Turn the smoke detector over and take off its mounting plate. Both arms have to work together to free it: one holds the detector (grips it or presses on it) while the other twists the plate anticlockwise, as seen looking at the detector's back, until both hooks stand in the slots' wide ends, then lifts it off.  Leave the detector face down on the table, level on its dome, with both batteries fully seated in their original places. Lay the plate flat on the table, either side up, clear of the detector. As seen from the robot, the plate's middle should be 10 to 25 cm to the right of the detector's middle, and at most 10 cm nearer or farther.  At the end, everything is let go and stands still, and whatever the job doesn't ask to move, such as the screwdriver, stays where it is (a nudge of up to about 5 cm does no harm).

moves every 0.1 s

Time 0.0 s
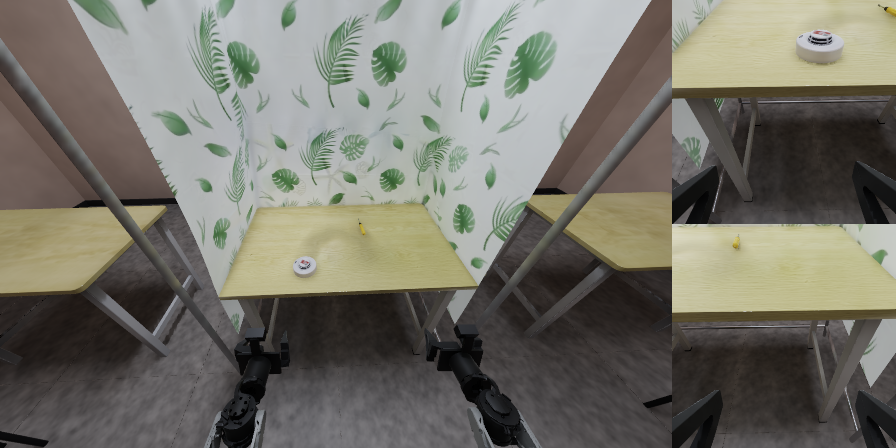C538 R579661322499535594600500501089e575650163 L454664322497537593600501503089e463650162 E500538

B505500502 E501501
R502499501 L499502498 B510500501
R502499501 L499502498 B515500501
R502499501 L499501499 B518500500
R502499501 B519500500
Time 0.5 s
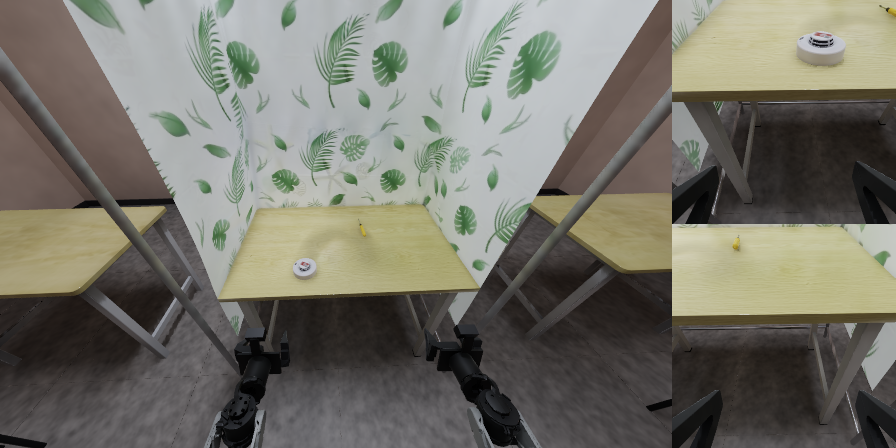C538 R576657327497535593600500503089e575647168 L451660324495537593600501505089e463646165 E500538

B520500500
B520500500
B520500500
B520500500
B520500500
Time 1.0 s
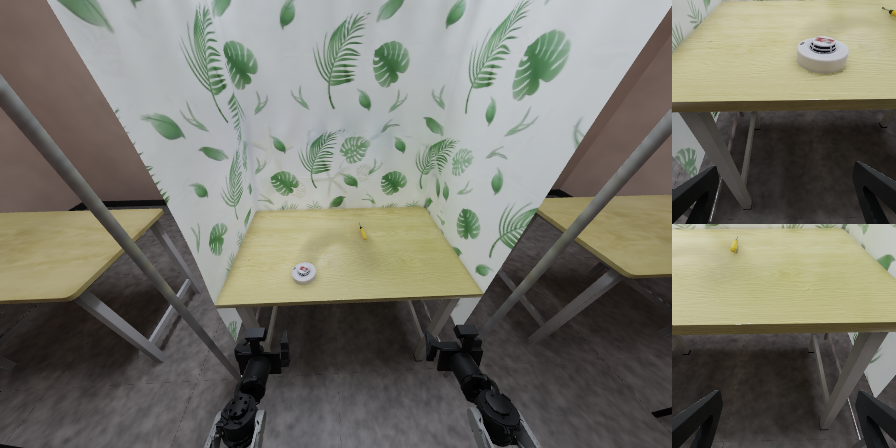C538 R574655331499535594600500501089e571645172 L449658329496537593600501504089e460644170 E500538

B520500500
B520500500
B520500500
B520500500
B520500500
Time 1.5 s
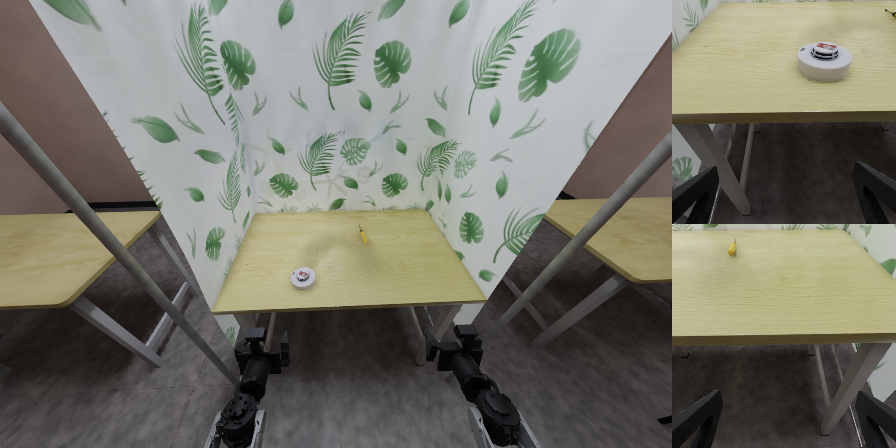C538 R576657326499535594600500500089e571646167 L451660326497537593600501503089e460646167 E500538

B520500500
B520500500
B520500500
B520500500
B520500500
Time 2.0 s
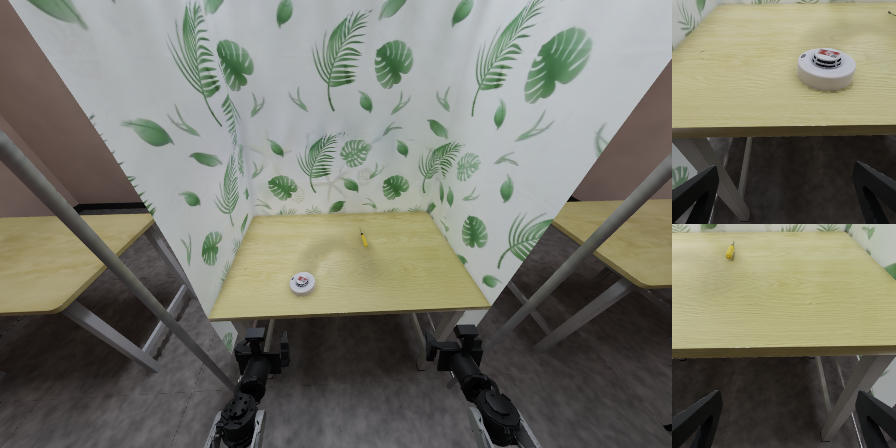C538 R574656327499535594600500500089e569645168 L449658327497537593600501503089e458644168 E500538

B520500500
B520500500
B520500500
B520500500
B520500500
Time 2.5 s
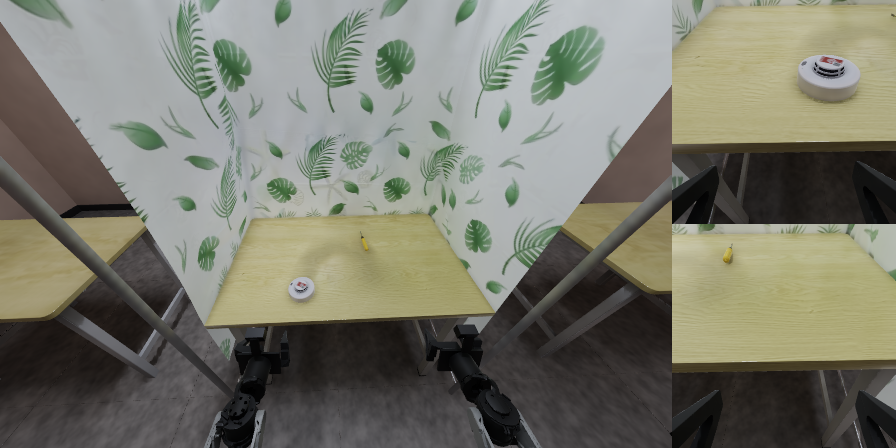C538 R576657326498535594600500502089e575646167 L451659324495537593600501505089e463646165 E500538

B520500500
B520500500
B520500500
B520500500
B520500500
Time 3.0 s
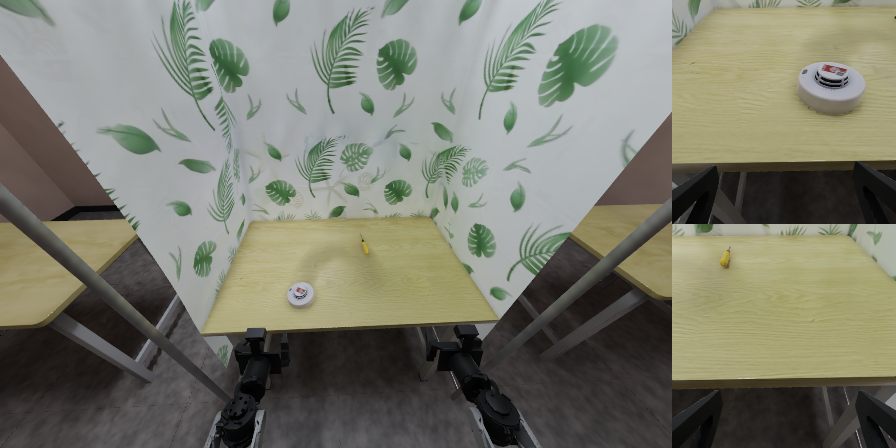C538 R577655328499535594600500501089e573644169 L452658327496537593600501504089e462644168 E500538

B520500500
B515500500
B510500500
B506500500
hold
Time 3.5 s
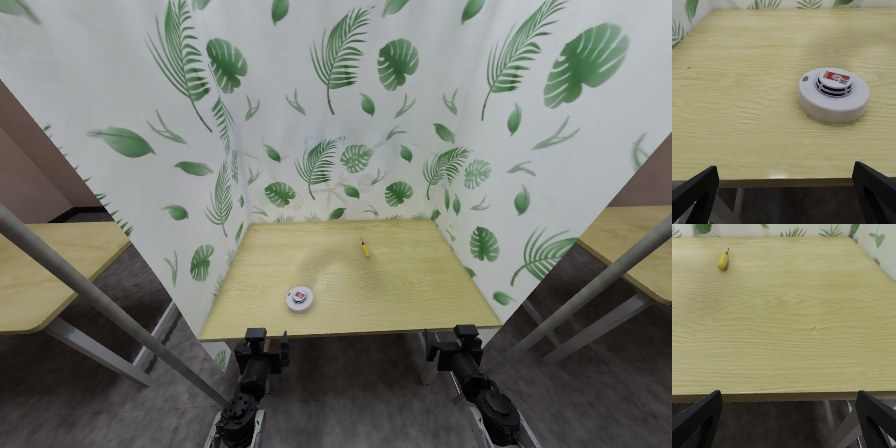C538 R575657326499535594600500501089e571646166 L450659325497537593600501503089e459646166 E500538

hold
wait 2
L502500505496506504500
L505499510493512508500
L504496515492515511500
L502493517493515511500
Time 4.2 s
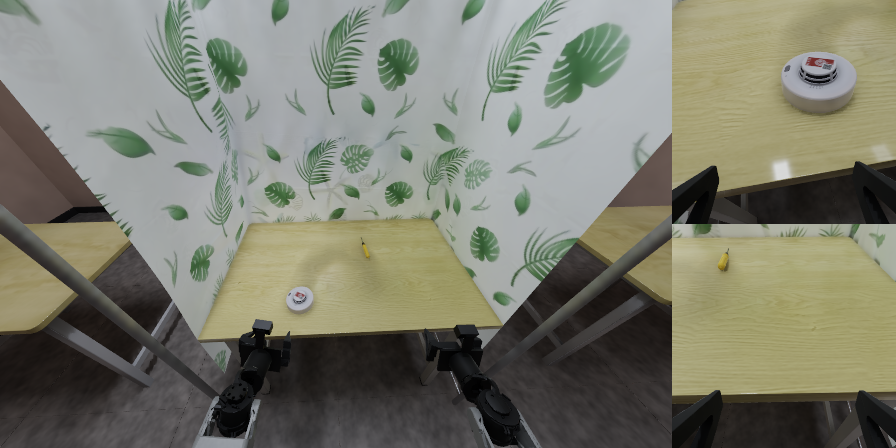C538 R575657326499535594600500501089e571646166 L453661328507547588599509487089e446647172 E500538

L503495516492515511500
L505495515492515511500
L503495516492515511495
L502496516492515511495
L501496516492515511495
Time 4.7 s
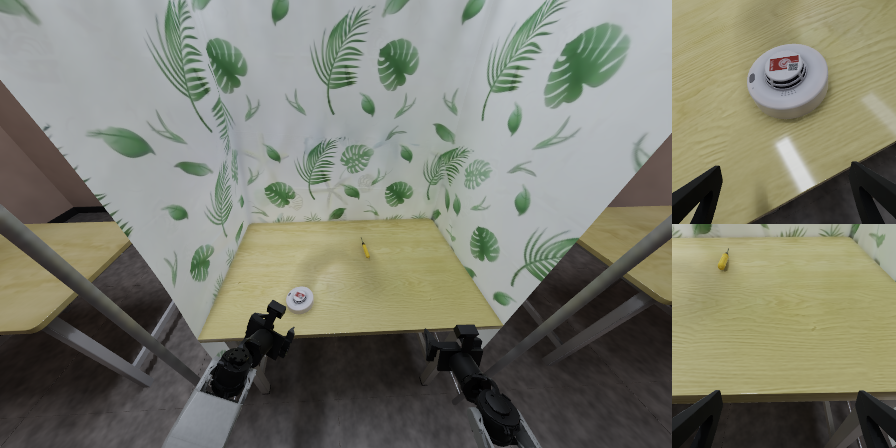C538 R575657326499535594600500501089e571646166 L457659334521562576589521459084e421646189 E500538

L501495516492515511500
L500495517492515512500
L500495518492515512500
L499494519492515512500
L498493519492515512500
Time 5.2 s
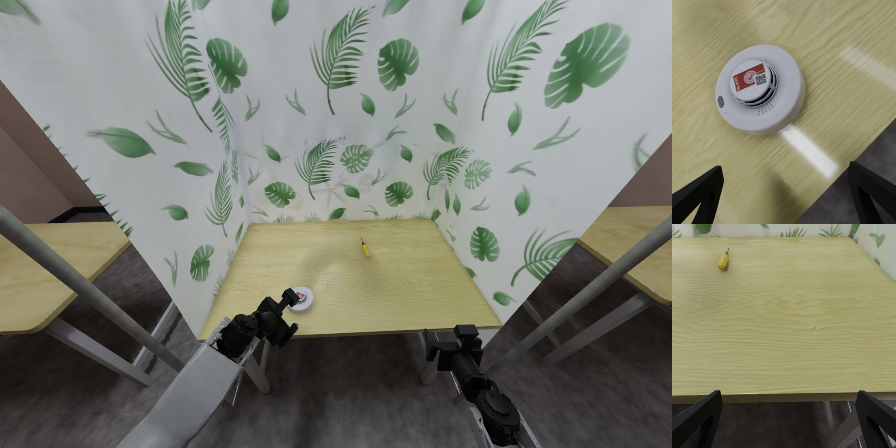C538 R575657326499535594600500501089e571646167 L461660339528576558570526433083e400638211 E500538

L497493520492515512495e481486548
L498494520492515512495e502498545
Re500501500 L502492521492514511500e499494548
Re500503500 L509493518491515509500e488484553
L507494517490516510500e483476556
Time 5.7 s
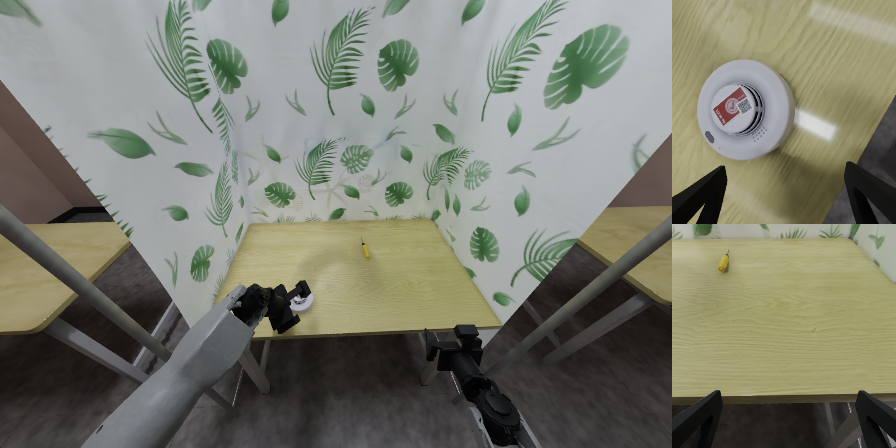C538 R575657326499535594600500501089e571646167 L464660344527588539547523415078e396633231 E500538

R500503500 L496493523491516514500e483471558
L496491525491518514495e488470561
L500491524490520515495e494470562
L501492524488521515495e499470564
L500492525488522516500e503469565
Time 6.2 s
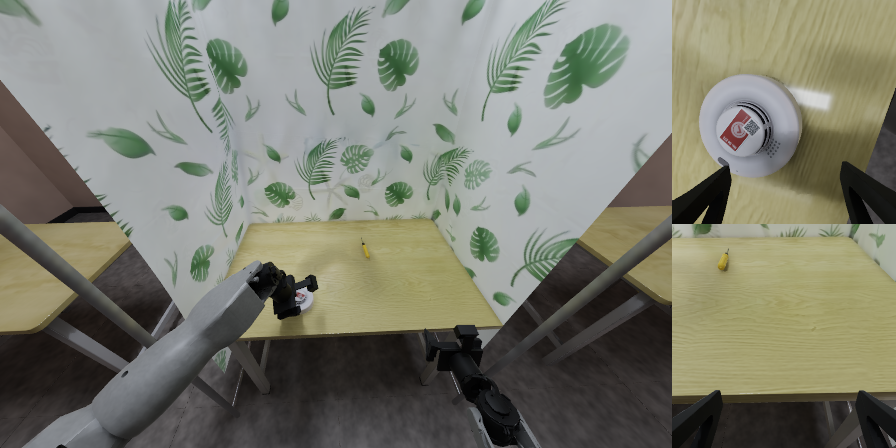C538 R575657326499535594600500501089e571646167 L465659349520595523524518405072e393624249 E500538

L500491526488521516500e506469564
L499491525489520515500e508469560
L499491523490518514500e508471554
L498491519493513511500e505475542
L500491518494511509500e505477537
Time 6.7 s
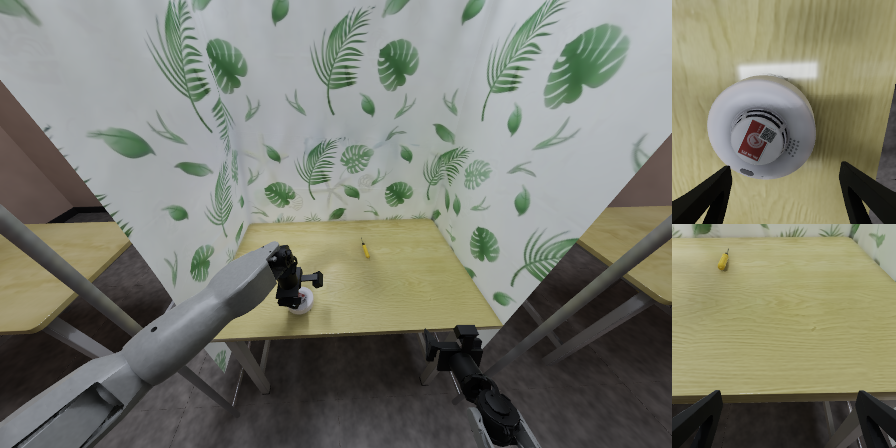C538 R575657326499535594600500501089e571646167 L465659354508599507502507400071e395615265 E500538

L501491516495510507500e506479532
L501492515496509506500
L502493513497507505500
L503496508498503502500
L502499503e499493507
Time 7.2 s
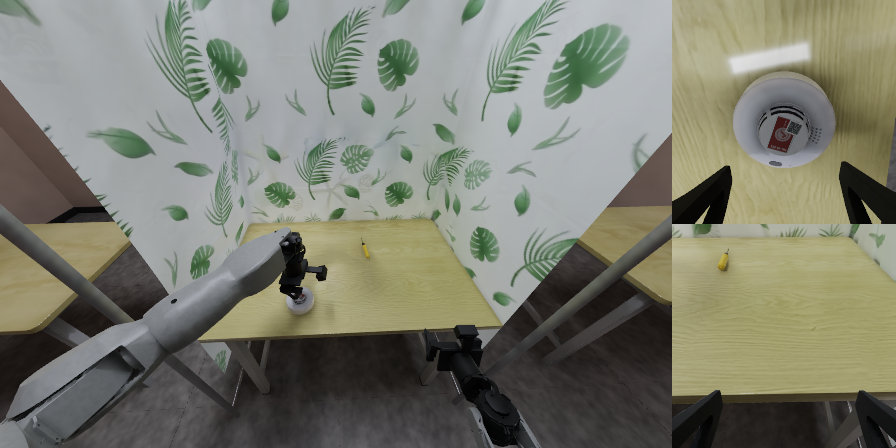C538 R575657326499535594600500501089e571646167 L466656359501600501489501401071e398609275 E500538

Le497494503
hold
L496497505
L497498504
L499502501
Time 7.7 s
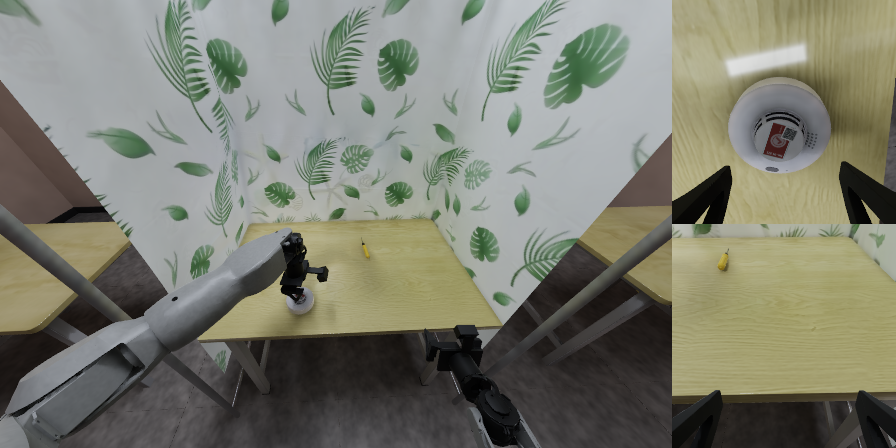C538 R575657326499535594600500501089e571646167 L467656359501600499489500401071e397608276 E500538

L500502500
L500502499
hold
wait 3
L501510502
L501517503
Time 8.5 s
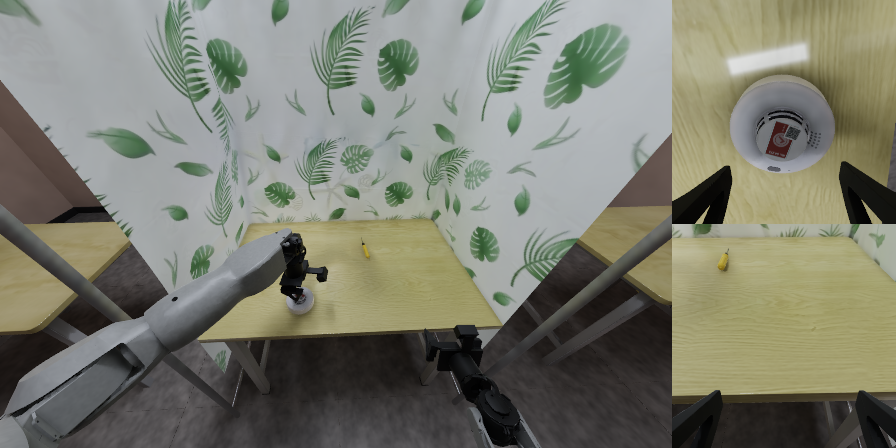C538 R575657326499535594600500501089e571646167 L466658360501600501490501401071e397608276 E500538

L501520502
L503517499e499497503
L503515498e497494504
L501509500
L497501507
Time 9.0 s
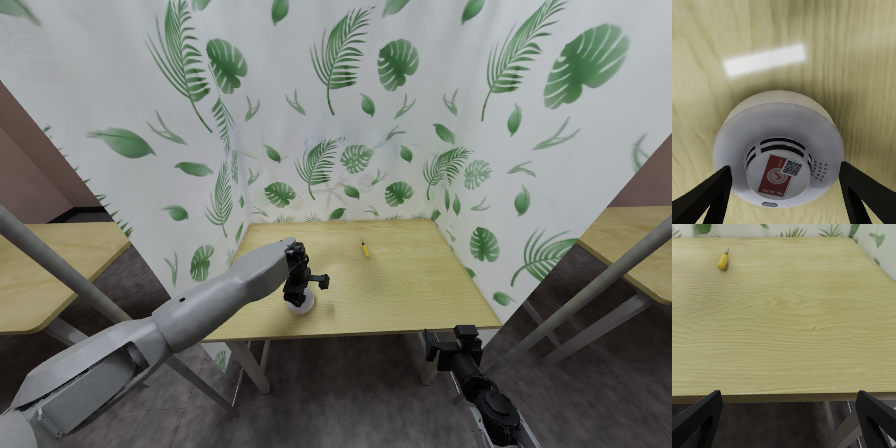C538 R575657326499535594600500501089e571646167 L467665359501600499489499401071e398608276 E500538

L498505504
L500508500
L501508499e498495503
L501506499e497493504
L500504499
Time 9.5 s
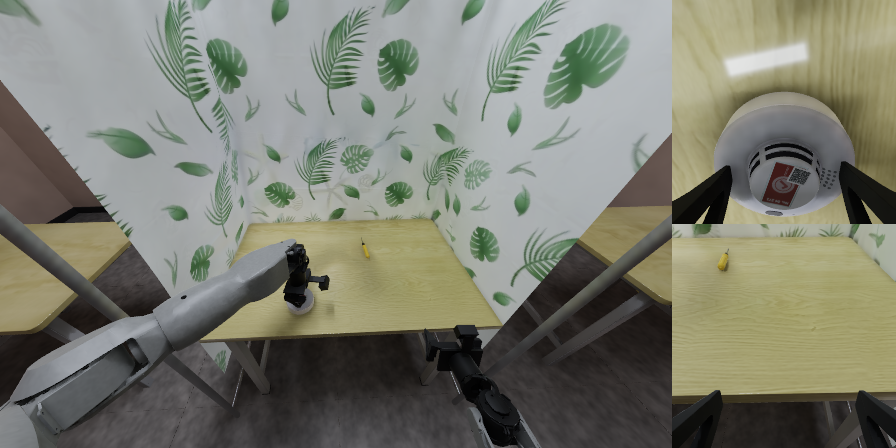C538 R575657326499535594600500501089e571646167 L467668360500600500488500401071e398606277 E500538

L498501502501500500460
L499502500500500500460
L500501499500500500460
L501501499499500500460
L501501499500500500460
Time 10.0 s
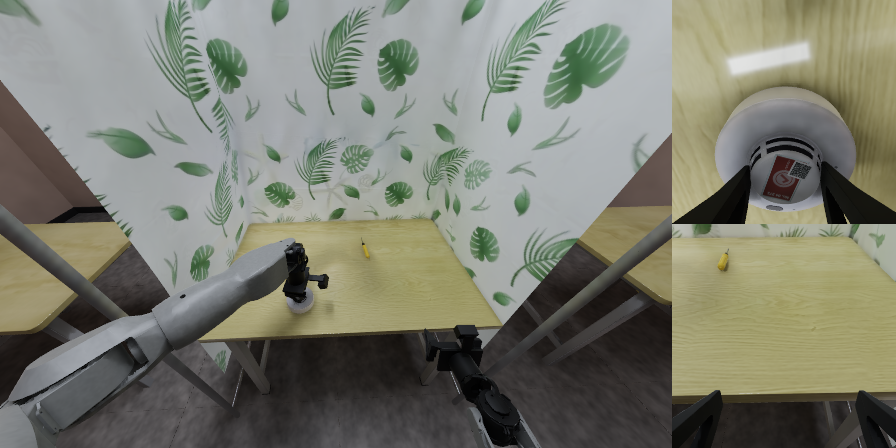C538 R575657326499535594600500501089e572646167 L467667361500600501489501401046e397606277 E500538

L501502499500500500460
L501502499
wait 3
R493494506501494498500 L502491499499500498490
R486487512502487496500 L504480500498499497490
R485483516503484495500 L508475501496497493490
R487482517503485494500 L512473505495496490490
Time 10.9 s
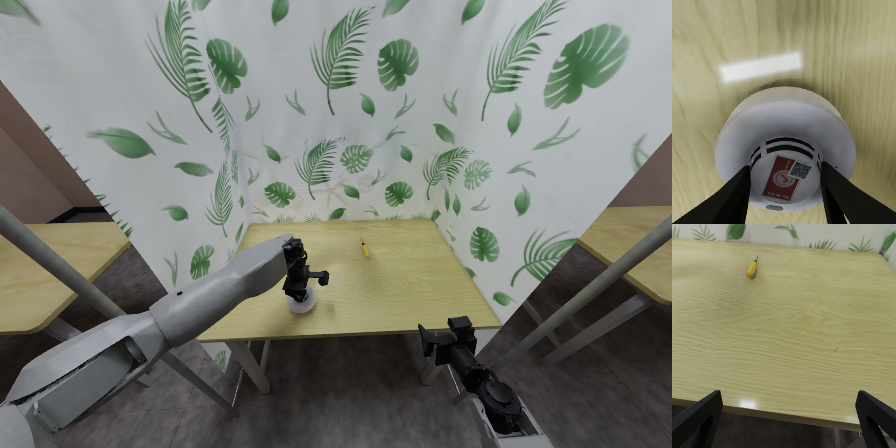C538 R570652330485533593598496517089e581647172 L469662359507600495491496400046e397605278 E500538

R487483516503485494500 L516476506493494487490e502492509
R485484516503484495500 L518481504491493485490e503494508
R486484517503485495500 L518481505491493485490
R486484517503485495500 L518480506492493485490
R485483516503484495494 L521483503491493484490
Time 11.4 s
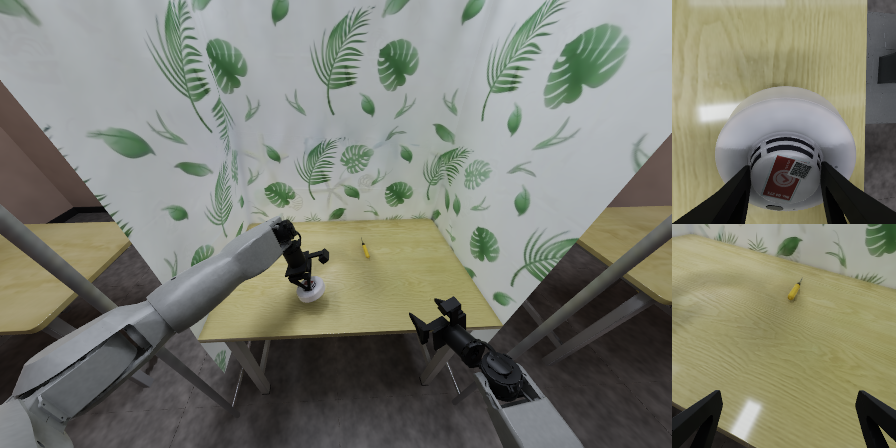C538 R561644337462531587589487543088e598648185 L477651362534593484501482402046e399604281 E500538

R487483516503485494494 L522484501490494484490e506501505
R487483517503485494495 L522487499489494484490e505500505
R486483517503484495500 L519485502490493485490
R487483518504485495500 L517479508492492484490
R488482518504485495500 L519482504491493484490
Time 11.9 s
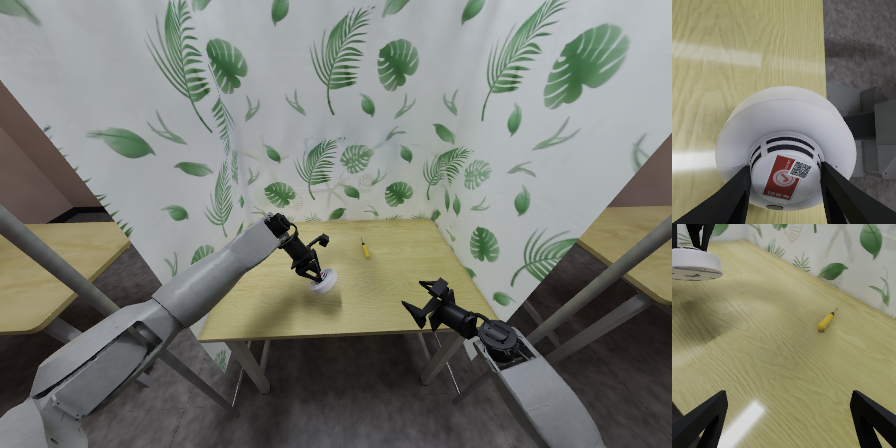C538 R554637344444531577575479563082e612646200 L486643362558578475505466406046e402606282 E500538

R486482517503485495500 L519488501490494484490e506506500
R487482517503485495500 L518492499490494484490e504506499
R487481518504485495500 L514489501490494485490
R488481518504485495500 L512485504491493484490
R488481518503486495494 L513487502491493483490
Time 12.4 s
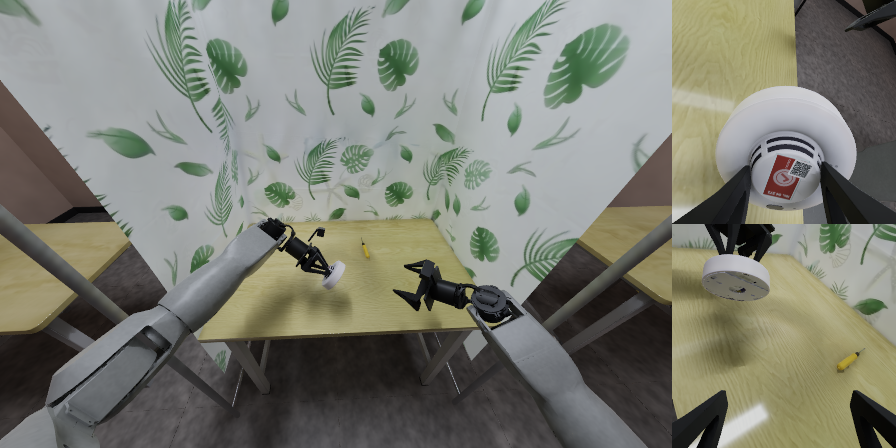C538 R545629352426534558549470581080e622641223 L494635364581551472504448415046e405611280 E500538

R488481519503486495494 L513491500490493483490e505513493
R487480518504485496500 L512496498489494484490e504512493
R488480519504485496500 L508496500490494485490
R488480519504486496500 L505492502490493484490
R487480519504486495500 L507494500490493483490
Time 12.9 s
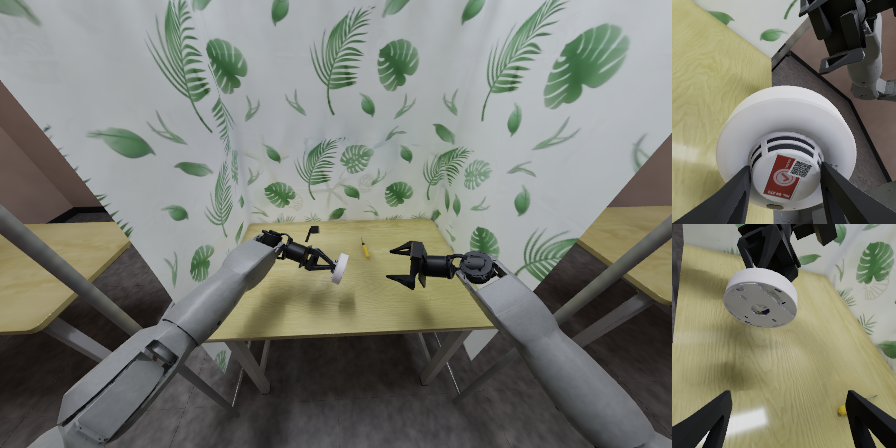C538 R537621359415538537523463590076e624635244 L498631364595521477497434425046e409618275 E500538

R487480518504485495500 L508496498490494483490
R487480518503485496500 L507498497489494483490e506516488
R486482518503486496495 L507498499489494483490e505514488
R484484516504486496495 L504497500490494484490
R482489511504485497500 L502493503491493484490
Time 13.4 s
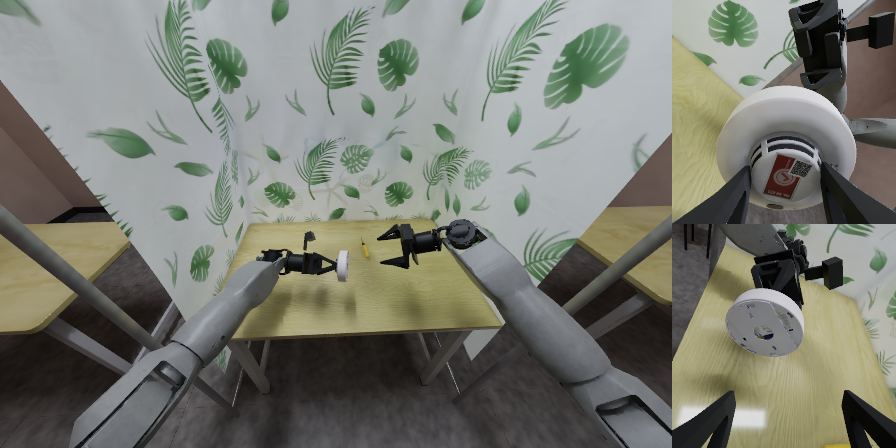C538 R530614365411544515495458590071e620627263 L500629364599491487485423438046e413627269 E500538

R482492510503486497500 L505493500491493483490
R482496508503487496500 L508495498490494483490
R480498506503487496500 L508496497490494482490e511517484
R481500504503487497500 L508497497491494484490e508513486
R484502503502489497500 L504497498493495487490
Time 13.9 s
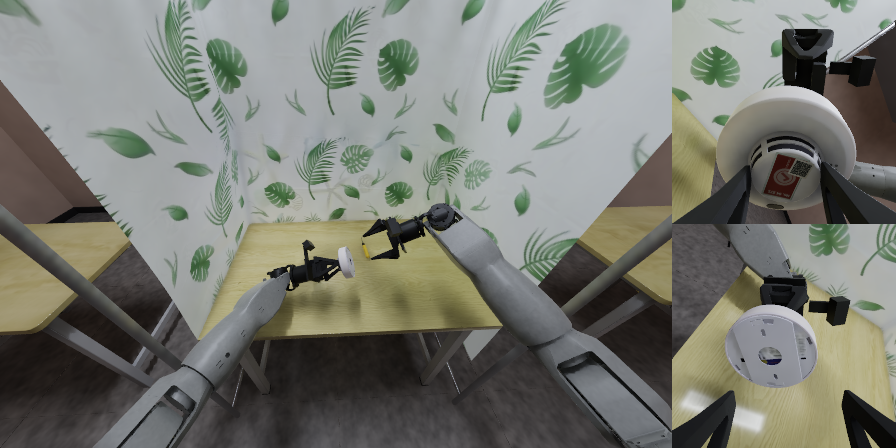C538 R522614367413549496471455584071e613622276 L503628364593464503471419449046e418635261 E500538

R487503501501492498500 L500492501495496489490
R490504500501494499500 L502492501496497490490
R492505500501495499500 L504495499497498492490e500503496
R492505499501496498500e501494507 L503495499497498493490e497500498
R493504499501496499500e503492507 L501495500498498495490
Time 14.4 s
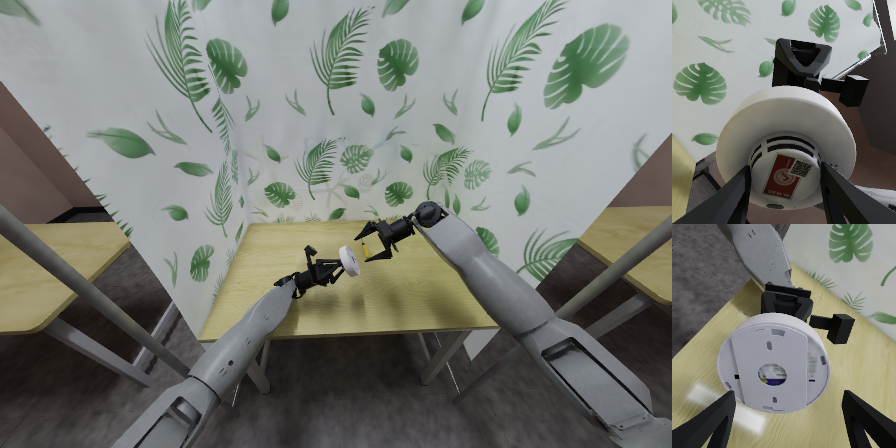C538 R517617367415552488462455581071e610620280 L505627364588453510462419454046e421638258 E500538

R495502500501496499500 L495491503498497494490
R498502502501497499500 L497493502498497493490
R498503501 L501497500499499495490e497499500
R498503499 L503499499e495498502
R498502499e503497502
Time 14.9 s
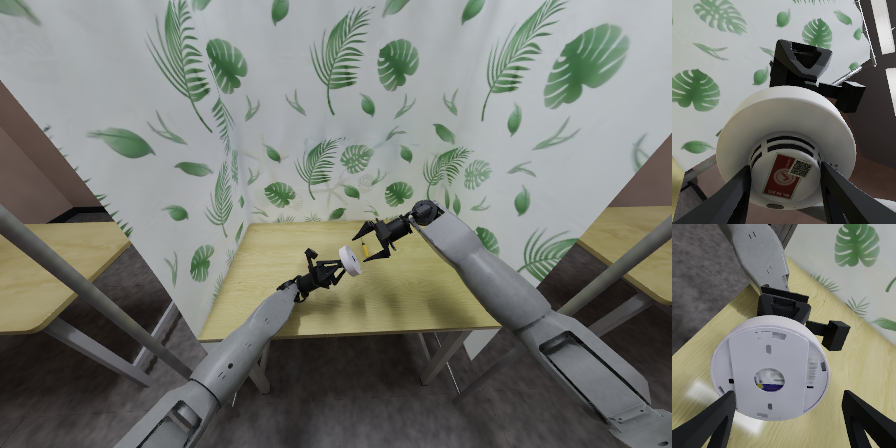C538 R516617367416553485458454578071e609618282 L506627363585448513458420456046e421638256 E500538

R499502499e504497502 L494492505
L495493504
R503499502 L499497500
hold
R499502499
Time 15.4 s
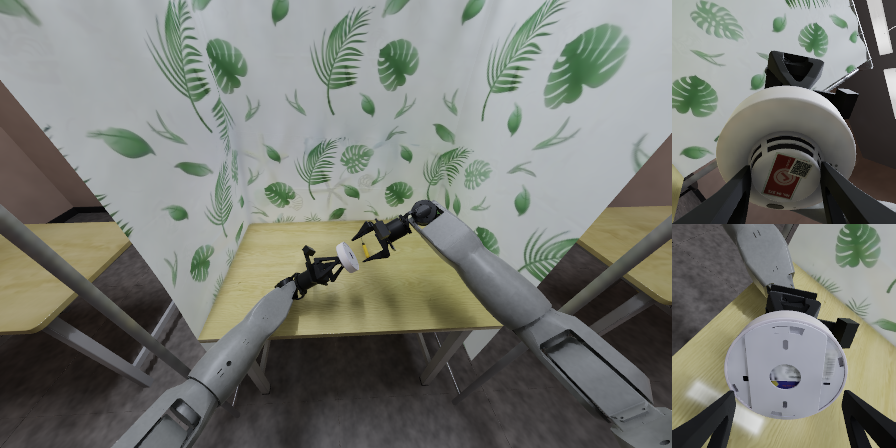C538 R515617367416553485457454578071e610617283 L504625365584448514458421455046e421638257 E500538

R500502499
hold
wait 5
R495504499
R491507497501500500500
R490508496
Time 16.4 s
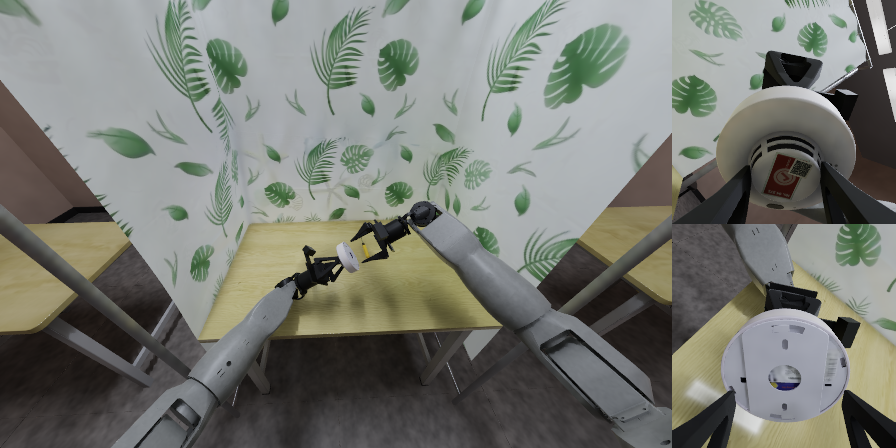C538 R514618367416553486458454578071e610617283 L504624365584447514458421455046e420638257 E500538

R491507496
R491507497
R493506498e500500501
R492506498e501499501
R493506498
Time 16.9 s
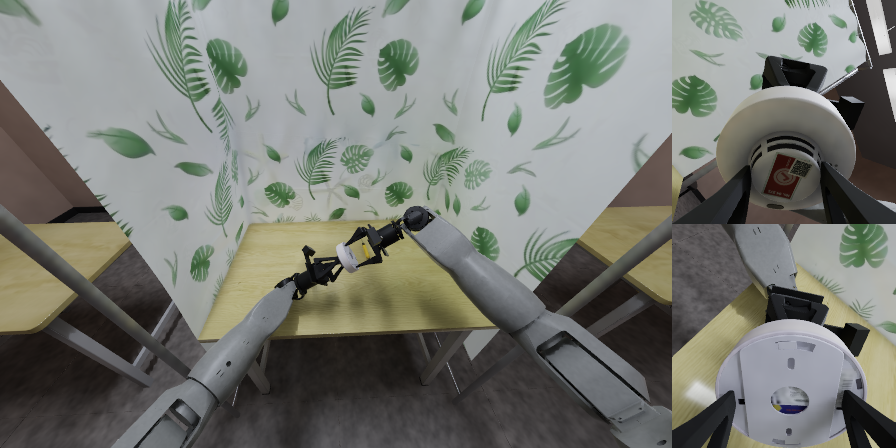C538 R510621365416553485457454578071e609618283 L504625365584447514458421455046e420638257 E500538

R496503500
R498502499
R498502499
R499502500
R499502500
R499502500
R499502499
R499502500
R499502500
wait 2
R500501500500500499495
R500501500500500499495
R500501500500500500495
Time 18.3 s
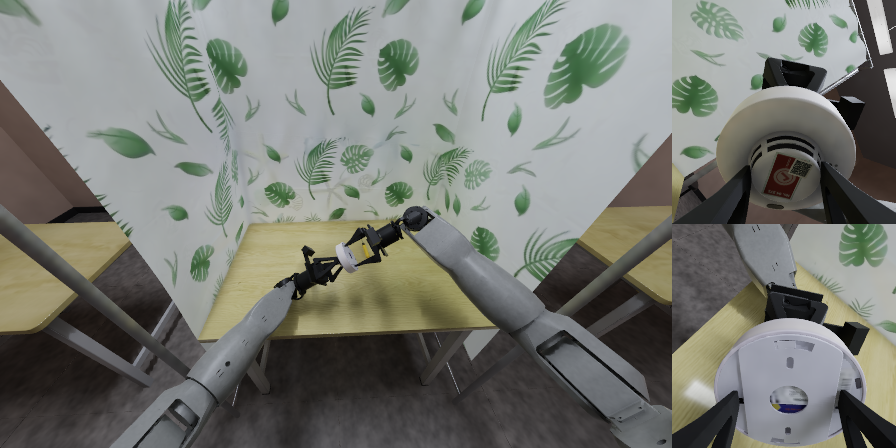C538 R510621365416553486457454578065e609618283 L503625365584448514458421455046e420638257 E500538

R500501500500500500495
R500501500500500500495
R500500500500500500495
R500501500500500500495
R500501500500500500495
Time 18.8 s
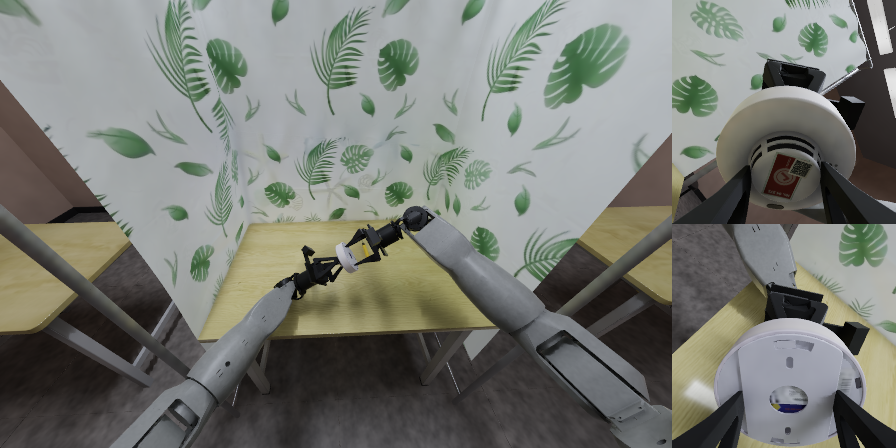C538 R510621365416553486457454578058e609618283 L503625365584448514458421455046e420638257 E500538

R500501500500500500495
R500500500500500500495
R500501500504497501507
R500501500508495501500
R499501499509494502500
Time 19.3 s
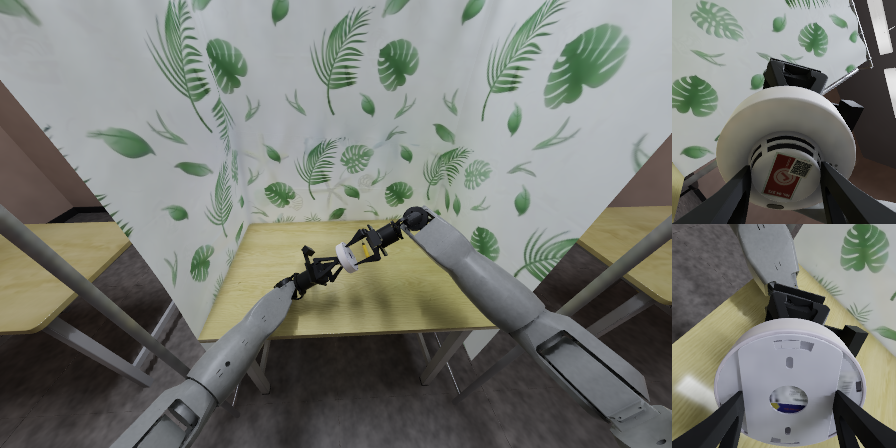C538 R510621365416553486455448572058e609618283 L503625365584448514458421455046e420638257 E500538

R500501499509494502500
R500501500509494501500
R500501500509494501500
R500502499506497501500
hold
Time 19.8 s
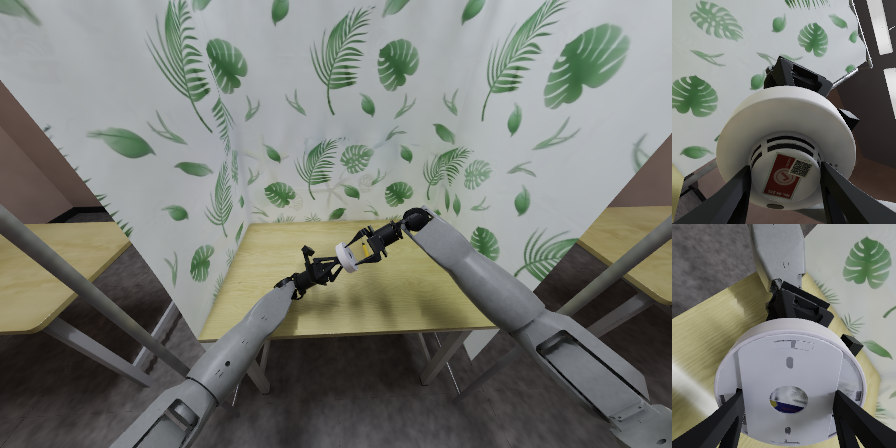C538 R510621365417553486450438561058e609618283 L503625365584447514458421455046e420638257 E500538

hold
L501502500
hold
hold
hold
R505498501
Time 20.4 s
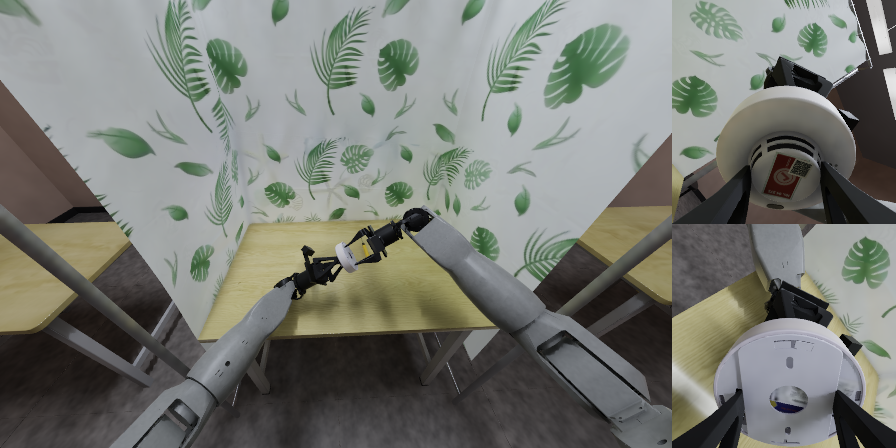C538 R510621365416553486450438561058e610618283 L503625365584447514458421455046e420638257 E500538

R510495502
R521488503
R532484505500500499500
R528487507 Le491495503
R529498505500503494500 Le490494503
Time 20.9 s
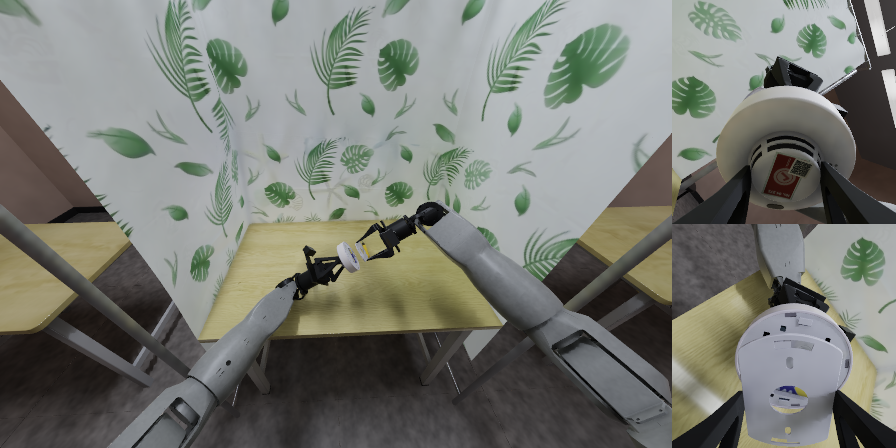C538 R519617366417554486450439561058e615615282 L505625364584447514457421455046e420637257 E500538

R533507501499505490500 L498500501
R528509499499505490500 L494499503
R531513500499506489500 L498502500
R533518499499506487500e525487492 L501503498
R529517498499505488500e523487493 L501502499e492496502
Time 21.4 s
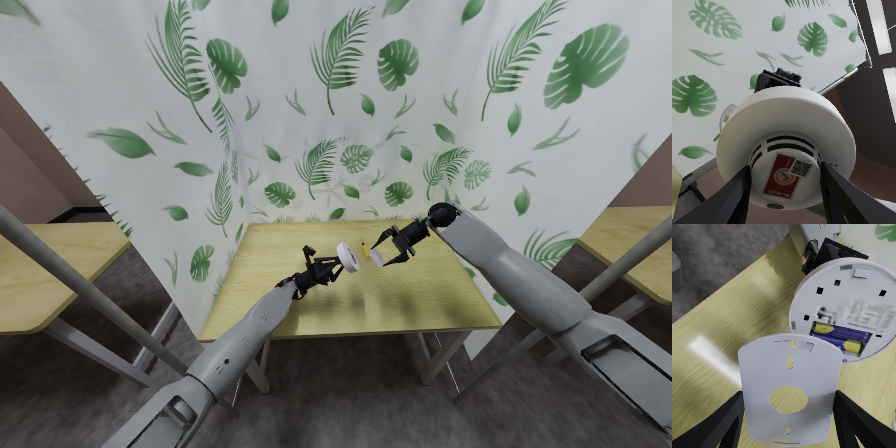C538 R532624364428569491444450567058e624611279 L504625365584447514458421455046e418636258 E500538

R529520501499507487500 Le492495503
R528520503499509485500 L497499502
R518515500499505489500 L497498502
R512520500499505489500 L501502499
R510529502499508486500 L502504498
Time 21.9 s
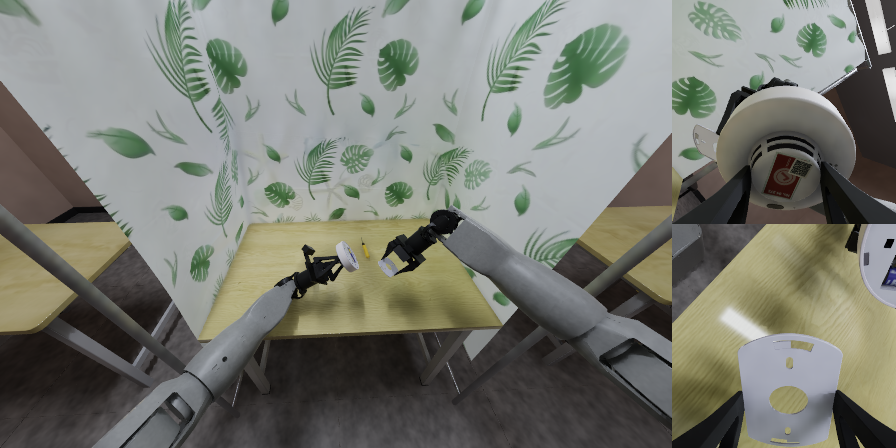C538 R542635365444583497443465574058e629609276 L504624365584447514458422455046e417635259 E500538

R507520501499505490500 L501502499
R504520501499505490500e501495504
R505528502499507486500e498495506 Le494496503
R505519503500505489500 Le493496503
R504518504499505490500
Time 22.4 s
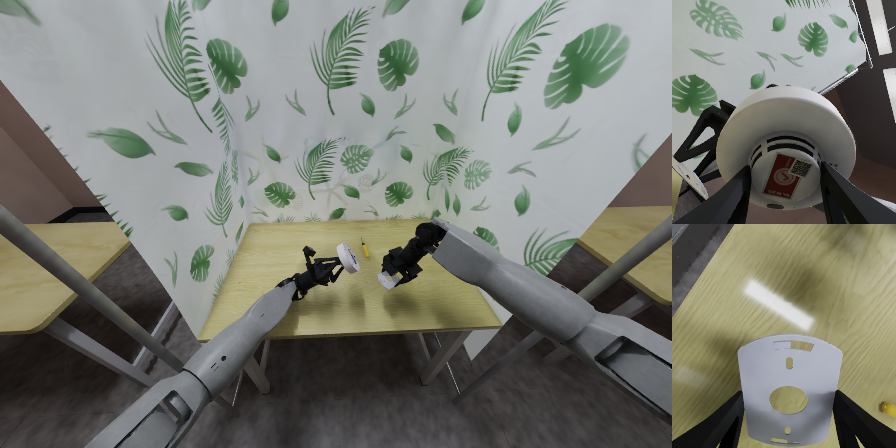C538 R544648364462593500445478580058e629608278 L504625365584447514458421455046e415634260 E500538

R505528503499508486500
R501522502499505490500 L502502499
R499522499498505490500 L502503499
R503527502499507487500
R502521503499505490500e493496510
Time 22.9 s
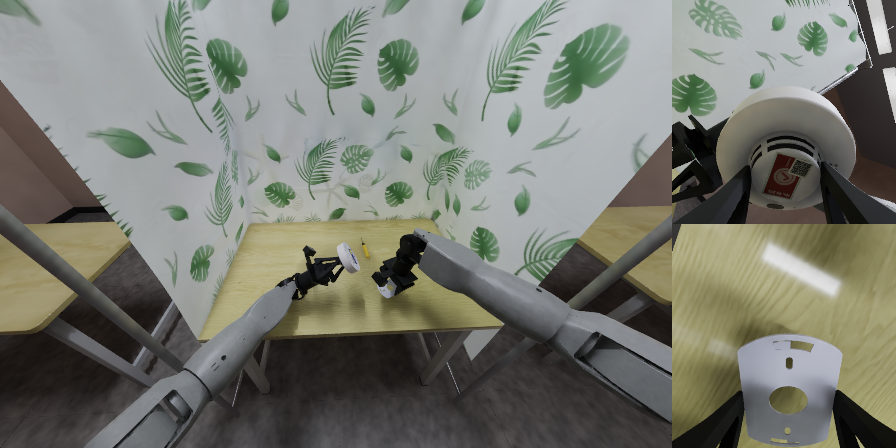C538 R546661364482598501450490586058e625609280 L504625364584447513458421455046e415634260 E500538

R499516501499504492500e493495510
R503512506500505491500
R504511508501505492500 Le495497501
R500512503499504494500 Le494497501
R500507501499502496500
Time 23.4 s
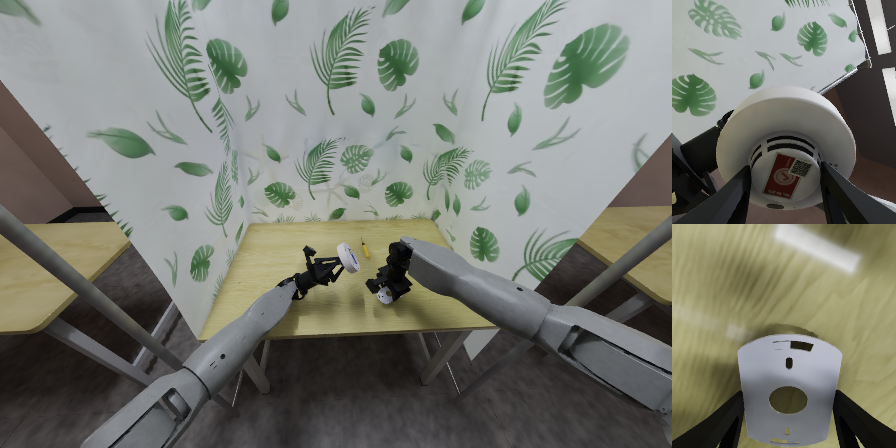C538 R547670364496600499456499590058e621608283 L504624365584447513458421455046e414633260 E500538

R500506502e498495506
R501506502500501498500e500494506 L501501499
R502504505 L502502499
R502503505501502498500 L501502499
R501505504
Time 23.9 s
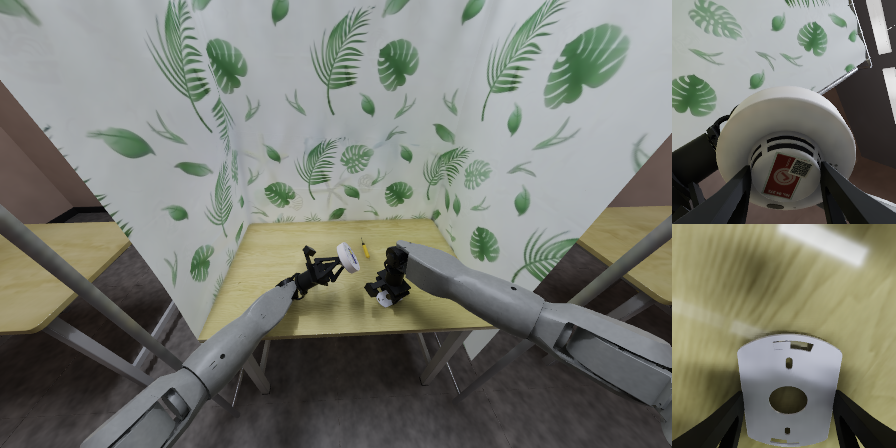C538 R547674364499600499457501590058e620608285 L504625365584447514458421455046e414633261 E500538

R500505502
R499505502
R500503502500501499514e500496504
R500501502500501499513e500495504
R501501500499500500509
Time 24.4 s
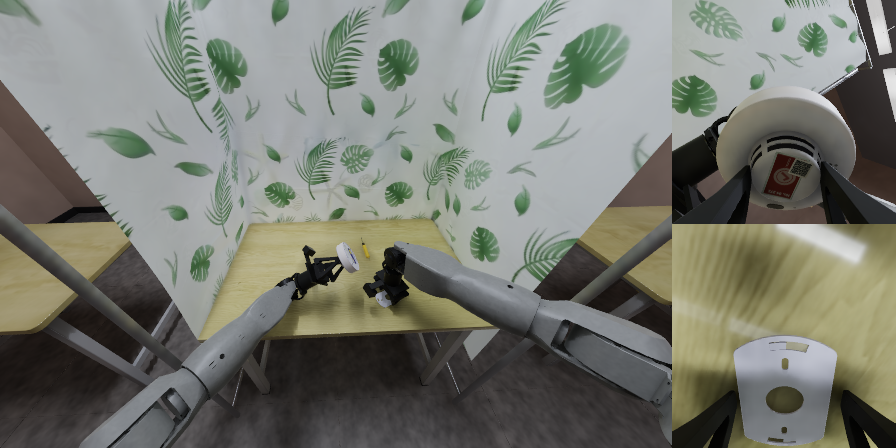C538 R547675365500600500457500590070e620607286 L504625365584447514458421455046e414633260 E500538

hold
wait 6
R498488499501502501500
R496475498503503503500
R491472495507505507500
R490475495510508510500
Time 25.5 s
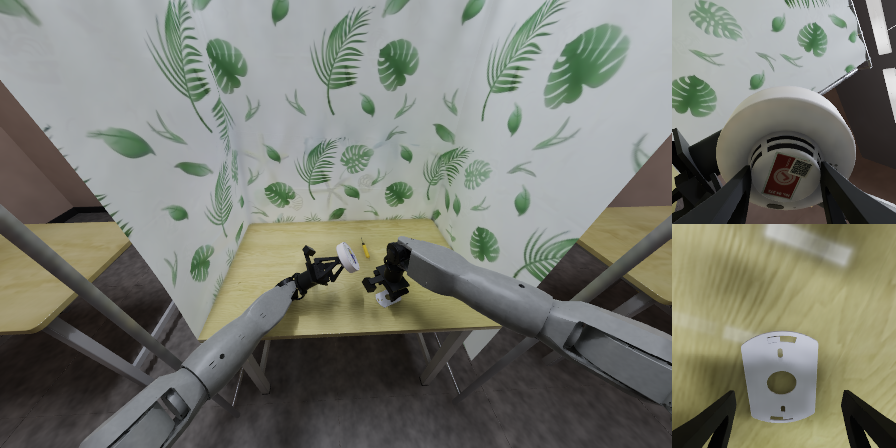C538 R544667364495600504461494592070e622605285 L504624365584447514458421455045e414633260 E500538

R490483491511509511500
R489491485510509511500
R487491484510510512496
R486488485510510512500
R487487486511510512500
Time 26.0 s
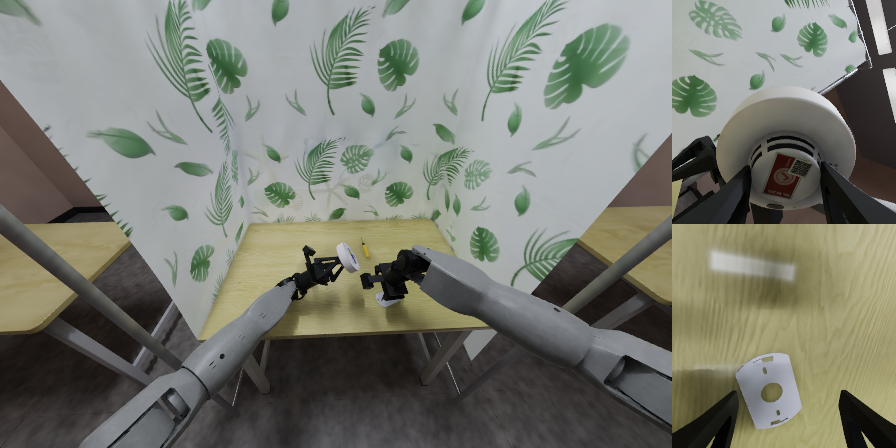C538 R537656361475592530485465593067e630612272 L504624365584447514458421455045e414633260 E500538

R486488486511510512500
R486489484510509512500
R485489484510509512500
R485489485510509513495
R484489484510509513495e488534464
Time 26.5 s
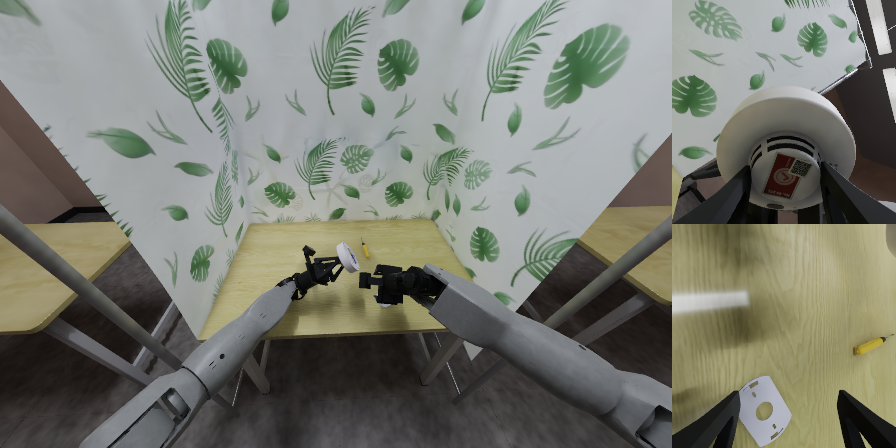C538 R531647358465578552509447584064e632620260 L504624365584447514458421455045e414633260 E500538

R482490483510510513500e482538462
R479487483512511514500e476540460
R478485482512511515500e472540458
R479484483512511515500e467541455
R479483483513512515495e461540453
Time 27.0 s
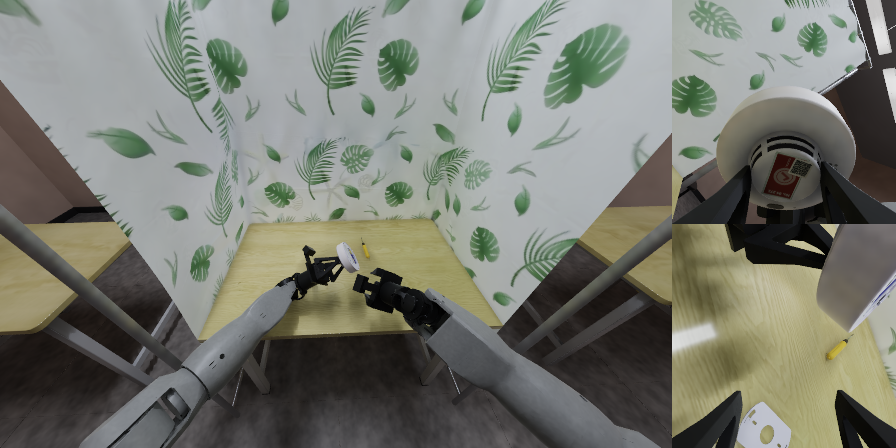C538 R524639353462556574536436568061e621637242 L504624365584447514458421455045e414633260 E500538

R478483483513512516495e456539452
R478483482513511516500e452536451
R478483483512511516500e449532452
R480483484512511515500e447528454
R480483486511510515500
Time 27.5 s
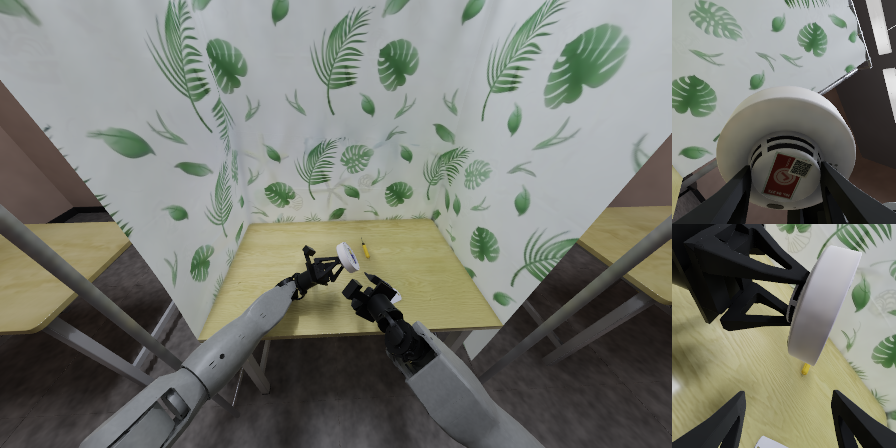C538 R515629348468528590563435542057e599651222 L504624365584447514458421455045e414633261 E500538

R482484488511510514500
R484484491511510513500
R487489504511510513495
R490496515509508512495e451507487
R493500516505506508500e462505495
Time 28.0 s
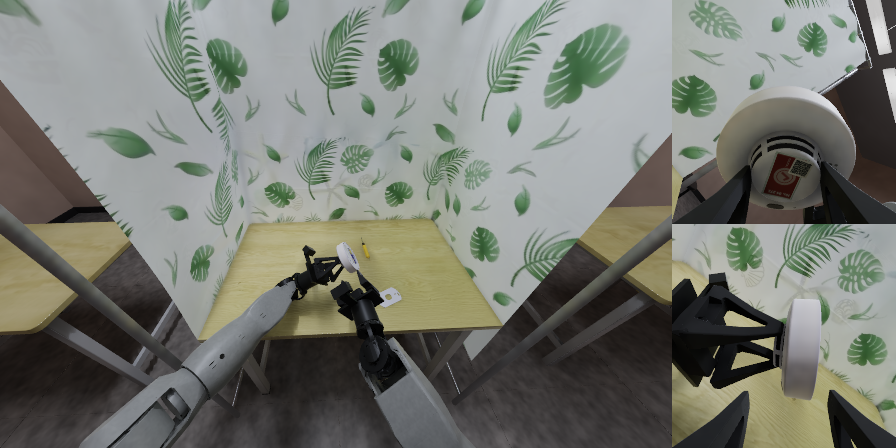C538 R509623349479505598581445520052e578656210 L504624365584447514458421455045e414633261 E500538

R497498514503505505500
R498497512503502502500
R499498512502501501500
R500498510502502501500
R499497508502502502500
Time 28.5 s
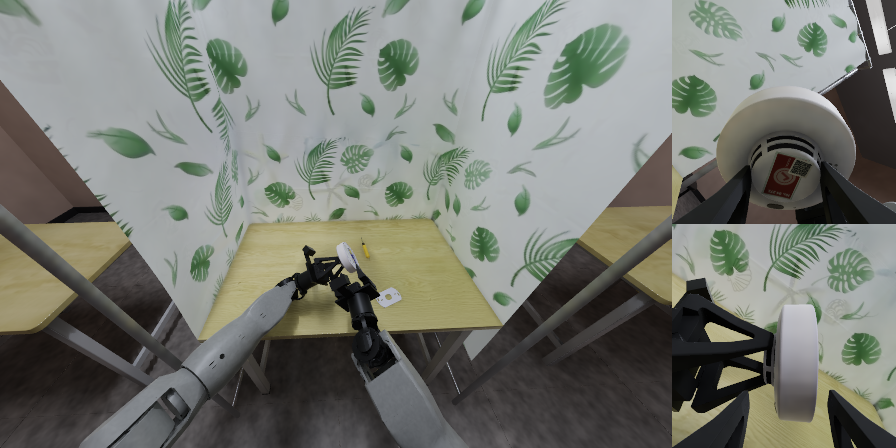C538 R509623354483501599583446515052e572656212 L504624365584447514458421455045e414633261 E500538

R499497506
R499498506
R499498508
R500498507
R500497504501500500460
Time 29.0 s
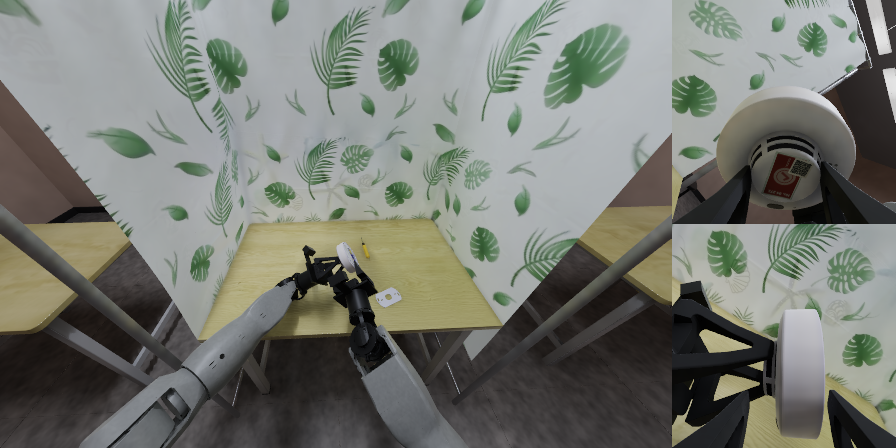C538 R508623357483500599584447514045e570656215 L504624365584447514458421455045e414633261 E500538

R500497501501500500460
R500498500500500500463
R499500500500500500475
R499499500500500501475
R499500500500500500475
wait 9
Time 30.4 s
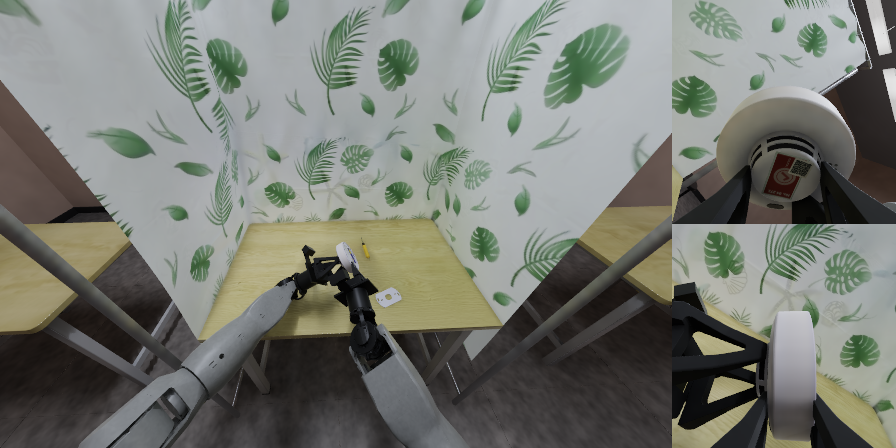C538 R508622358484500599584447513026e570656215 L504624365584447514458421455045e414633260 E500538

L500501500500500500515
L500501500500500500515
L500501500500500500514
L500502501
L500502501
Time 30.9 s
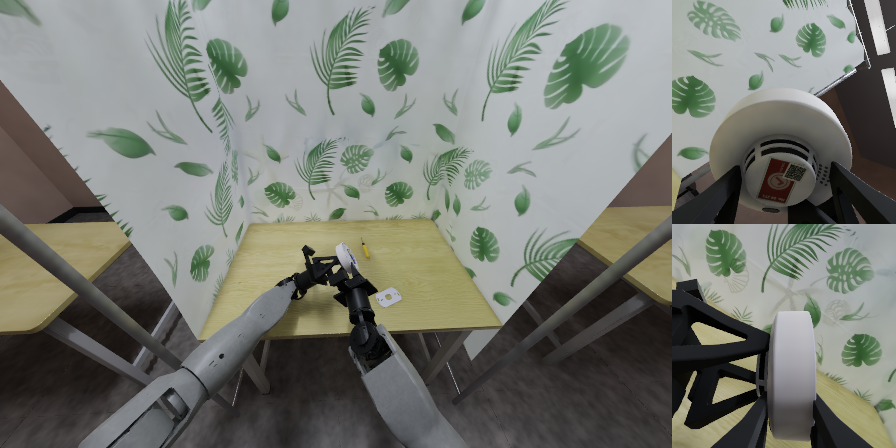C538 R508623358484501599584447514026e570656215 L504624365584447514457422455059e413633260 E500538

L500502501
L500502501
L486507498
L473511495
L463509493
R502503500500500499490 L457505493
R502504501500500498490 L459502492
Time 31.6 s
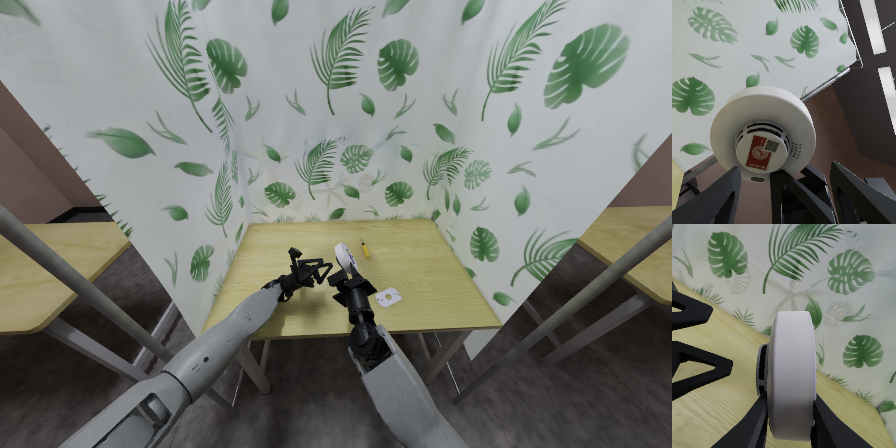C538 R507623357483501599584447515026e571656215 L490625363583447514458422454059e406630257 E500538

R501509501500498494490 L462500491
R501515501500497489490 L464498490
R502518502500497487490 L463498490
R503513502500498491490 L474501493
R502515502501497488490 L488503497
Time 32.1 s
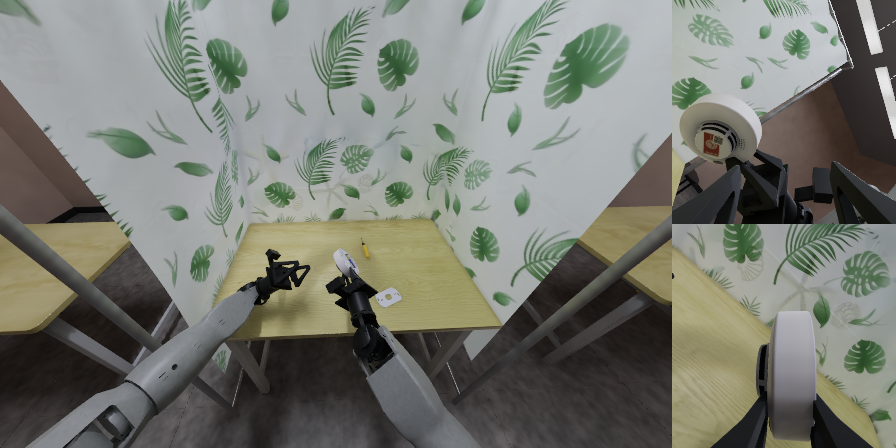C538 R507629358479504598574435518026e579655218 L474623360584448514459422453059e397626252 E500538

R501520502501495483490 L498502499
R502527503500494481490 L503502499
R507527505500496480490 L502502499
R507525505500496480490 L501502499
R504523504501494481490 L501502499e495496501
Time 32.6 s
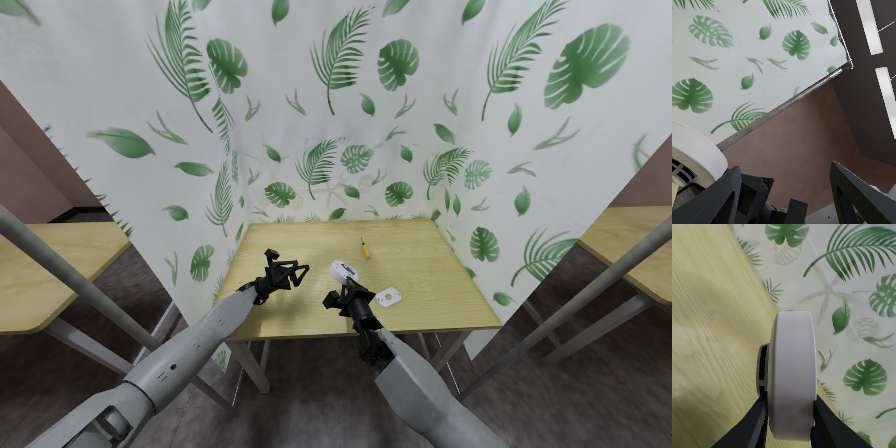C538 R507642358471513595547416526026e593652225 L474624359584447514458422454059e396625252 E500538

R505524504501495481490 L501502499e494495502
R506525505501495480490 L500502499
R505524505501495481490 L496497502
R506523506501495481490 L497499501
R506523506501495481490 L501502499
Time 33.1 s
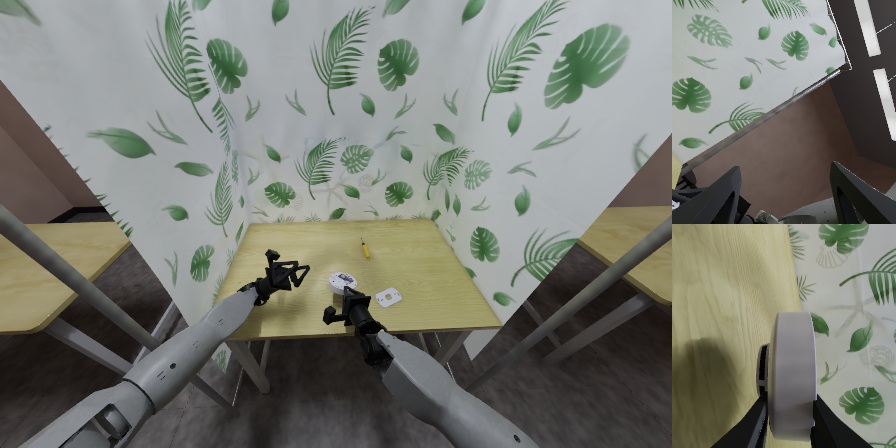C538 R506655358466524591514406530026e604648234 L475624359584447514458422454059e396624253 E500538

R507520506501496483490 L502503499
R507512506502498489490
R505509505502499491490
R503511503501498492490
R503512502500498493490e502499503 Le495496502
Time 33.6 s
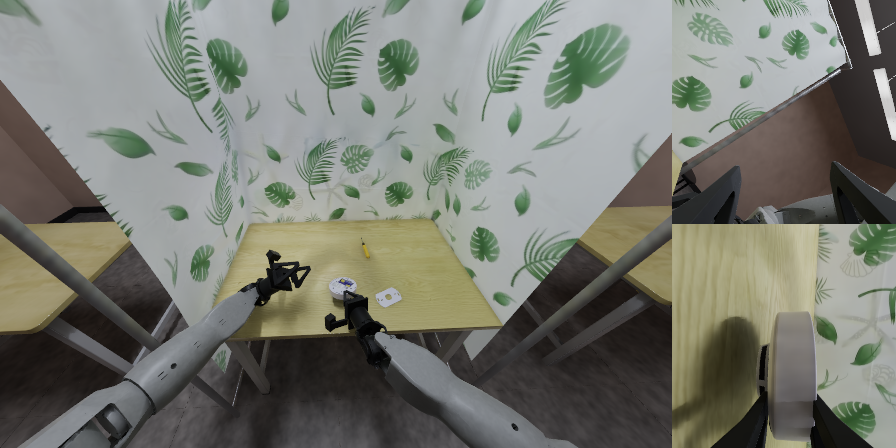C538 R507662359466529589495405530026e608645240 L475624359583447514458422455059e396624253 E500538

R504509503501499493490e501500501 L500502500e495495502
R504505502501500496490
R502505501 L498499501
R501507501
R501509501 L501503499
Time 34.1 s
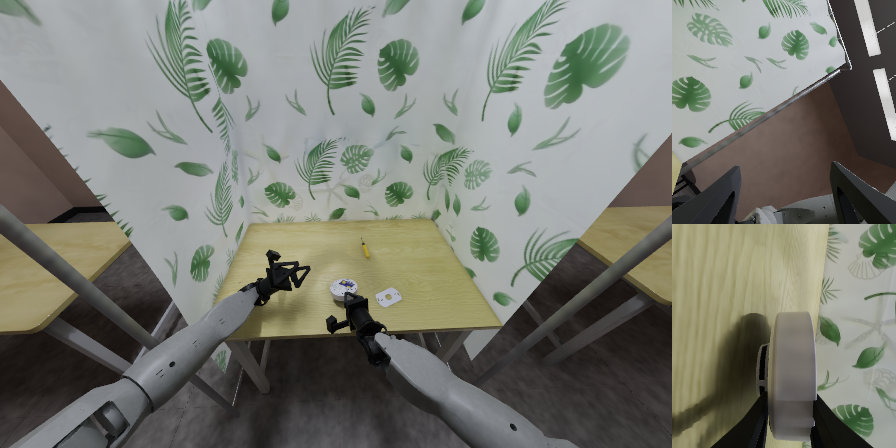C538 R508665360467530589490405529026e608644240 L475624359583447514458422455059e395623253 E500538

R502509500 L501502499
R500505499
R499503499
R500503499
R500503499
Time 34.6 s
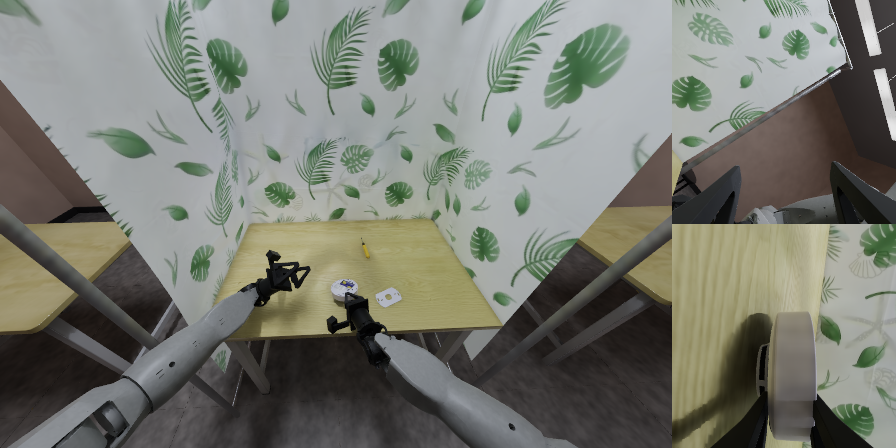C538 R509666360467530590490405528026e608645240 L475624359584447514458422455059e394623253 E500538

R500503500
R500502500
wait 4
R501501499500500499514
R501501498500500499507
R502501498500500500516
R501501497500500500509
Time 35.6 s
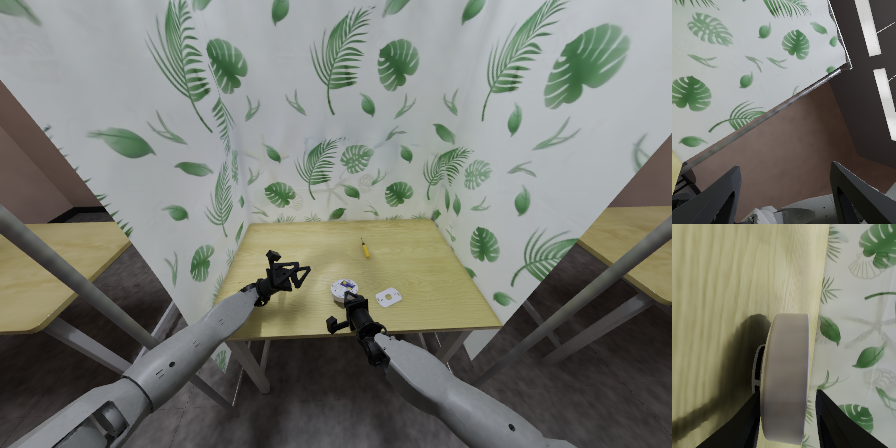C538 R508666360467530590490405528036e608645239 L475624359584447514458422455059e394623253 E500538

R501502497500500500516
R502502497500500500512
R504501493500500500508
R505501490
R508501483
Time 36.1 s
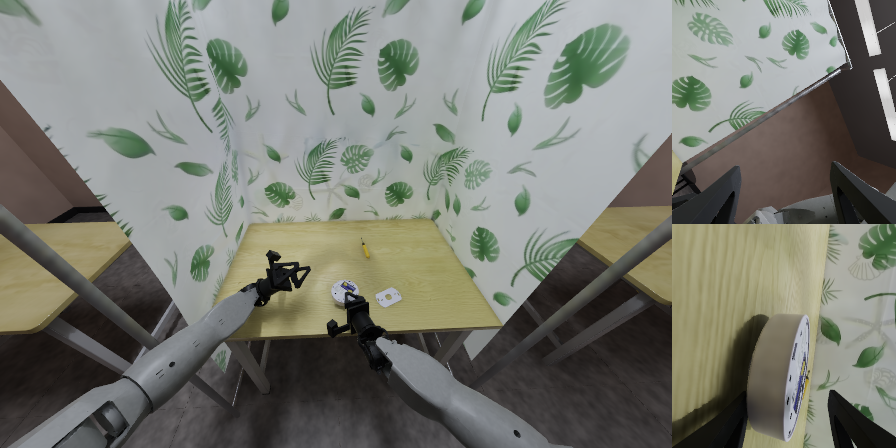C538 R509666357467530589491405528052e610644237 L475624359584447514458422455059e394623253 E500538

R511501478
R511490475
R511480476
R510466479
R509458482e515495491
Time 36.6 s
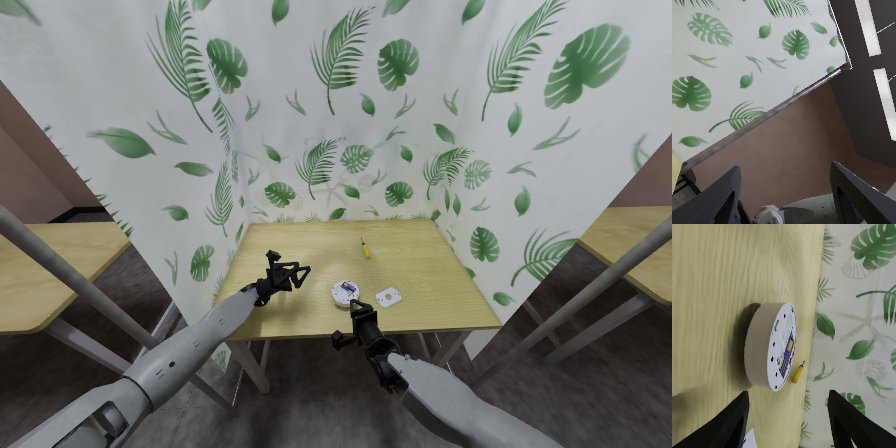C538 R513656345467531589490405529052e617642232 L475624359584447514458422455059e394623253 E500538

R507472490e507499492
R503491496
R500509496
R501507498
R501503499
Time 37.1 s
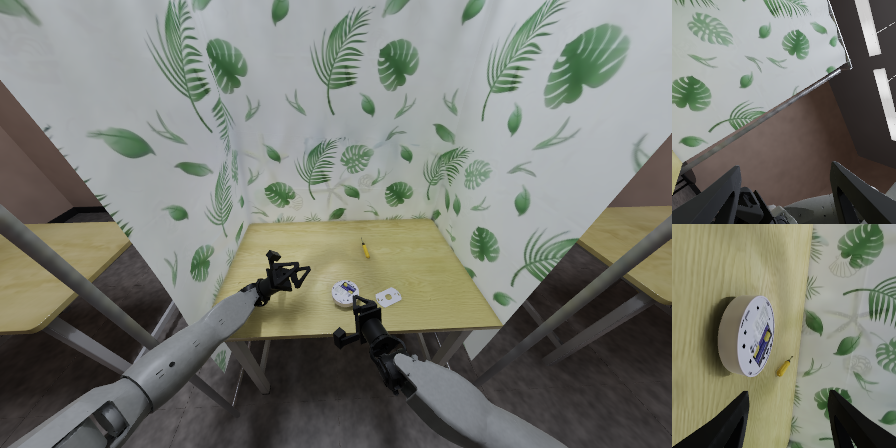C538 R514650344467529590491404528052e619642230 L475624359584447514458422455059e394623253 E500538

R501502500
R501502500
R501502500
R501502500
hold
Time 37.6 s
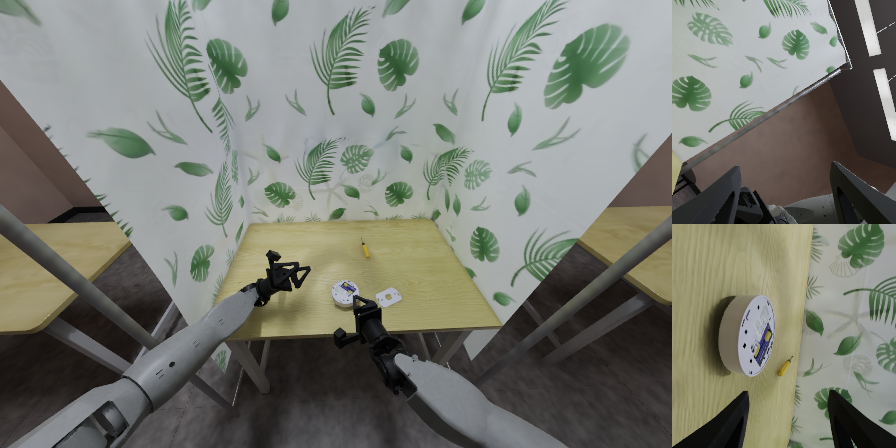C538 R514650344467529590491404528052e619642230 L475624359584447514458422455059e394623253 E500538

hold
hold
hold
hold
hold
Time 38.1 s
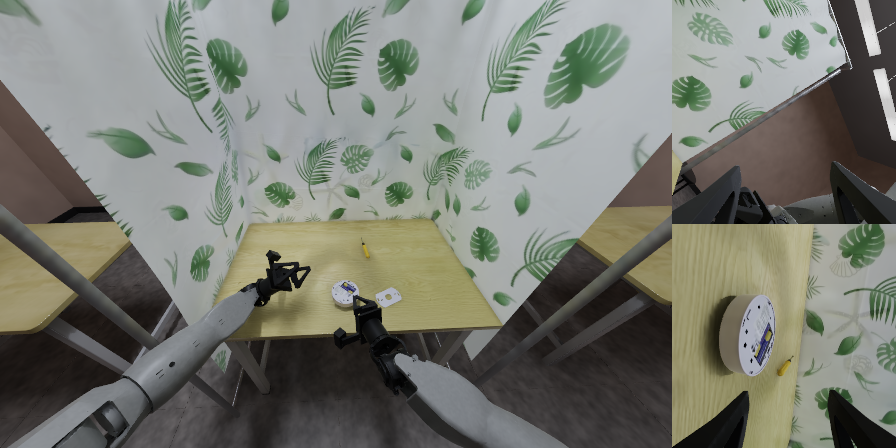C538 R514650344467529590490404528052e619642230 L475624359584447514458422455059e394623253 E500538

done
